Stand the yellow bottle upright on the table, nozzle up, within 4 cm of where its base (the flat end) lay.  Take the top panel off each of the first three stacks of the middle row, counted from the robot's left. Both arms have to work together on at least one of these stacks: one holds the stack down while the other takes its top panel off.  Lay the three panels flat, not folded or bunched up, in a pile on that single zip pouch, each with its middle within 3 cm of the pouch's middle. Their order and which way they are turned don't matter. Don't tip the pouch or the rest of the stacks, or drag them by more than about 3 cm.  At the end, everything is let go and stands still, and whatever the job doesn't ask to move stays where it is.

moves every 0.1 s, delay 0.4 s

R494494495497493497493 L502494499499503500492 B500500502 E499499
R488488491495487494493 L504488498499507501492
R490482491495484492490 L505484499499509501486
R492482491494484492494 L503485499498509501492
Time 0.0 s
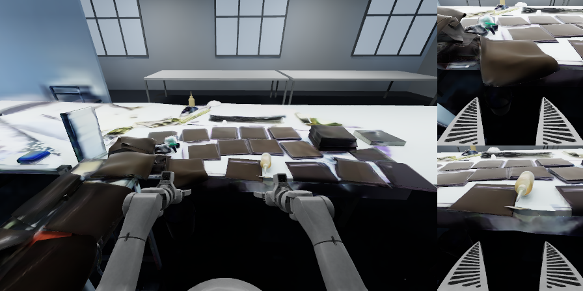C530 R560660411497564576600502503119e554602263 L449658412499564577600501501119e438601265 E500530

R493482491494484492490 L503484499498509501487
R492481493495485492493 L503483499498508501492
R491481492495485492490 L503484499498508501486
R491480492494484493493 L504484499499509501491
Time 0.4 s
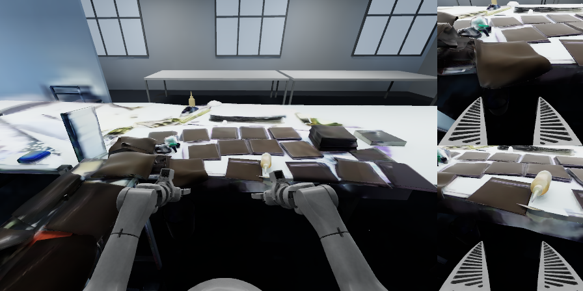C530 R554657407488570570598496521107e562602266 L450654412505565576600502491103e433600266 E500530

R492480493494484493490 L503483499499509501487
R494479495495484492493 L503484498498508501492
R493478494495484492490 L503483499498508501487
R495478495496485492493 L504483499498509501492
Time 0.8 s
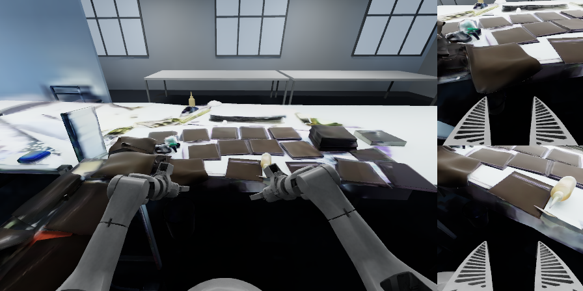C530 R548652402480578560590490543093e575598274 L452649411514568572598502479085e426596270 E500530

R501476499496487490490 L503483499499509501487
R502474501496487490493e528450539 L502484499499508501491
R503469506498486491490 L502484499498508501486
R494472501497485493494 L503484499498509501492
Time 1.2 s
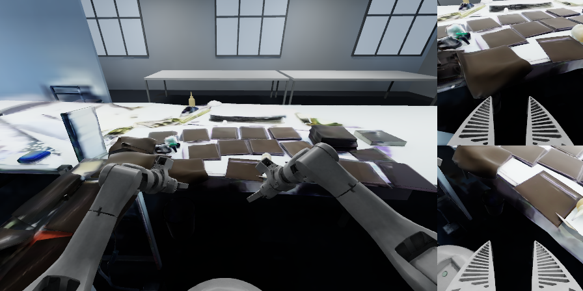C530 R539647394473586544573488568078e591586288 L455642410523570568594502466064e417590274 E500530

R492473501497485493490 L501484499498508501487
R490473501497485493493 L501484499498508501492
R489472501496485494490 L502484499499508501487
R487472500496484494494e494454527 L501484500499508501492
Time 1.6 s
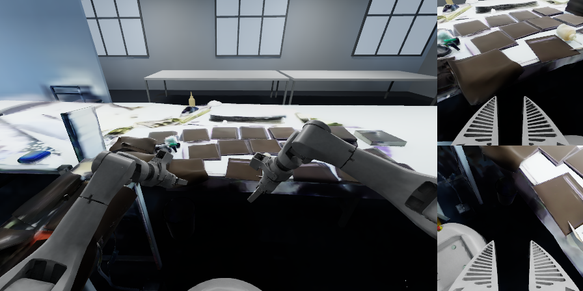C530 R537642390476592532557487581065e599571299 L457637409529571564590502456048e411585278 E500530

R486472500497484494490e491455525 L503483500499509501486e484474512
R484471500497484494493 L502482501499509501492
R484473498496484494489 L499481502499508501487
R484475497496483493493 L501481501499508501492
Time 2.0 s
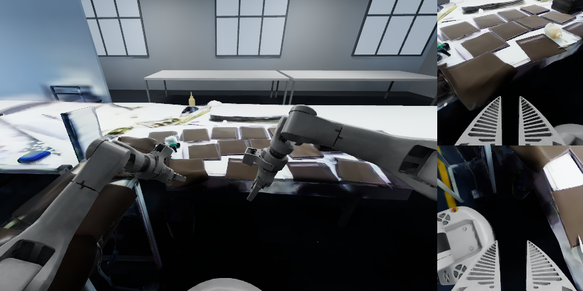C530 R534636386479596518537490593052e599556309 L458632408536574558584502446030e405577283 E500530

R484477496496483493490 L503481501499508501487
R483478495495483494494 L503481501499508501493
R489485499498490496500e484475509 L501486502500505500500
R495492503500497499500e494484504 L499492503
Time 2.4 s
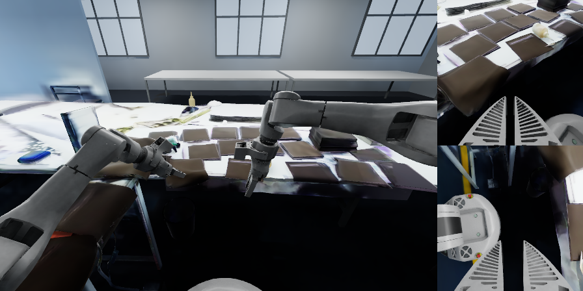C530 R529629382485599506514496599037e594542317 L460627407542575551577501436011e400567287 E500530

R499494505
R500498503
L501499499
L501499499
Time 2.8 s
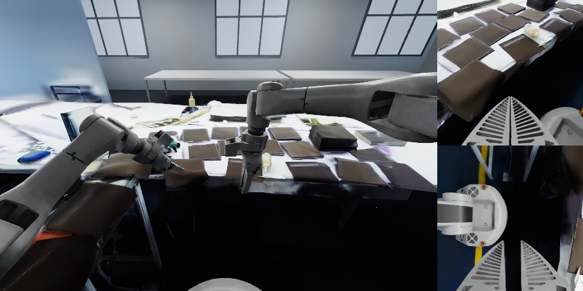C530 R524624379492600498497501600029e587533322 L461622407545577546571501430000e398561291 E500530

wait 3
B505500500
B510499500
B515499499
B519498499
B521498499
B522497500
B522497500
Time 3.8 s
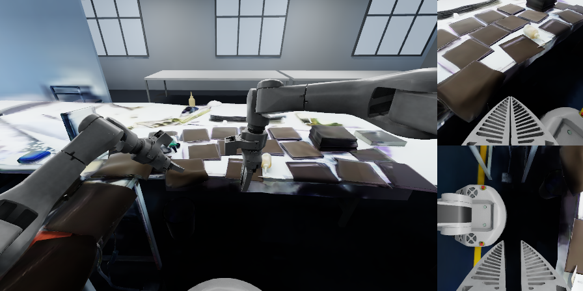C530 R524625381492600499496501600029e588534324 L461624407545576546571500430000e399563291 E500530

B522497499
B522497499
B522497500
B522497499
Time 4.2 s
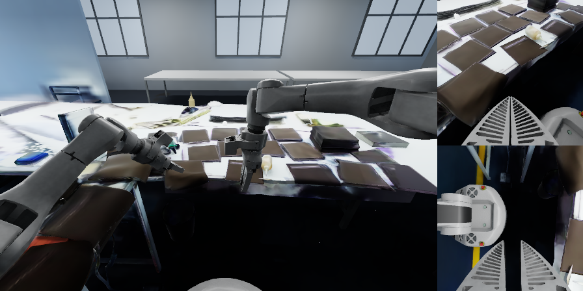C531 R522626378492600499496501600029e586535320 L459625403545576546571500430000e397564286 E500530

B522496499
B522496499
B522496499
B522497499
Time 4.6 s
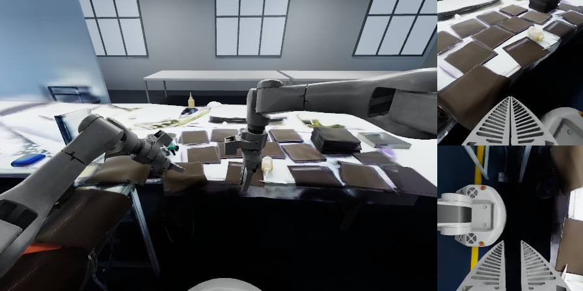C530 R522623381492600499497501600029e585532323 L459622407546576546571500429000e396561291 E500530

B522497499
B522497499
B522497499
B522496499
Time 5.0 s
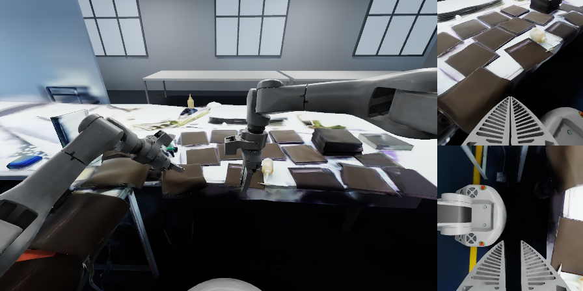C530 R523622380492600499499501600029e585531321 L460621407546576545569500428000e395560293 E500530

B522496499
B522496499
B521497499
B521497499
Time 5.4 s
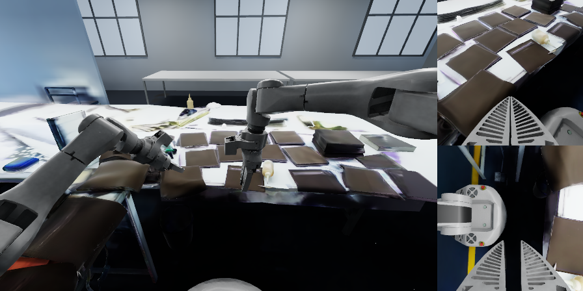C529 R525624383492600499497501600029e588533325 L462623409545576546571500429000e400562293 E500530

B521497499
B522497499
B522496499
B522496498
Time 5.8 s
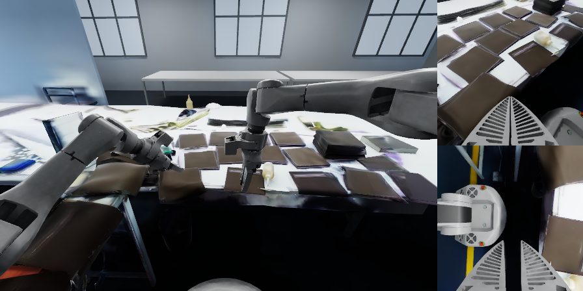C530 R524624381492600499498501600029e587533323 L461623408546576546570500429000e398562292 E500530

B522496498
B522497499
B522497499
B522497499
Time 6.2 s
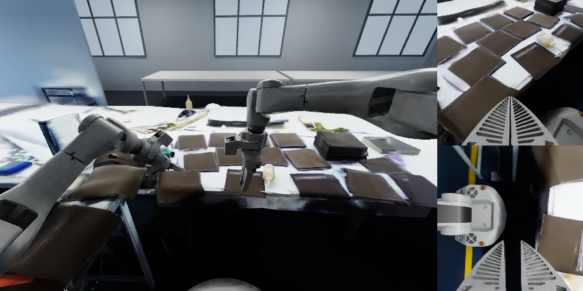C530 R523626379492600499497501600029e586534321 L460624405545576546571500429000e397563289 E500530

B522497499
B522497499
B522496499
B522496499
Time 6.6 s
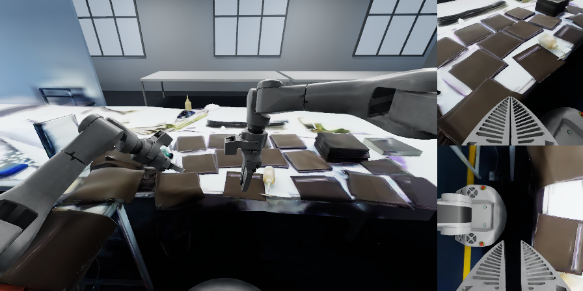C530 R522625382492600499497501600029e585533324 L459623408546576546571500429000e396563292 E500530

B522496499
B522497499
B522497499
B522497499
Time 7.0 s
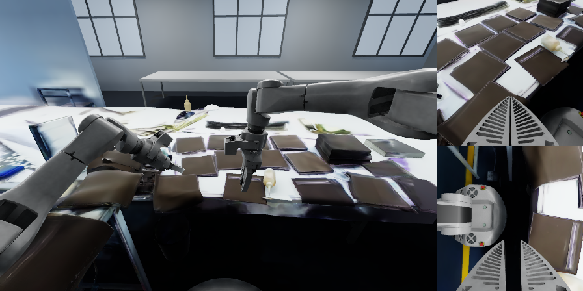C530 R526623382492600499498501600029e588531322 L463621409546576545569500428000e398561294 E500530

B522497499
B522496499
B522496499
B522496498
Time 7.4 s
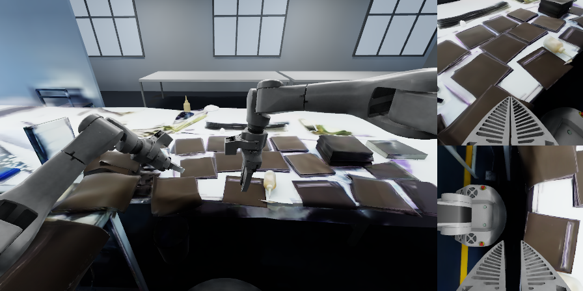C530 R525624378492600499497501600029e588533320 L462623404546576546571500429000e399562288 E500530

B522497498
B522497499
B522497499
B522497499
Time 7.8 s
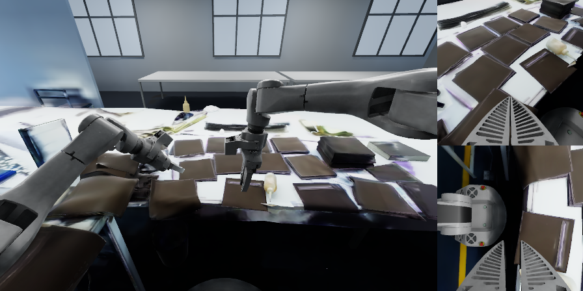C530 R523623381492600499498501600029e585532322 L460622408546576545570500428000e396561292 E500530

B522497499
B521497499
B521496499
B521496499
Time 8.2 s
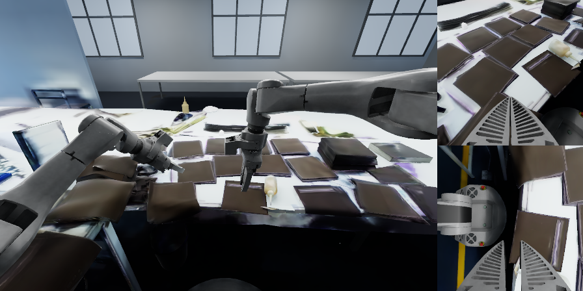C530 R521627380492600499498501600029e583535321 L458625407546576545570500428000e394564292 E500530

B522496499
B522496499
B522497499
B522497499
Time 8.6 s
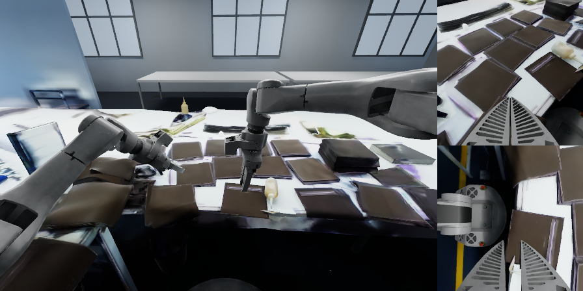C530 R523623382492600499498501600029e586532323 L460622409546576545570500429000e396561293 E500530

B522497499
B522497499
B522497499
B522497499
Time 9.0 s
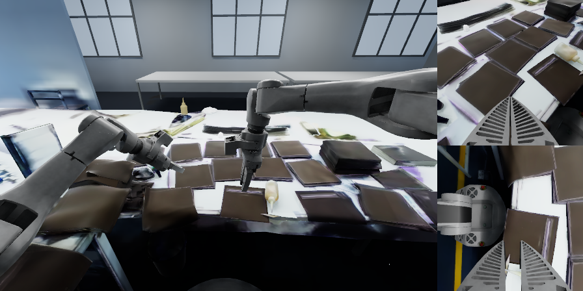C529 R523623384492600499497501600029e586532326 L460622410546576546571500429000e397561294 E500530

B522496499
B522496498
B522496498
B522497499
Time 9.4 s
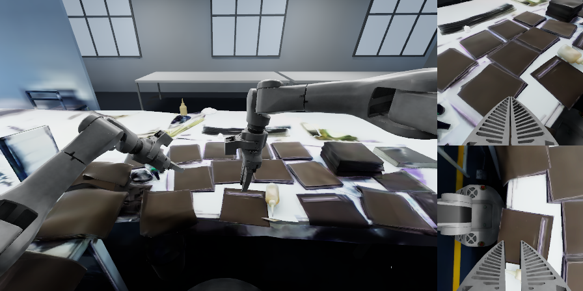C530 R527627381492600499498501600029e589536322 L464626407546576546570500429000e400565292 E500530

B522497499
B522497499
B522497499
B522496499
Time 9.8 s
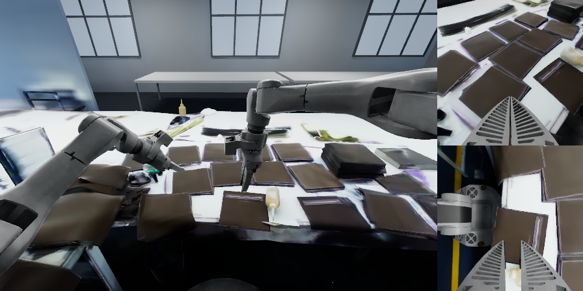C530 R523626384492600499498501600029e585535325 L460625411546576545570500428000e395564296 E500530

B522496499
B522496499
B522497499
B522497499
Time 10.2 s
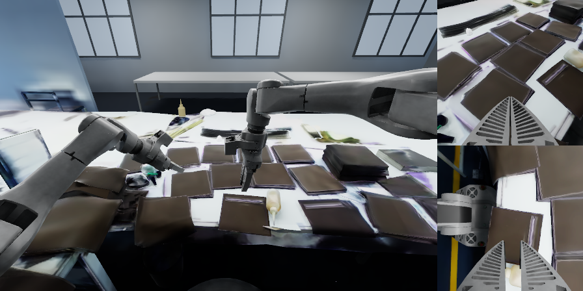C530 R525623383492600499497501600029e588531325 L462621409546576546571500429000e399561294 E500530

B522497499
B522497498
B522497499
B522497499
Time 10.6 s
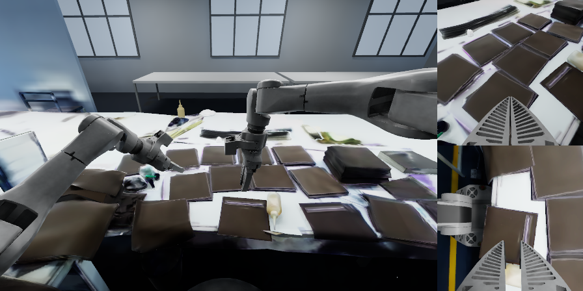C529 R521621380492600499497501600029e583530322 L457620406545576546571500429000e395559290 E500530

B522496499
B522496499
B522496499
B522496499
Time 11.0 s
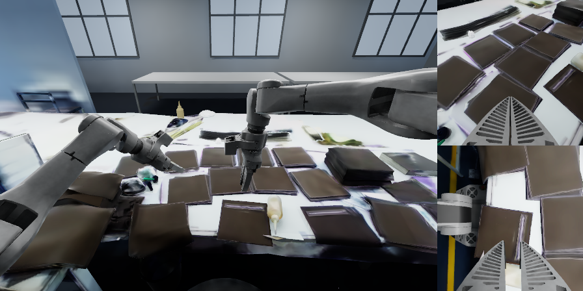C530 R523628381492600499497501600029e586537322 L460627407546576546570500429000e396566292 E500530

B522497499
B521497499
B521497499
B521497499
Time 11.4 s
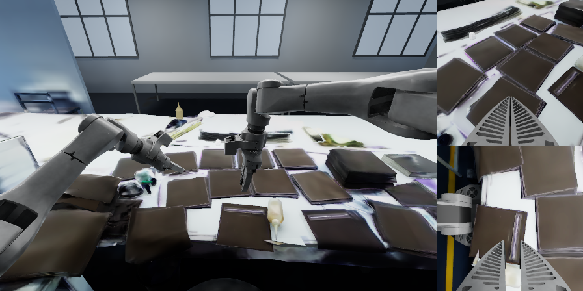C530 R523626380492600499497501600029e586534321 L460624406546576546570500429000e397563290 E500530

B522497498
B522497498
B522497499
B522496499
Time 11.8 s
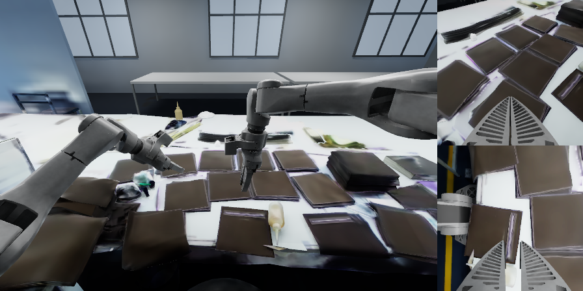C530 R523625380492600499497501600029e586534322 L460623406545576546571500429000e397563290 E500530

B522496499
B522496499
B522496499
B522497499
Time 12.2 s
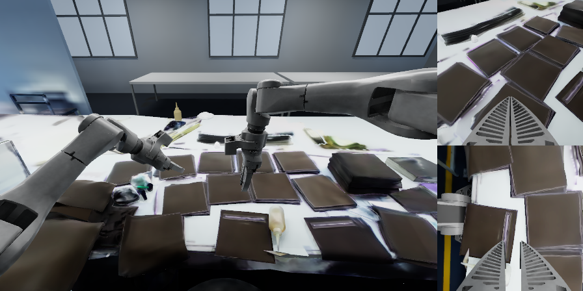C530 R524626380492600499498501600029e586535321 L461625406546576545570500428000e397564291 E500530

B522497499
B522497499
B522497499
B522497499
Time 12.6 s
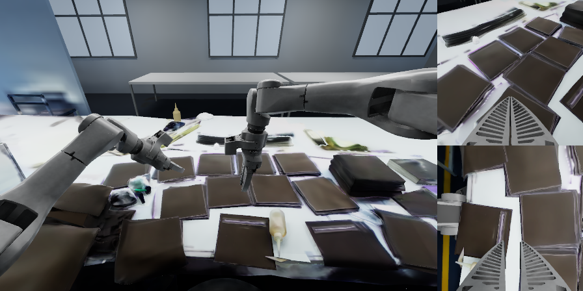C530 R523624382492600499497501600029e586532323 L460622408546576546570500429000e397562293 E500530

B522497499
B522497498
B517497499
B512497499
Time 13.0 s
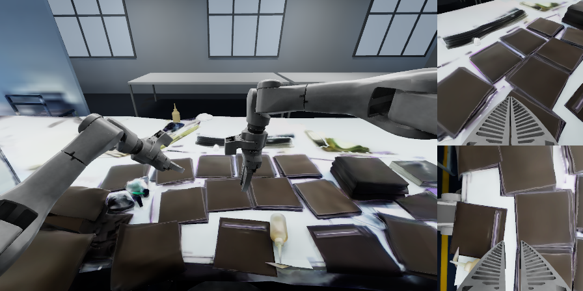C530 R523622381492600499497501600029e586531323 L460621408546576546571500429000e397560292 E500530

B507498499
hold
hold
hold
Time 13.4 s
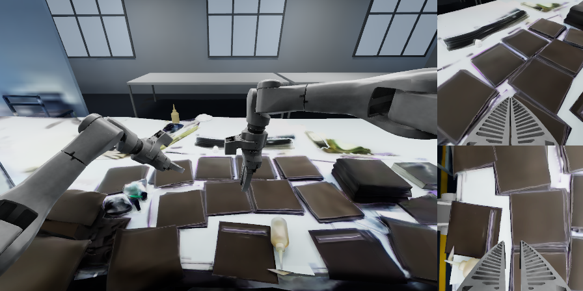C530 R521622377492600499497501600029e584530319 L458620403546576546571500429000e395560287 E500530

hold
L504504503e503500504
L515517511499500499500e510502511
L530532521499500498500e521504521
L542540529499499497500e530504529
L549544532e536502532
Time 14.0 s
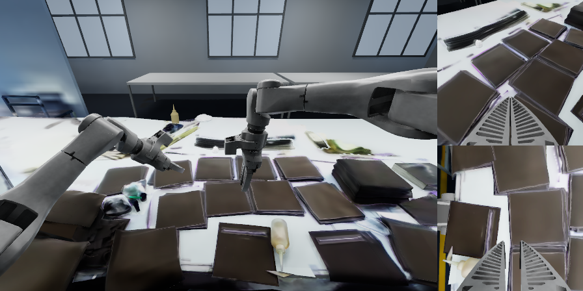C530 R526625380492600499496501600029e589534323 L463624406545576546571500430000e401563290 E500530

L548542532501499500500e539499532
L541535530502498501500e537497529
L531524525503498501500e531495522
L519512517e520496514
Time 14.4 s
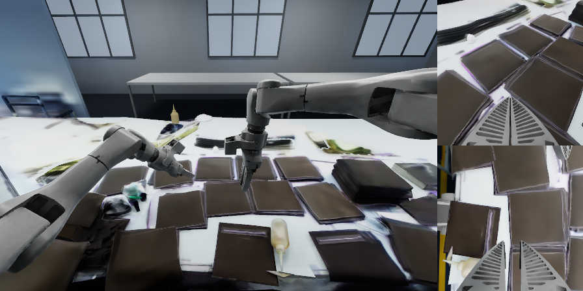C530 R526625380492600499496501600029e589534323 L477643415546577544572497430000e411565299 E500530

L508502509e509497506
L503499504
hold
hold
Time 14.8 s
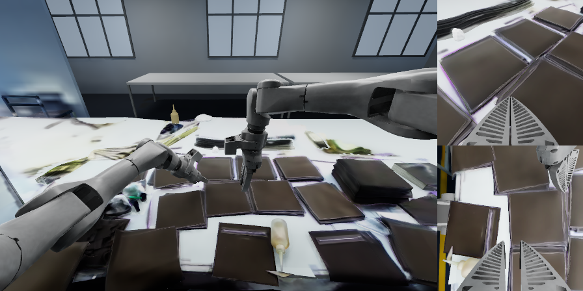C530 R526625380492600499496501600029e589534323 L489654423544577547573499432000e422564308 E500530

hold
hold
R496508498500499499500e494501501
R486530494498498497500e480505505
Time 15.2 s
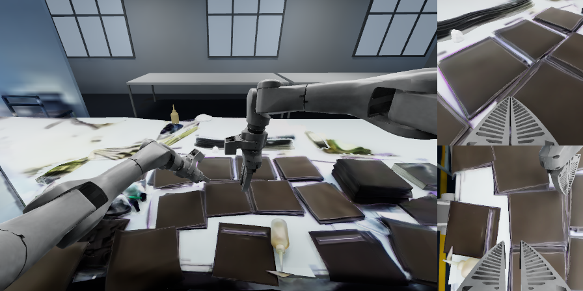C530 R526625380492600499496501600029e588534323 L490655424544576547573500432000e423564309 E500530

R476553492496496496500e462510508
R469563495498495495500e450514507
R467559502501496496500e447514504
R469545508504496497500e453512501
R476525510505497498500e467508499
R486510503e484504499
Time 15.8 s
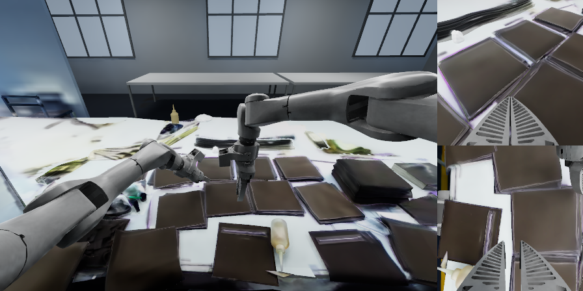C530 R521640378496600496494504600029e580536324 L490655424544576547573500432000e424564309 E500530

R495504499
R500502498
R500502498
R500502498
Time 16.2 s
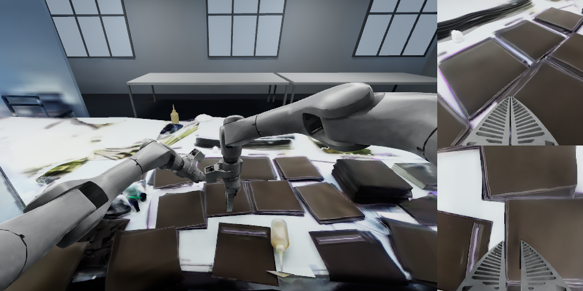C530 R512655381501600500490500599029e565540325 L490655424544576547573500432000e424564309 E500530

R500502498
R500502498
hold
hold
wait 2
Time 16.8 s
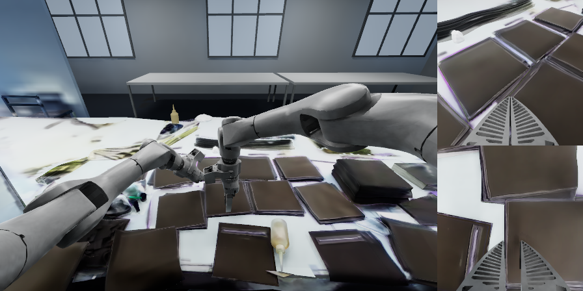C530 R511656381501600500490500599029e564541325 L490655424544576547573500432000e424564309 E500530

R499501499
R499503498500502500500
R499504498
R499504499
R499503500
R499503500
R499503501
R499503501
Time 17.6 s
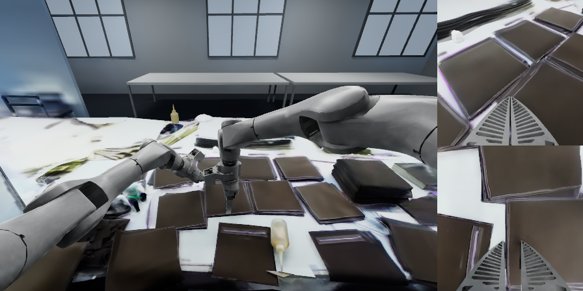C530 R511657380501600500491500600029e564541325 L490655424544576547573500432000e424564309 E500530

R499503501
R499503501
R500503501
R500504502
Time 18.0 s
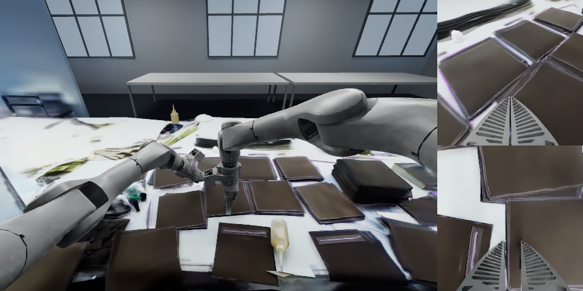C530 R511659380501600500492500600029e564542324 L490655424544576547573500432000e424564309 E500530

R500504502
R500504501
R501504501
R500500500
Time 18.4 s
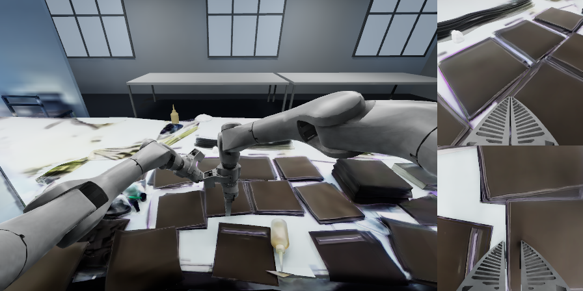C530 R511660380500600500492500600029e563543324 L490655424544576547573500432000e424564309 E500530

hold
hold
R500498500
R500497500
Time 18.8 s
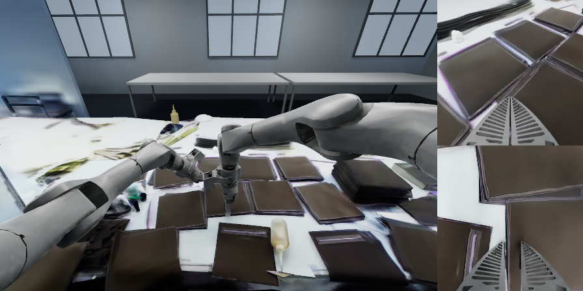C530 R511661380500600500492500600029e563544324 L490655424544576547573500432000e424564309 E500530

R501496500
R501497500
R501497501500501500470
R500498501500501500470
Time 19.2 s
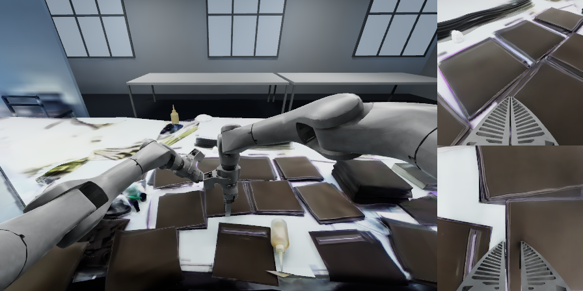C530 R511661380500600500491500600029e563544324 L490655424544576547573500432000e424564309 E500530

R500498501500500500489
R500498501500500500492
R500498501500500500492
R500498501500500500492
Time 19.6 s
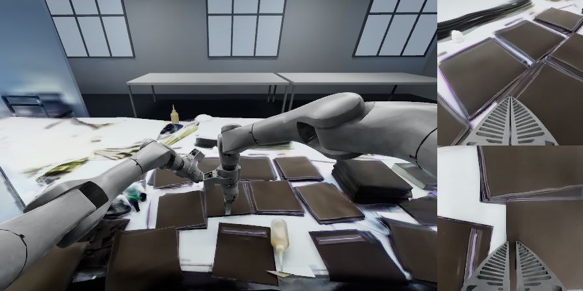C530 R511661380501600500491500600009e563544324 L490655424544576547573500432000e424564309 E500530

R500491489
R501484477
R503487484
R504494497
R501499501
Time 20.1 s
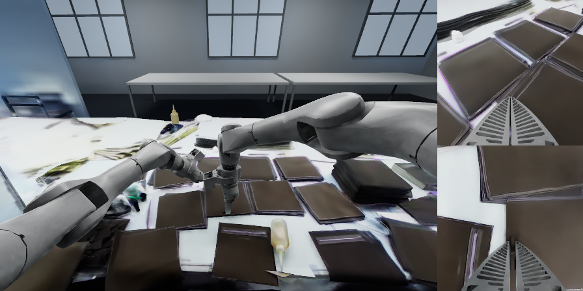C530 R511660378500600500491500600008e564543324 L490655424544576547573500432000e424564309 E500530

hold
L500501499500501501500
L501503499
L501504500
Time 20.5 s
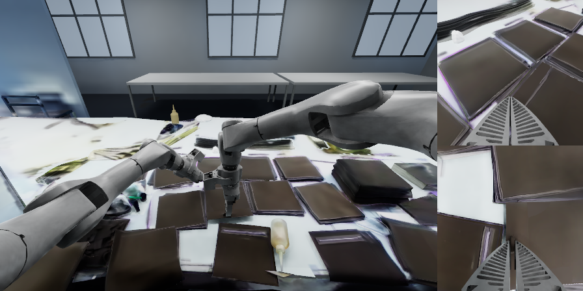C530 R512657374501600500491500600008e568539325 L490655424544576547573500432000e424564309 E500530

L500505499
L500506499
L500505499
L500506498
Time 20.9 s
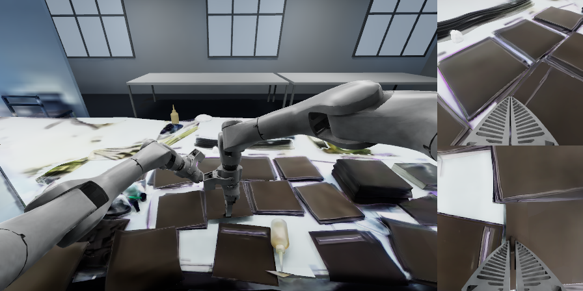C530 R512657374501600500491500600008e568539325 L490655424544576547573500431000e424564309 E500530

L499506498
L499507498
L500507498
L500507498
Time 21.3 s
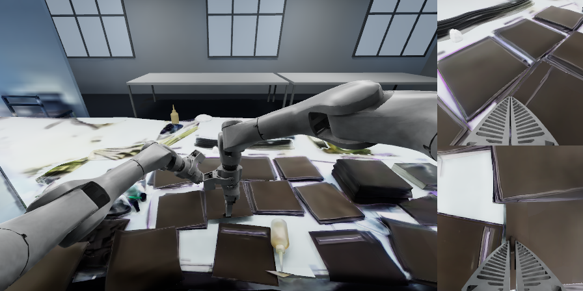C530 R512657374501600500491500600008e568539325 L491656425544576547573500431000e425564309 E500530

L500506498
L499506498
L500507498
L500507498
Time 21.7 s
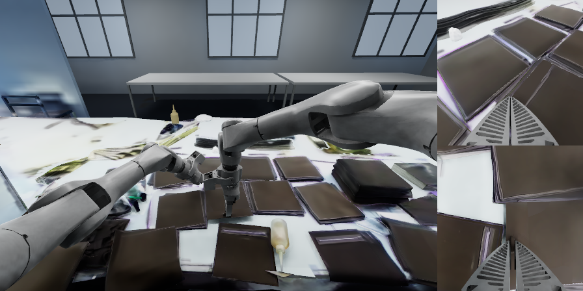C530 R512657374501600500491500600008e568539325 L490658425544576547573500431000e425564310 E500530

L500507498
L500500500
L500500500
hold
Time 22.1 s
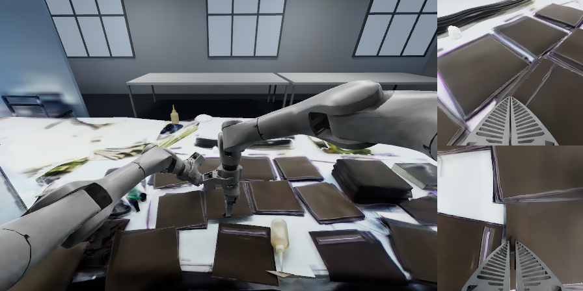C530 R512657374501600500491500600008e568539325 L490659425544576547573501431000e426564310 E500530

L499502499
L499503498
L499503498
L499503499
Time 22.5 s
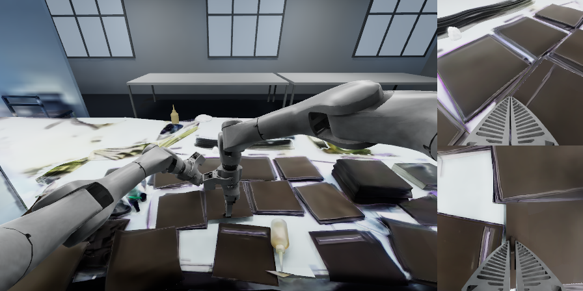C530 R506653371501600500492500600008e563535322 L486656423545576547572500431000e421560308 E500530

L500502499
hold
hold
hold
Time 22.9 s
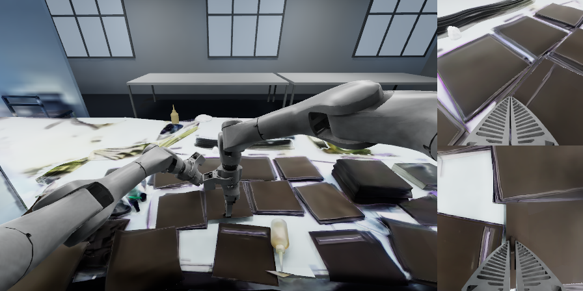C530 R506653371501600500492500600008e563535322 L486656422545576547572501431000e421560308 E500530

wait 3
R503495494
R505489488
R507484481
R508482477500499500492
R509485473500497500492
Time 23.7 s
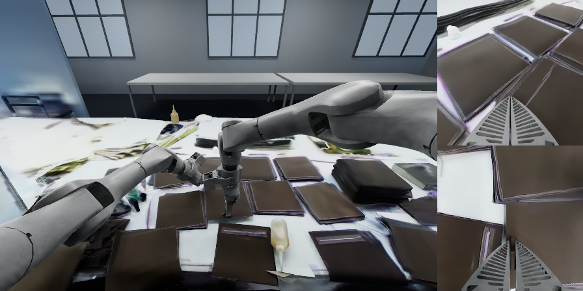C530 R506653370501600500492500600008e564535322 L486656422545576547572500431000e421560308 E500530

R509488471500497500492
R510493468500497500492
R510498468500497500492
R510500467
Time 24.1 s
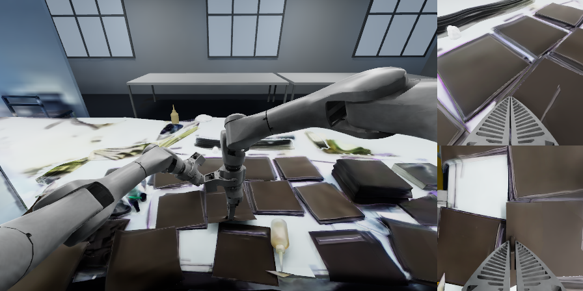C530 R509647361500600500490500600008e571530322 L486656422545576547572500431000e421560308 E500530

R510500467500498500492
R511501466500497500492e514494497
R510502464499497500492e512492497
R509504469
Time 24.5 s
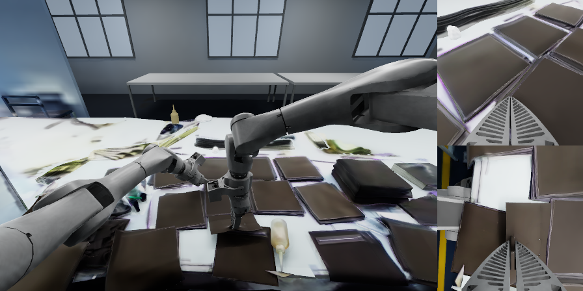C530 R512645348500600500486500599008e579527321 L486656422545576547572500431000e421560308 E500530

R509509471500498500492
R509515471
R507516475e502501499
R505514479e498496501
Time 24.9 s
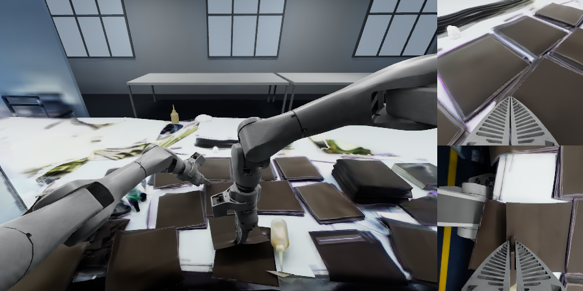C530 R515645336500600500483500599008e583526319 L486656422545576547572500431000e421560308 E500530

R500506492
R500505493
R502507491
R503508489e496495502
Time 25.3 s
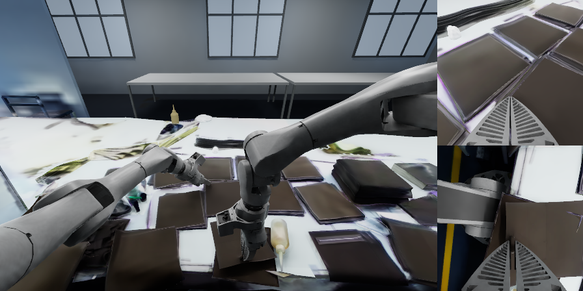C530 R519651325500600499483501598008e586528318 L486656422545576547572500431000e421560308 E500530

R504508490e495492502
R499503496
R499503496
R501504494
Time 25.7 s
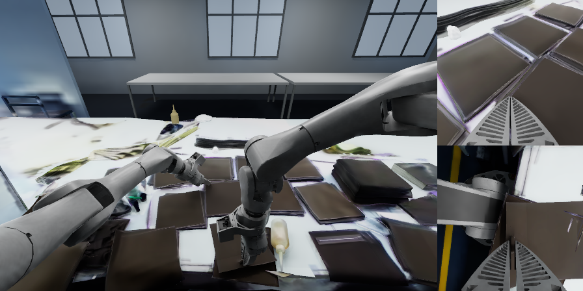C530 R519652323500600500482500598008e586527318 L486656422545576547572500431000e421560308 E500530

R502505493
R502506492e496496502
R502505494e495494502
R498501500500499500522
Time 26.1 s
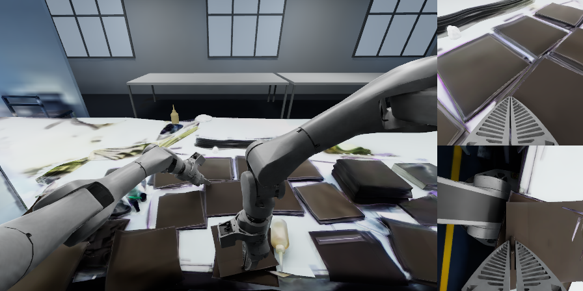C530 R520653321500600500482500598008e586526319 L486656422545576547572500431000e421560308 E500530

R499500501501499500522
R500501500500500500518
hold
hold
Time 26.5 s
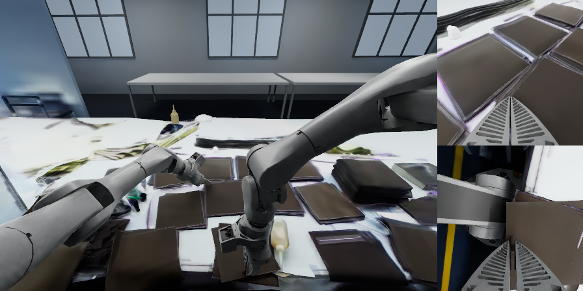C530 R520655319500600499482501598009e585525319 L486656422545576547572500431000e421560308 E500530

hold
hold
hold
hold
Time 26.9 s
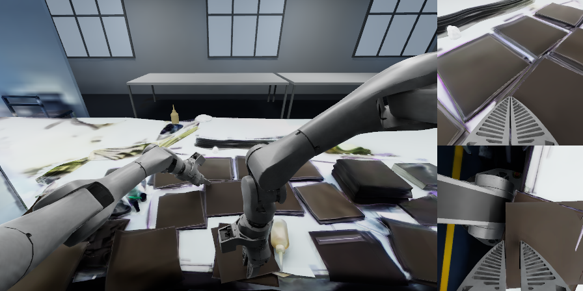C530 R520655319500600500481500598028e585524319 L486656422545576547572500431000e421560308 E500530

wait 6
R501488501 L499489498
R502476503 L499477497
R512468518500503500500 L496468490502506502514
R523466532501506500500 L493466483502513506510
R529465542501508500500 L490465478502517508518
R529465544501508500500e521468485 L488460481503517508510
R528465546502508500500 L488460481504517508516
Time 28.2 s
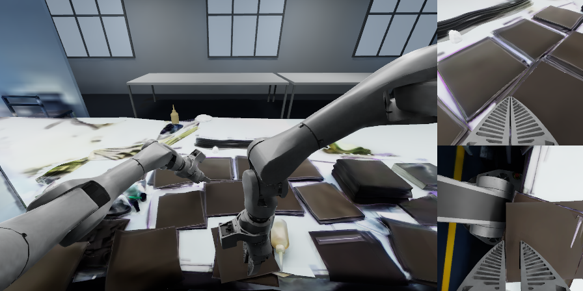C530 R528652324500600498482502598028e593522321 L491652423545576546570502429002e422561309 E500530

R527464547502508500500 L488461481504517509512
R517477530501505501500 L492474491503510505507
R505491513 L496487501502503501500
L499497502
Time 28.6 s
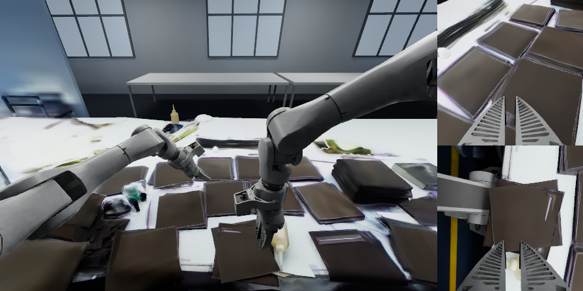C530 R539639339501600499492501600028e601512317 L488639413547581536550510414023e414554308 E500530

L501498501
hold
hold
R499501504e499501501
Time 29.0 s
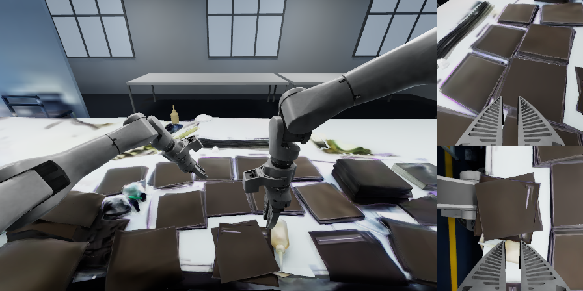C530 R543634346500600499496501600028e604507314 L486633410546582534542514410029e410549307 E500530

R499506514500502501500e498506502
R500514527500503503500e498512504
R504523537500503504500e498517505
R511528544500502504500e497521506
R520530546e496524506
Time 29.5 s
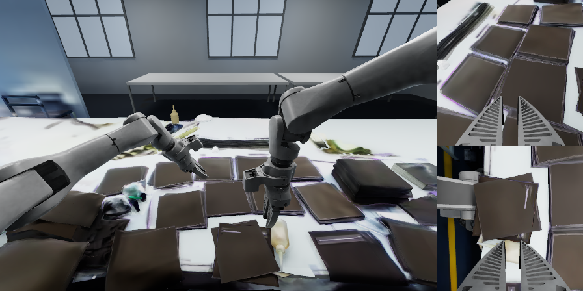C530 R543634348500600500497500600028e604508314 L487633410546582534541514410029e410549307 E500530

R530532544e495526506
R537532538500499499500e496526505
R541529531499498497500e496525504
R540525522499497496500e496522503
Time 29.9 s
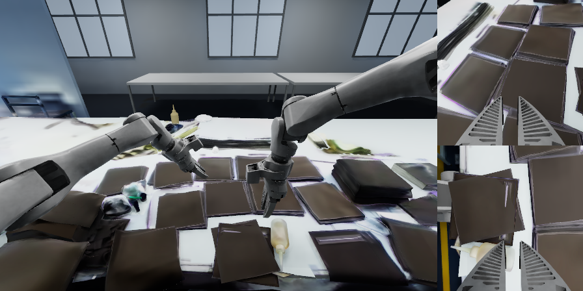C530 R547642365495600501500499600028e603514316 L487633410546582534541514410029e410549307 E500530

R534520514499498496500e497517502
R521513505498499497500e498511501
R508507500e498506501
R501504498
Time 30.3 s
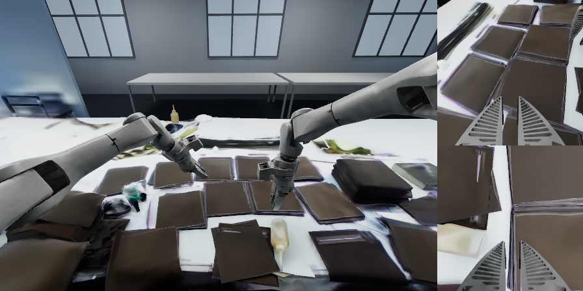C530 R564653382498600501498499600028e601524318 L487633410546582534541514410029e410549307 E500530

R499502498
R499502498
R499502498
R499502498
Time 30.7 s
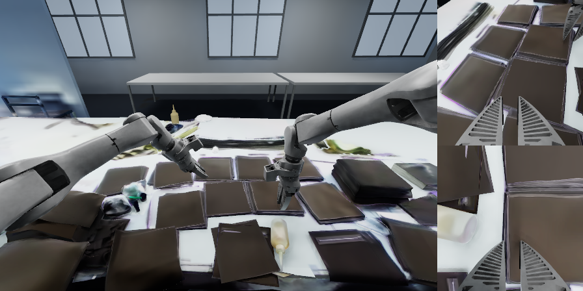C530 R570656384501600500497500600028e601527318 L487633410546582534541514410029e410549307 E500530

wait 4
R498501500
R496502500
R496502500
R497503501
R499504501
R499504501
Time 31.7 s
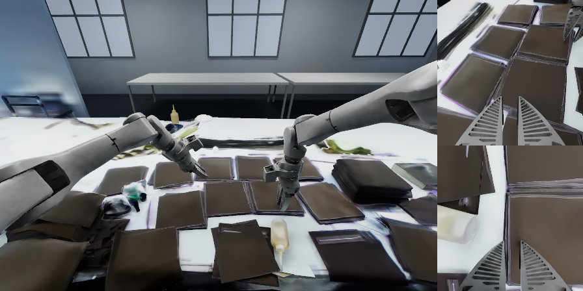C530 R569657383501600499496501600028e600528318 L487633410546582534541514410029e410549307 E500530

R499504502
R498504502
R498504502
R498503502
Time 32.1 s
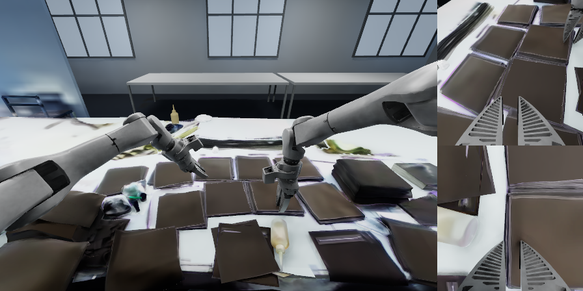C530 R569658383501600499496501600028e600529319 L487633410546582534541514410029e410549307 E500530

R498503502
R498504502
R500500500
R500500500
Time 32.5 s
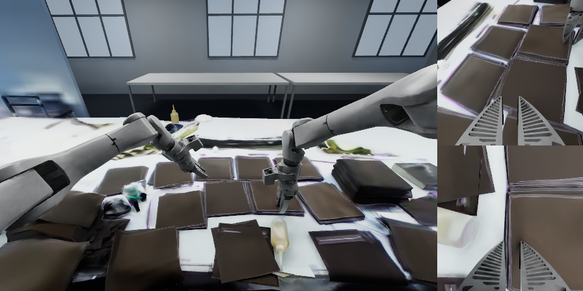C530 R569660383501600499497501600028e599530319 L487633410546582534541514410029e410549307 E500530

R500499500
R500498500
hold
R500499501500500500471
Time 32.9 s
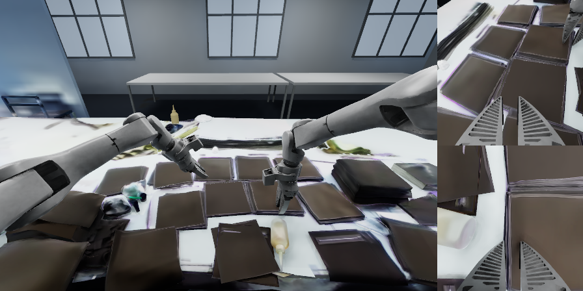C530 R564657380501600499497501600028e594526315 L482629407547582534541514410029e404545305 E500530

R500499501500500500471
R500499501500500500490
R500500501500500500492
R500500501500500500492
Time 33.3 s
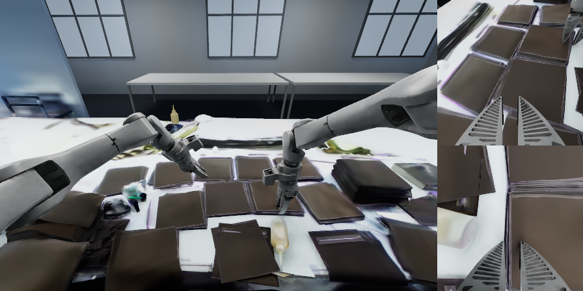C530 R564656379501600499497501600019e594526315 L482629407547582534541514410029e404545305 E500530

R500500500500500500492
R492494497
R483488495
R474482494
R470479494500501500492
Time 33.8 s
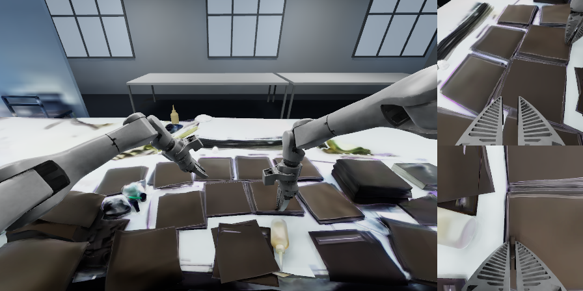C530 R564656380501600499497501600008e594526315 L482629407547582534541514410029e404545305 E500530

R466477493
R464477493
R477486497
R492495500
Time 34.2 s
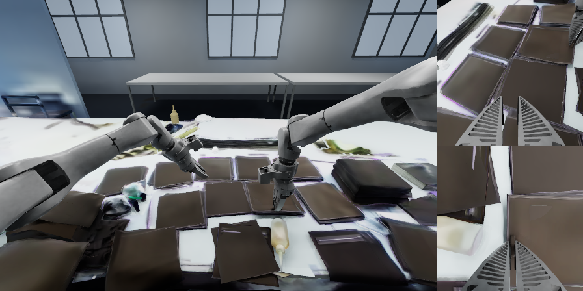C530 R557652377501600498498502600008e593522316 L482629407547582534541514410029e404545305 E500530

R499499501
hold
R488497500501501500492 L499504497501506503500
R476495500 L498507493502513507500
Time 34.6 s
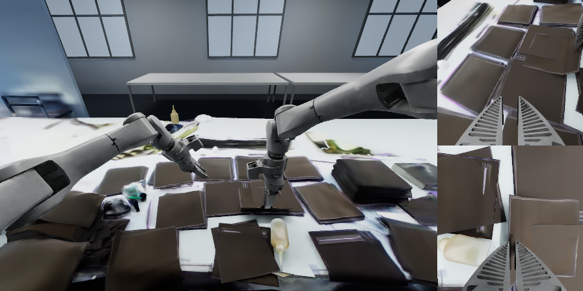C530 R547645374501600498498502600008e589518317 L482629407547582534541514410029e405545305 E500530

R470496497 L497507493502516508500
R471499494500501500492 L497504496503516507500
R473502491 L498505496503517507500
R473503490 L499506494503517507500
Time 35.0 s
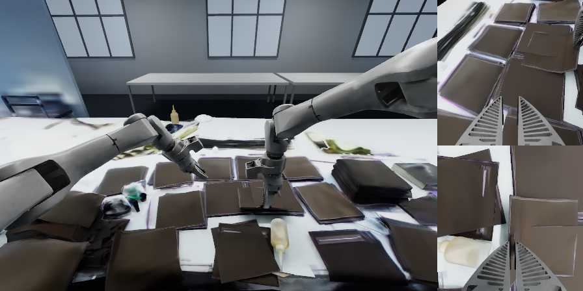C530 R544644374501600499499501600008e587518318 L482631406546583531535516408029e405544305 E500530

R473503488500501500492 L499505494503517507500
R473502486 L499506494502516507500
R475502483 L499507494502516507500
R476503482499501499492 L500506494503517507500e510486510
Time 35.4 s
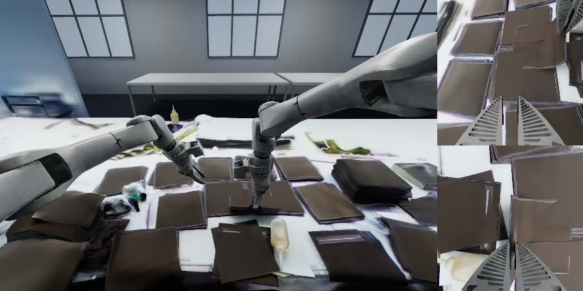C530 R531643372501600499500501600008e581518320 L480635402543588523507522403029e407540308 E500530

R479503478 L500507493503517508500e511485510
R482503476 L500501498503516507500
R487502473 L499503497503517507500
R489502472500501500492 L499506494502517507500
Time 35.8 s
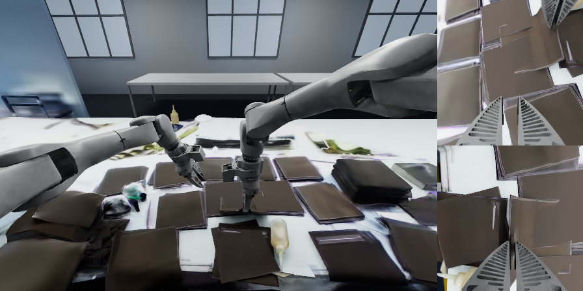C530 R522643367501600499502501600008e576519321 L479638399538591516485524404029e410538311 E500530

R492502471 L500507492502517507500
R496502470 L500507493503517507500e513488508
R498501470 L500508493502517507500e514487508
R498501470499501500492 L501501498503516507500
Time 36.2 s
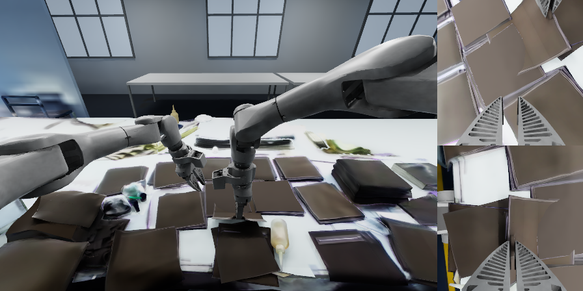C530 R515643358501600499502501600008e574519322 L478641397532594511460524411029e415534314 E500530

R500502470 L501504496503517507500
R501502470500501500492e503492499 L499507492502517507500
R501505470e501490500 L499508492502517507500
R499505476501500500492 L500508493502517508500e515489506
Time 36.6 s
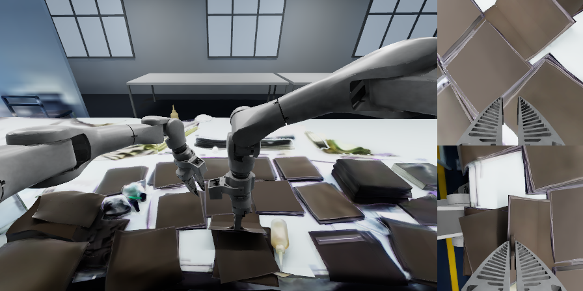C530 R513643345501600499504501600008e576520322 L476645393522597507436520426029e420531317 E500530

R500510476 L500507493502517507500e515488506
R502514474 L503502497503517506500
R502515475500501500492e500502500 L501504496503515506500
R501514478e498500500 L502505495502513505500
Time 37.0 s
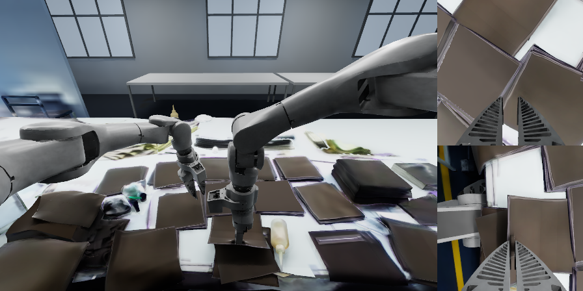C530 R513644334501600499505501600008e577519321 L474650389512599505418513444029e425529319 E500530

R498509486 L503504495502511504500
R499505492 L503503497501506502500e507492502
R500506492 L503503497500505502500e508492502
R500507491 L504499501501505501500
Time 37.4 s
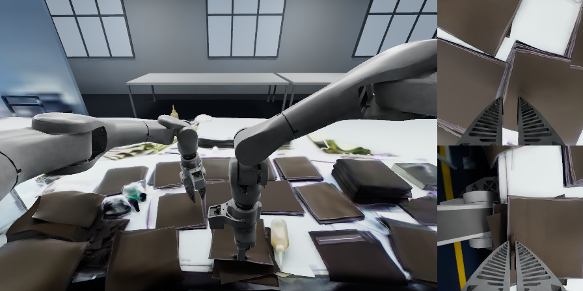C530 R514649325502600499506501600008e577521321 L473651388505600507409508460029e429527321 E500530

R500507490 L503501499501505501500
R500505491 L501502498501504502500
R500505492 L501502498501504501500
R500505493 L502502498500504501500
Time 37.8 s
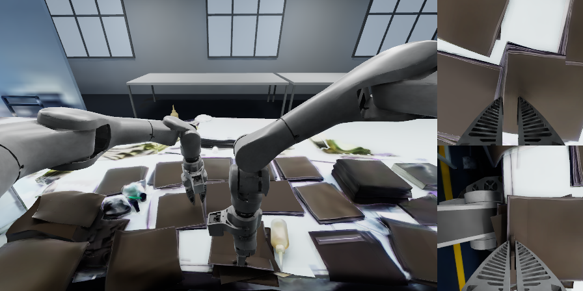C530 R514651322501600500506500600008e577521321 L473652386502600507405504469029e432525321 E500530

R500505493 L501502498500504501500e506494501
R500504493 L501502498501503501500e506494501
R500504493 L504499500501502500500
R500503495499500500522 L505499501
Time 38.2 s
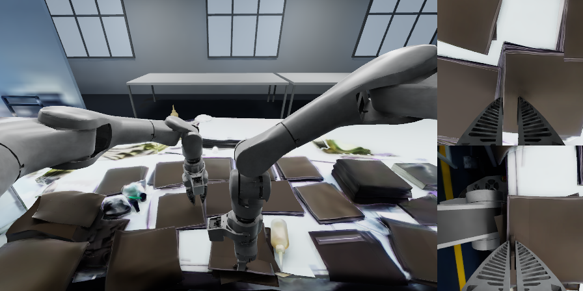C530 R514653320501600500506500600008e577522321 L473653386500600509403502475029e432525321 E500530

R500502497499500500522 L503500500
R500501498499500500518 L502500499
L502500499
L502501499
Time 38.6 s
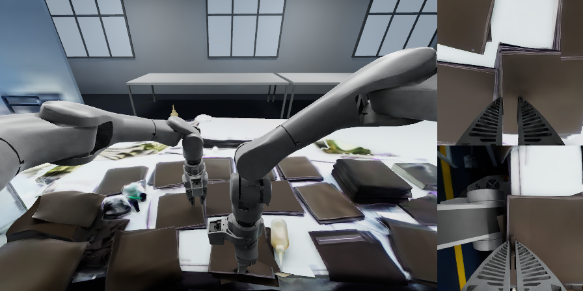C530 R514654318501600499506500600011e577523321 L473653386498600509402500479029e434523322 E500530

L502501499
hold
hold
hold
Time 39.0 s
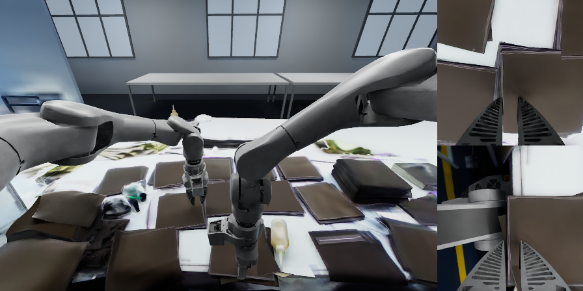C530 R514654318501600499506501600028e577523321 L473653386498600509402501479029e434523322 E500530

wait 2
R501489501
R502478501
R512471509501494499515
R524470517502487498515
R532470523503484497524
R534470523503484497517e522459487
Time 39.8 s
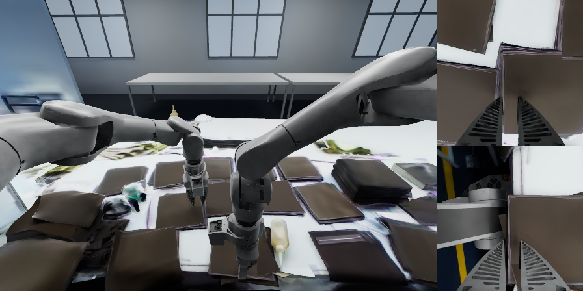C530 R515652318502600498506502600028e578522321 L473653386499600509402501479029e434523322 E500530

R536471523503483497525e523456483
R532468525503483498517
R532468524503483498525
R531469524503483498517
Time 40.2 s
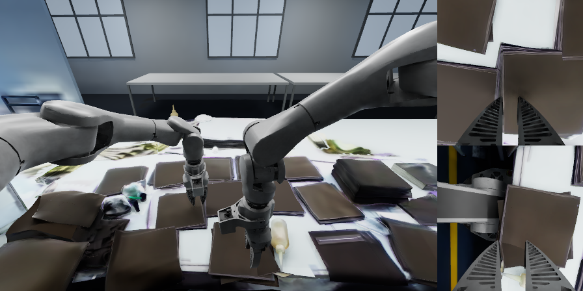C530 R524642324505600501488500599053e584512318 L473653386499600509402501479029e434523322 E500530

R516479514502490500509
R502489506501497501500
R498497501
hold
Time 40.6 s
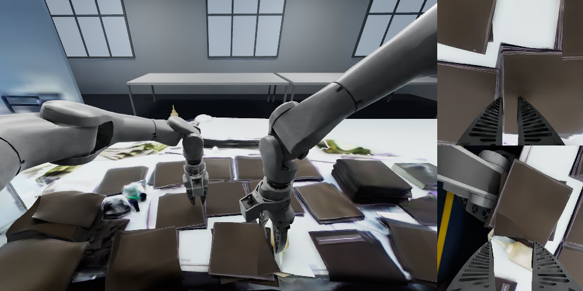C530 R540631333509599506464498593084e592497311 L473653386499600509402501479029e434523322 E500530

hold
hold
hold
hold
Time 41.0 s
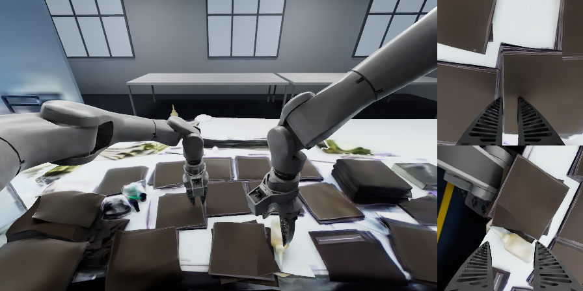C530 R547631339509599508458497591088e601496311 L479657388499600509402501478029e439527324 E500530

hold
L502501500
L503503501
L503503501
L502503500
L501503500
L499504501
L499504502
L498504501
L498504501
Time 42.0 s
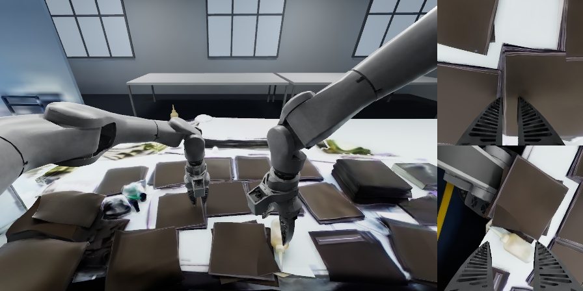C530 R547631339508599508458497591088e601495311 L480658388499600509402501478029e440527325 E500530

L498505501
L498505502
L498504502
L500500500
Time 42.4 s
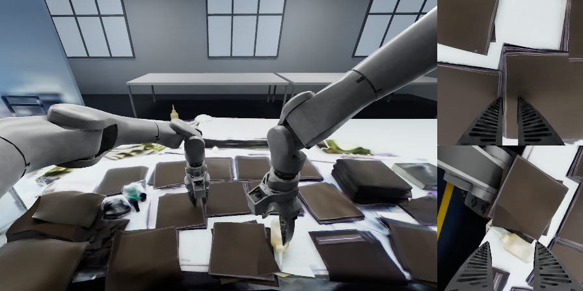C530 R547631339508599508458497591088e601495311 L480660388499600509402501478029e441528325 E500530

hold
hold
L499498501
L499498501
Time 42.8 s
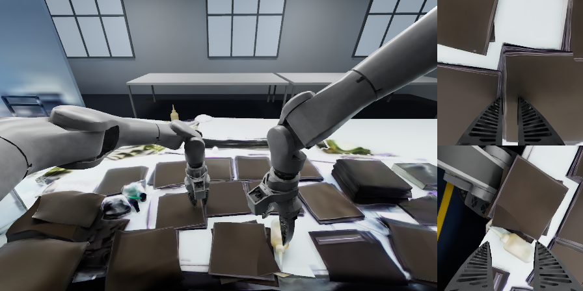C530 R542627335508599508458497591088e596492308 L475657385499600509402501479030e436525322 E500530

L499498501
L499498501500500500470
L499498501500500500470
L499499501500500500489
L499499501500500500493
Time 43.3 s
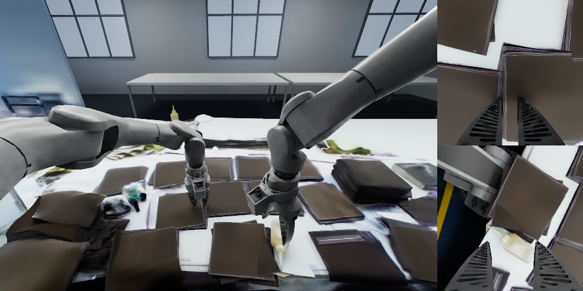C530 R542627335508599508458497591088e596492308 L475657385499600509402501479030e436525322 E500530

L500499501500500500493
L500500501500500500493
L508494502
L517488503
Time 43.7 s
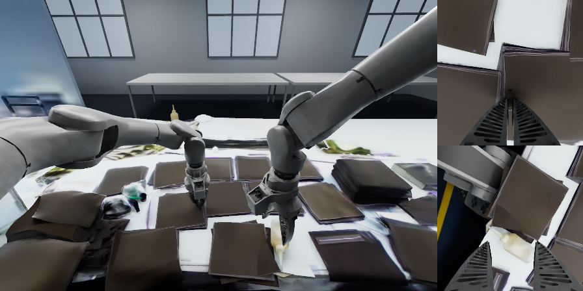C530 R542627335508599508458497591088e596492308 L475657385499600509402501479008e436525322 E500530

L527482504500502500493
L530481504500504500493
L520488502500503500493
L508496501
hold
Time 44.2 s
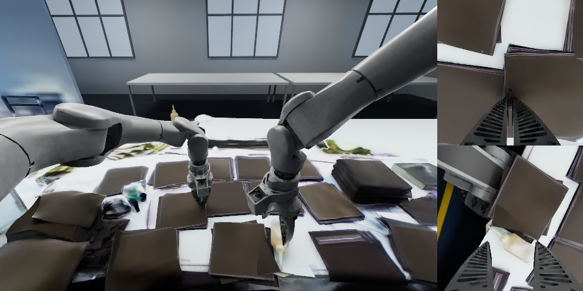C530 R542627335508599508458497591088e596492308 L480652386499600509402501479008e439524323 E500530

hold
R502502500501497499500 L513492499500504500493
R503503501501493499500 L525485498500508500493
R501502501501494499500 L521488499500506500493
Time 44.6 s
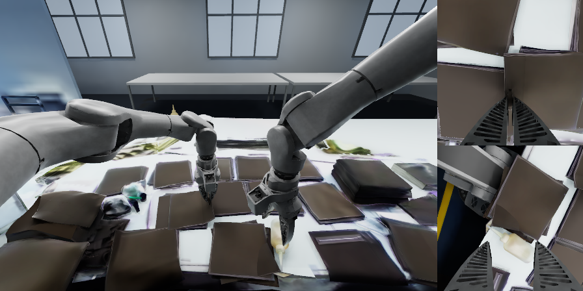C530 R542627335508599508458497591088e596492308 L485649387500600509402501482008e443523323 E500530

R500502500500495499500 L522494494500507500493
R502503501501493499500 L528496489500510500493
R503504501501491499500 L532497483500514500493
R502504501501491499500 L532499479501515500493
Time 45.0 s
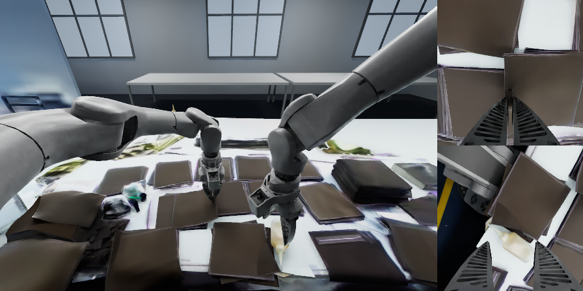C530 R543628336509599509454496589088e595491307 L491646386500600509401501488008e447521323 E500530

R502504501501491498500 L528500474501517500493e506489499
R502504501501491498500 L525500472500518500493e504489499
R502504501501491499500 L521497473501519500493
R502504500501491499500 L518499470501520499493
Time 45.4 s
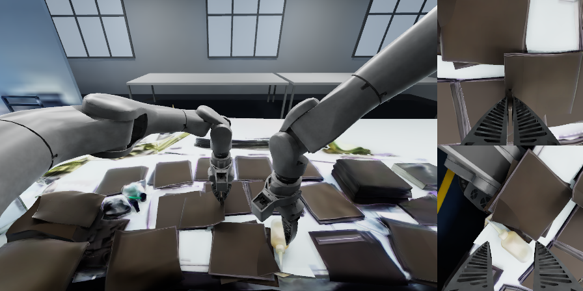C530 R544630337510599512444496583088e595490307 L502644380501600508400501505008e451520323 E500530

R502503501501491499500 L513500470500520499493
R501503501501491499500 L510500471500519500493
R501503502501491499500 L508501472500520501493
R501504502501491499500 L507501472500520500493
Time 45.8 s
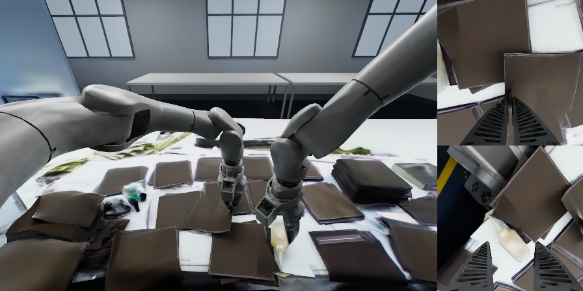C530 R545631337510598514436496576088e594489307 L510644370503600509404501527008e452517323 E500530

R501504502501491499500 L505501473500520500493
R501504501501491499500 L505500473500520500493
R500504501502491499500 L505499474500520500493
R500504502502491499500 L504500475500519500493
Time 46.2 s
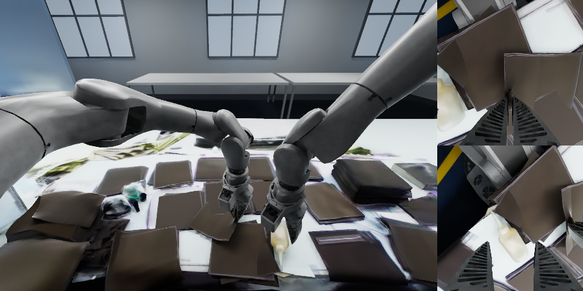C530 R547632338511598516427497568088e593487307 L514644359506600508415501552008e450514323 E500530

R501504502501491498500 L502500476500519500493
R501504501501491499500 L502500476500520500493
R501504502501491499500 L502500476500520500493
R501504501501492499500 L502501476499520500493
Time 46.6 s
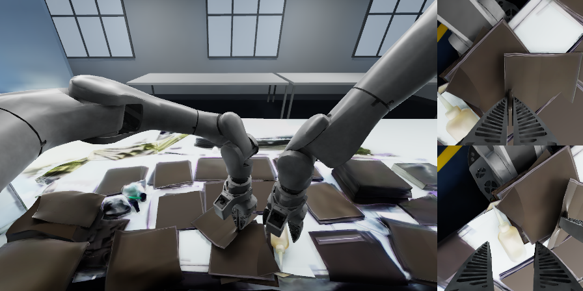C530 R548634339511598519419497559088e592486307 L516644349507600506432500573008e449513322 E500530

R500504502501491499500 L501501477499519500493
R500504501501491499500 L500501476499519500493e503491499
R501503501501491499500e501501500 L500503474500520500493e505489499
R501504501501491499500e503502500 L502503477501520500493
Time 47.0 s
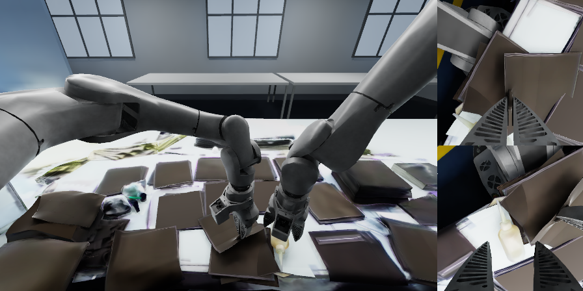C530 R549636340511597522413498549088e590485307 L517644341509599505455500589008e447512322 E500530

R502505499501492499500 L502507475500517500493
R501505498500493499500 L500511475499513500493
R499504498500494499500 L499511479499509500493e508497499
R499503500500496500500 L500510482499505500493e509496499
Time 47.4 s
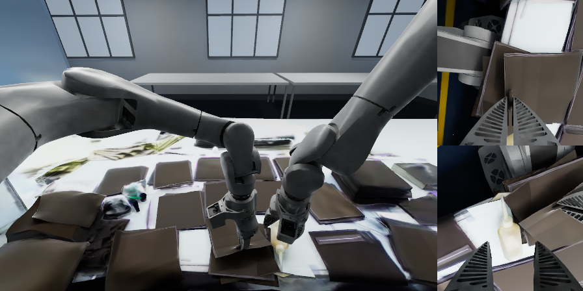C530 R550637341510596525407499537088e589484307 L517645332510600502481500598008e448510322 E500530

R499503500500497500500e505504500 L504506489
R499502500500497500500e506505500 L502506490
R499502499 L501507490
R498502498500498500500 L501506491
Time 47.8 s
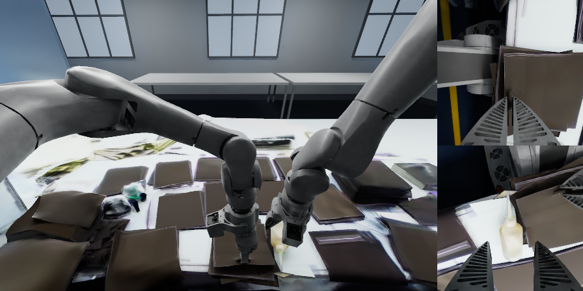C530 R551638341509596527404501529088e589484307 L517649323509600500497500600008e449510322 E500530

R499503498 L501505492
R500503498 L501505493
R500502499500498500500 L501505493
Re507504499 L501505492e504500500
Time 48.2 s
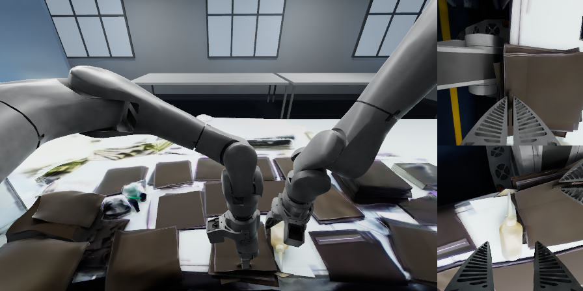C530 R551638342509596528403501526088e590484307 L517651321510600500498500600008e450510322 E500530

R499501500e508505499 L501504493e504499500
L502501497500500500523
L502500499501500500523
L501501499500500500519
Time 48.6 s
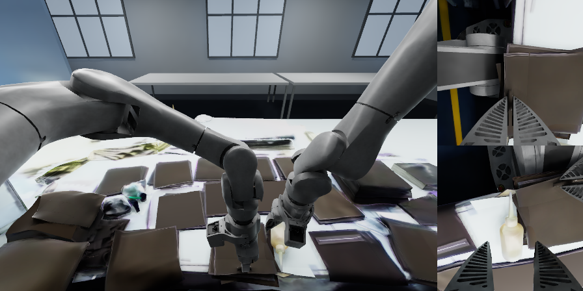C530 R551639342509596528403502524088e590485307 L517652319509600500498500600008e451511322 E500530

hold
hold
hold
hold
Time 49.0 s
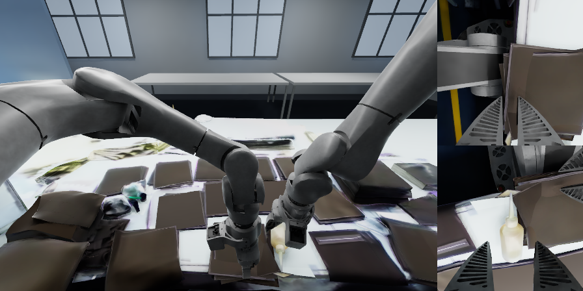C530 R551639341508596528403502524088e591486307 L517653318509600500498500600028e452511322 E500530

hold
hold
hold
hold
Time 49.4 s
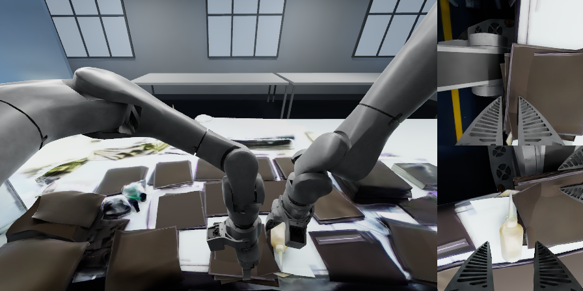C530 R551639341508596528403501524088e591486307 L517653317509600500498500600029e451510322 E500530

L499489500
L498479500
L484472501
L469471503
L459470503
L455470505
L453470507
L452471506e453470478
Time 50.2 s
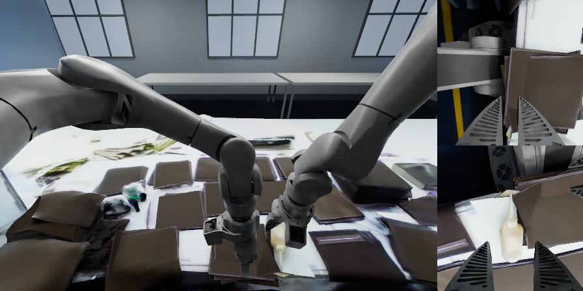C530 R551639341508596528403501524088e591486307 L514645317510600500498500600029e447505321 E500530

L453471506e455470473
L456468507
L455469507
L453470505
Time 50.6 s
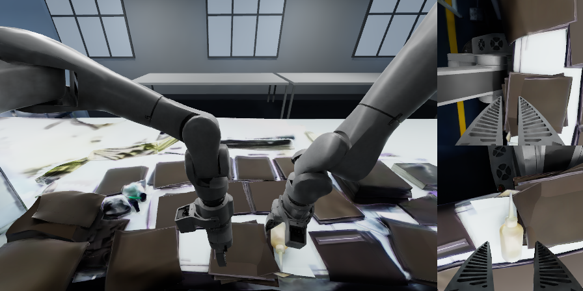C530 R551639341508596528403501524088e591486307 L497634318509600499498501600029e429496316 E500530

L472481503e474485474
L490492502e492490488
L501496502
hold
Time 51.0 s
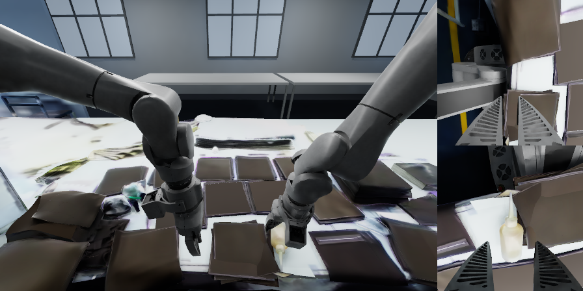C530 R556643345508596528403501523088e597490311 L485627322510600499498501600029e418491308 E500530

hold
hold
hold
hold
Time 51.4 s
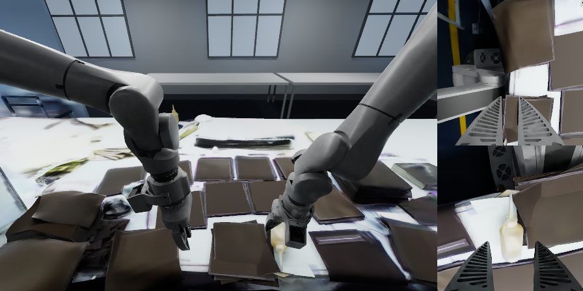C530 R556643345508596528403501523088e597490311 L479624324509600500497500600029e413488302 E500530

hold
hold
hold
R498503500500499501500e504505501
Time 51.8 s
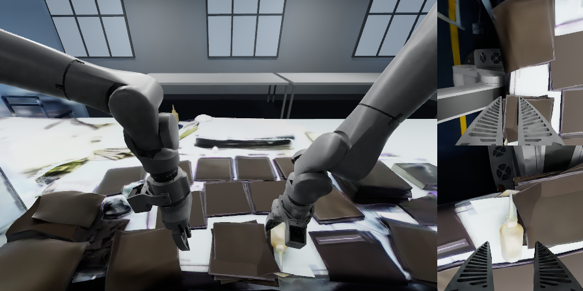C530 R556643345508596528403501523088e598491311 L480624323509600500497500600029e413488302 E500530

R494512501500497501500e514521503
R493523501499498502500e525540504
R497531502e532553501
R507533503500502501500e533556495
R514531501500502499500e529550491
R514522499500503499500e519534492
R508511497e509515495
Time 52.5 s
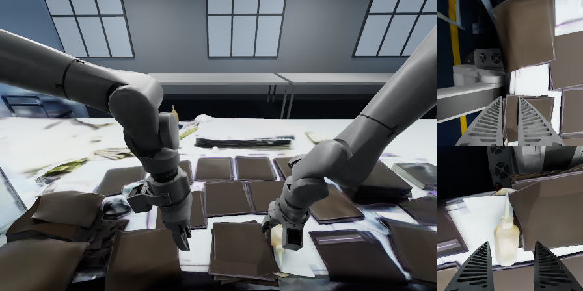C530 R554649348505596529402500519088e604502311 L480624323509600500497500600029e413488302 E500530

R502503498
hold
hold
hold
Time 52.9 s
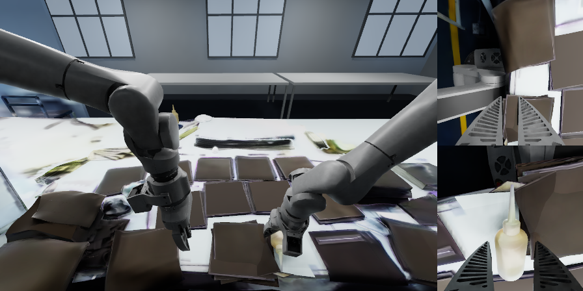C530 R558657348507595529402500521088e613515309 L480624323509600500497500600029e413488302 E500530

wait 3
R500500500500500500495
R500500500500500500495
R500500500500500500490
R500500500500500500490
R500500500500500500490
R500500500500500500490
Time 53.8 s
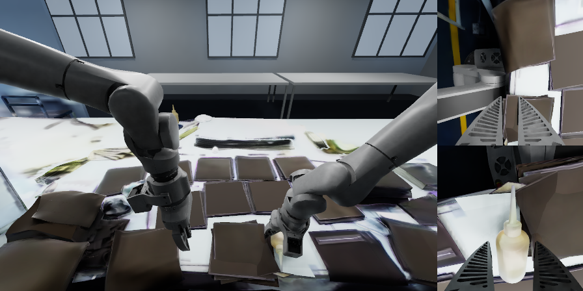C530 R558657348507595529402500521085e613516309 L480624323509600500497500600029e413488302 E500530

R500501500500500500490
R500501500500500500490
R500500499499500500490
R500500499499500500490
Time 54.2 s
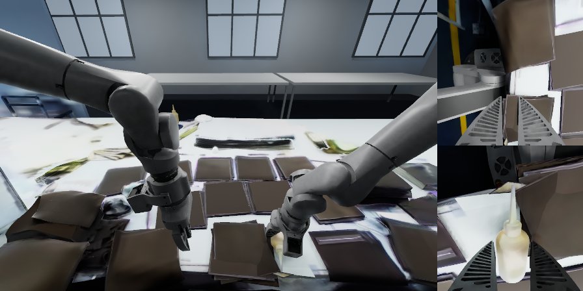C530 R558657348507595529402500521069e613516309 L480624323509600500497500600029e413488302 E500530

R500500500500500500490
R500500499500500500495
R500500500500500500495
R497495500497505506495
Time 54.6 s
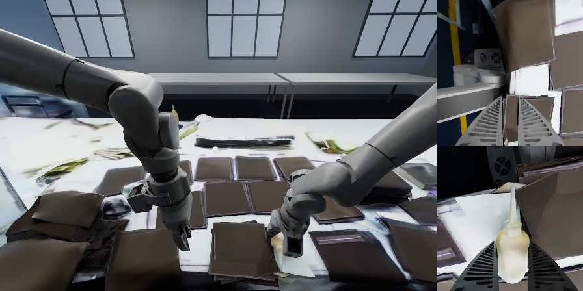C530 R558658348507595529402500521062e613516309 L480624323509600500497500600029e413488302 E500530

R494490501495510512505
R494484505494512514500
R495482508495513514500
R495485509495513515500
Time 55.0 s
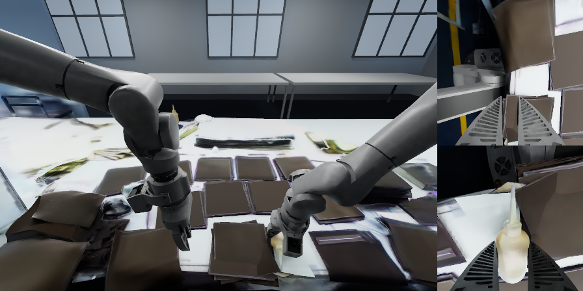C530 R558657348506596528403499522061e614516308 L480624323509600500497500600029e413488302 E500530

R496490508495513515500
R498492507494513515500e518515474
R498493507494513514500e516517475
R499494506494513515500
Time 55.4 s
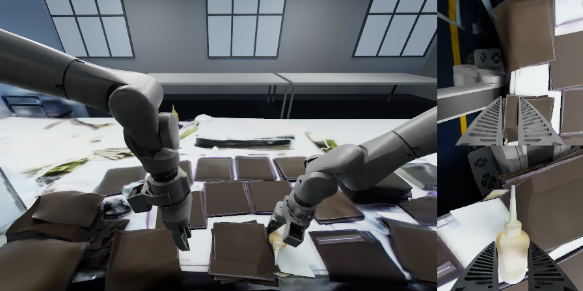C530 R555653347492598519409485539061e623516299 L480624323509600500497500600029e413488302 E500530

R500496504494513515500
R501495505494513514500
R501495505493513514500
R501495506494513514500
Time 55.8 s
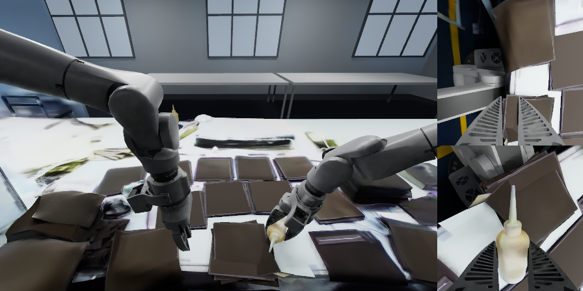C530 R554649350473595513424470557061e630522289 L480624323509600500497500600029e413488302 E500530

R502496506494513514500
R502497506494512515500
R503497506494512515500
R504499505493513514500e501506498
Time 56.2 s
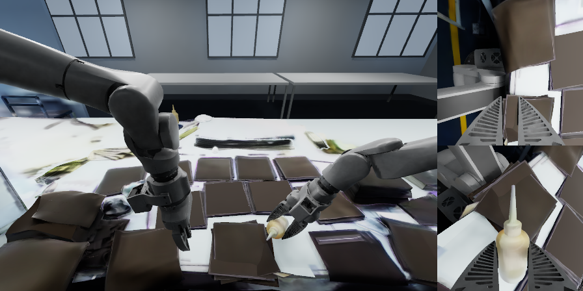C530 R554647352459590511440464571061e633526283 L480624323509600500497500600029e413488302 E500530

R504499505493513514500e500505500
R504499506494512513500
R504499505494512514500
R505501504493512514500
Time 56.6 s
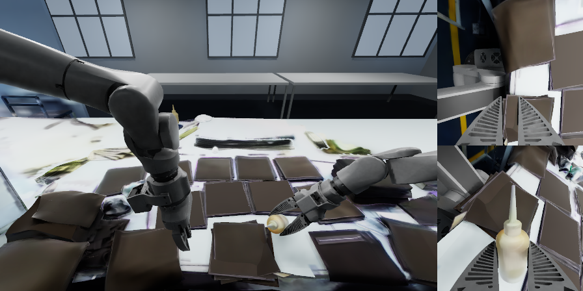C530 R554645354443581512461460583061e634531279 L480624323509600500497500600029e413488302 E500530

R506502504493512514500
R505504502493512514500
R505505501493511513500
R506506500492511513500e497516502
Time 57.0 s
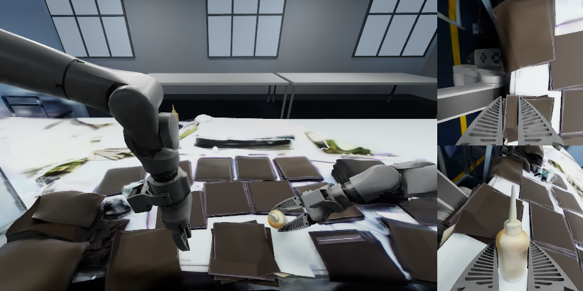C530 R555643357430570517485463592061e634534279 L480624323509600500497500600029e413488302 E500530

R506505500493511514500
R506507498493511514500
R506507498492511514500
R506508497493510512500
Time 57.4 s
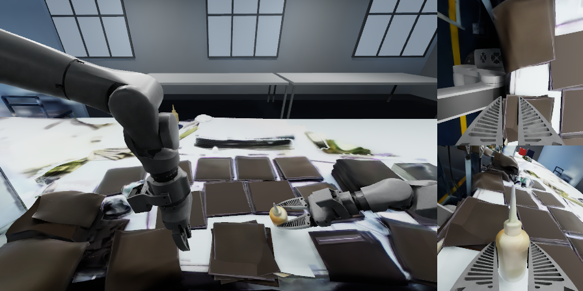C530 R557642361421556524508471595061e633541279 L480624323509600500497500600029e413488302 E500530

R505508496494509510500
R504507497495507509500
R503506498496506508500
R503507497496506507500
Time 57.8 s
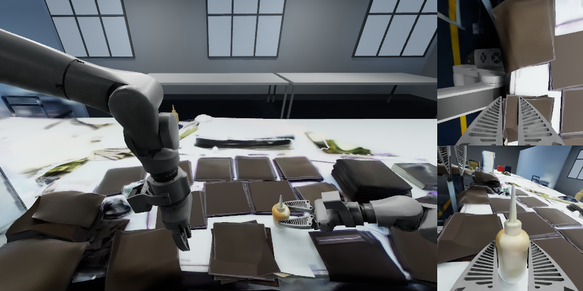C530 R559642363416542534529483594061e632548278 L480624323509600500497500600029e413488302 E500530

R503506497496506508500
R503504498496505507500
R501505495497502503500
R500503497
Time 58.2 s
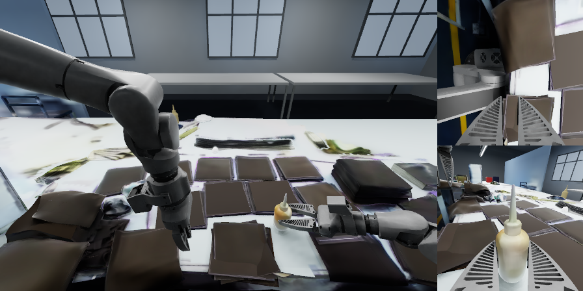C530 R561644364415534541541493591061e631554276 L480624323509600500497500600029e413488302 E500530

hold
hold
hold
hold
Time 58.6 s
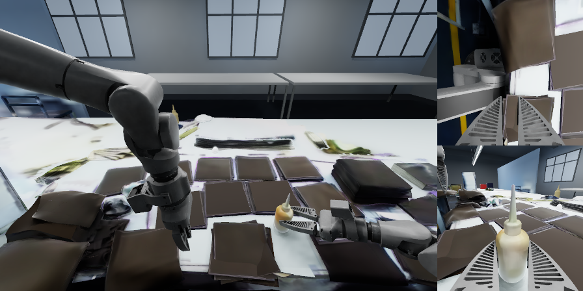C530 R563645364415530544546500589061e630558275 L480624323509600500497500600029e413488302 E500530

R499502499
R499504499
R500505500
R500504500
R500504500
R500503500
R500504500
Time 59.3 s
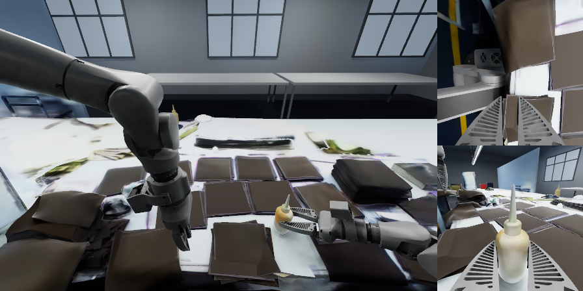C530 R562646364415530544546501589061e630558275 L480624323509600500497500600029e413488302 E500530

R500503500
R500504500
R500500500
hold
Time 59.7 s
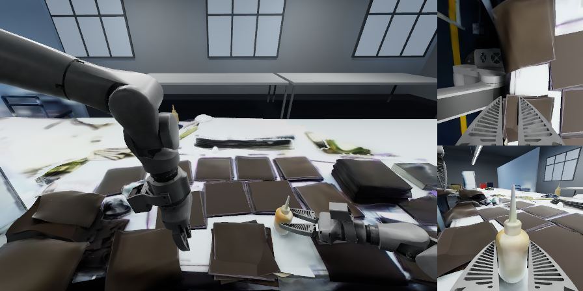C530 R562647364415530544546501589061e629560275 L480624323509600500497500600029e413488302 E500530

hold
hold
R500500500501500500535
R500500500500500500535
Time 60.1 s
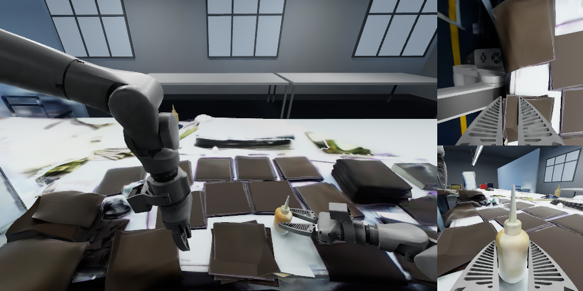C530 R562647364415530544546501589061e629560275 L480624323509600500497500600029e413488302 E500530

R500501500500500500521
hold
hold
hold
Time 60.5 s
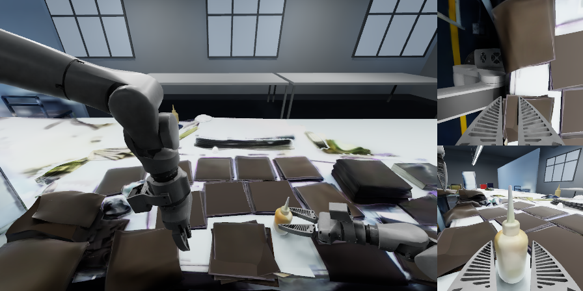C530 R562647364415529544546500589092e629560275 L480624323509600500497500600029e413488302 E500530

hold
R508493496
R516487492
R525480488
R529476485
R532474483
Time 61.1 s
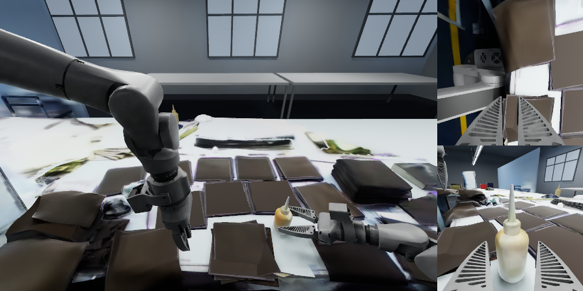C530 R563647363415530544546500589095e629560275 L480624323509600500497500600029e413488302 E500530

R533473483
R521483490
R508494497
hold
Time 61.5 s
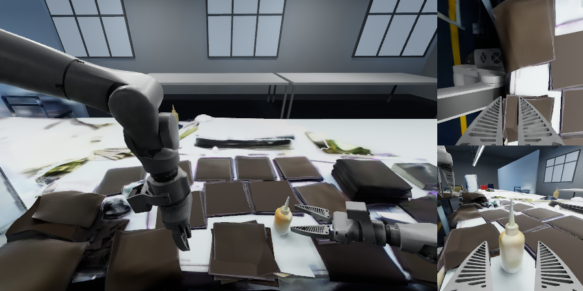C530 R572640358415529544546500589095e633555269 L480624323509600500497500600029e413488302 E500530

hold
hold
hold
hold
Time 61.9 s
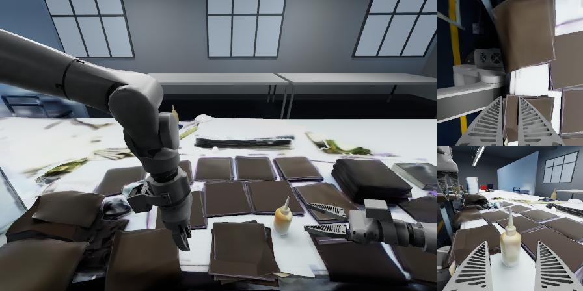C530 R579634355416529545547500588095e635551264 L480624323509600500497500600029e413488302 E500530

hold
hold
hold
hold
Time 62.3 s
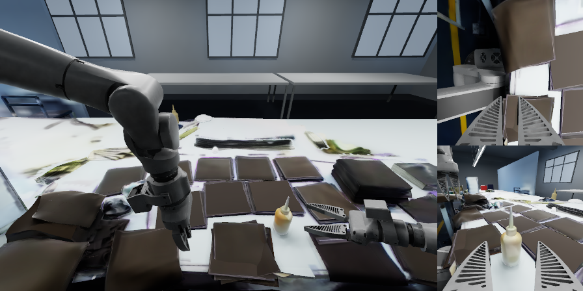C530 R579634355415529544547500589095e635551264 L480624323509600500497500600029e413488302 E500530

hold
hold
hold
hold
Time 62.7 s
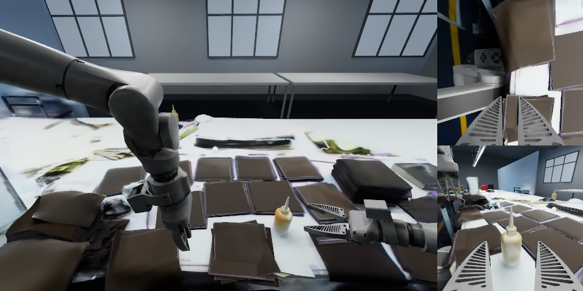C530 R579634355415529544546500589095e635551264 L480624323509600500497500600029e413488302 E500530

hold
hold
hold
hold
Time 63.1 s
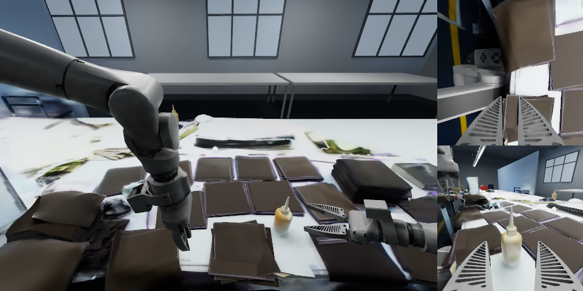C530 R579634355415529544546500589095e635551264 L480624323509600500497500600029e413488302 E500530

done
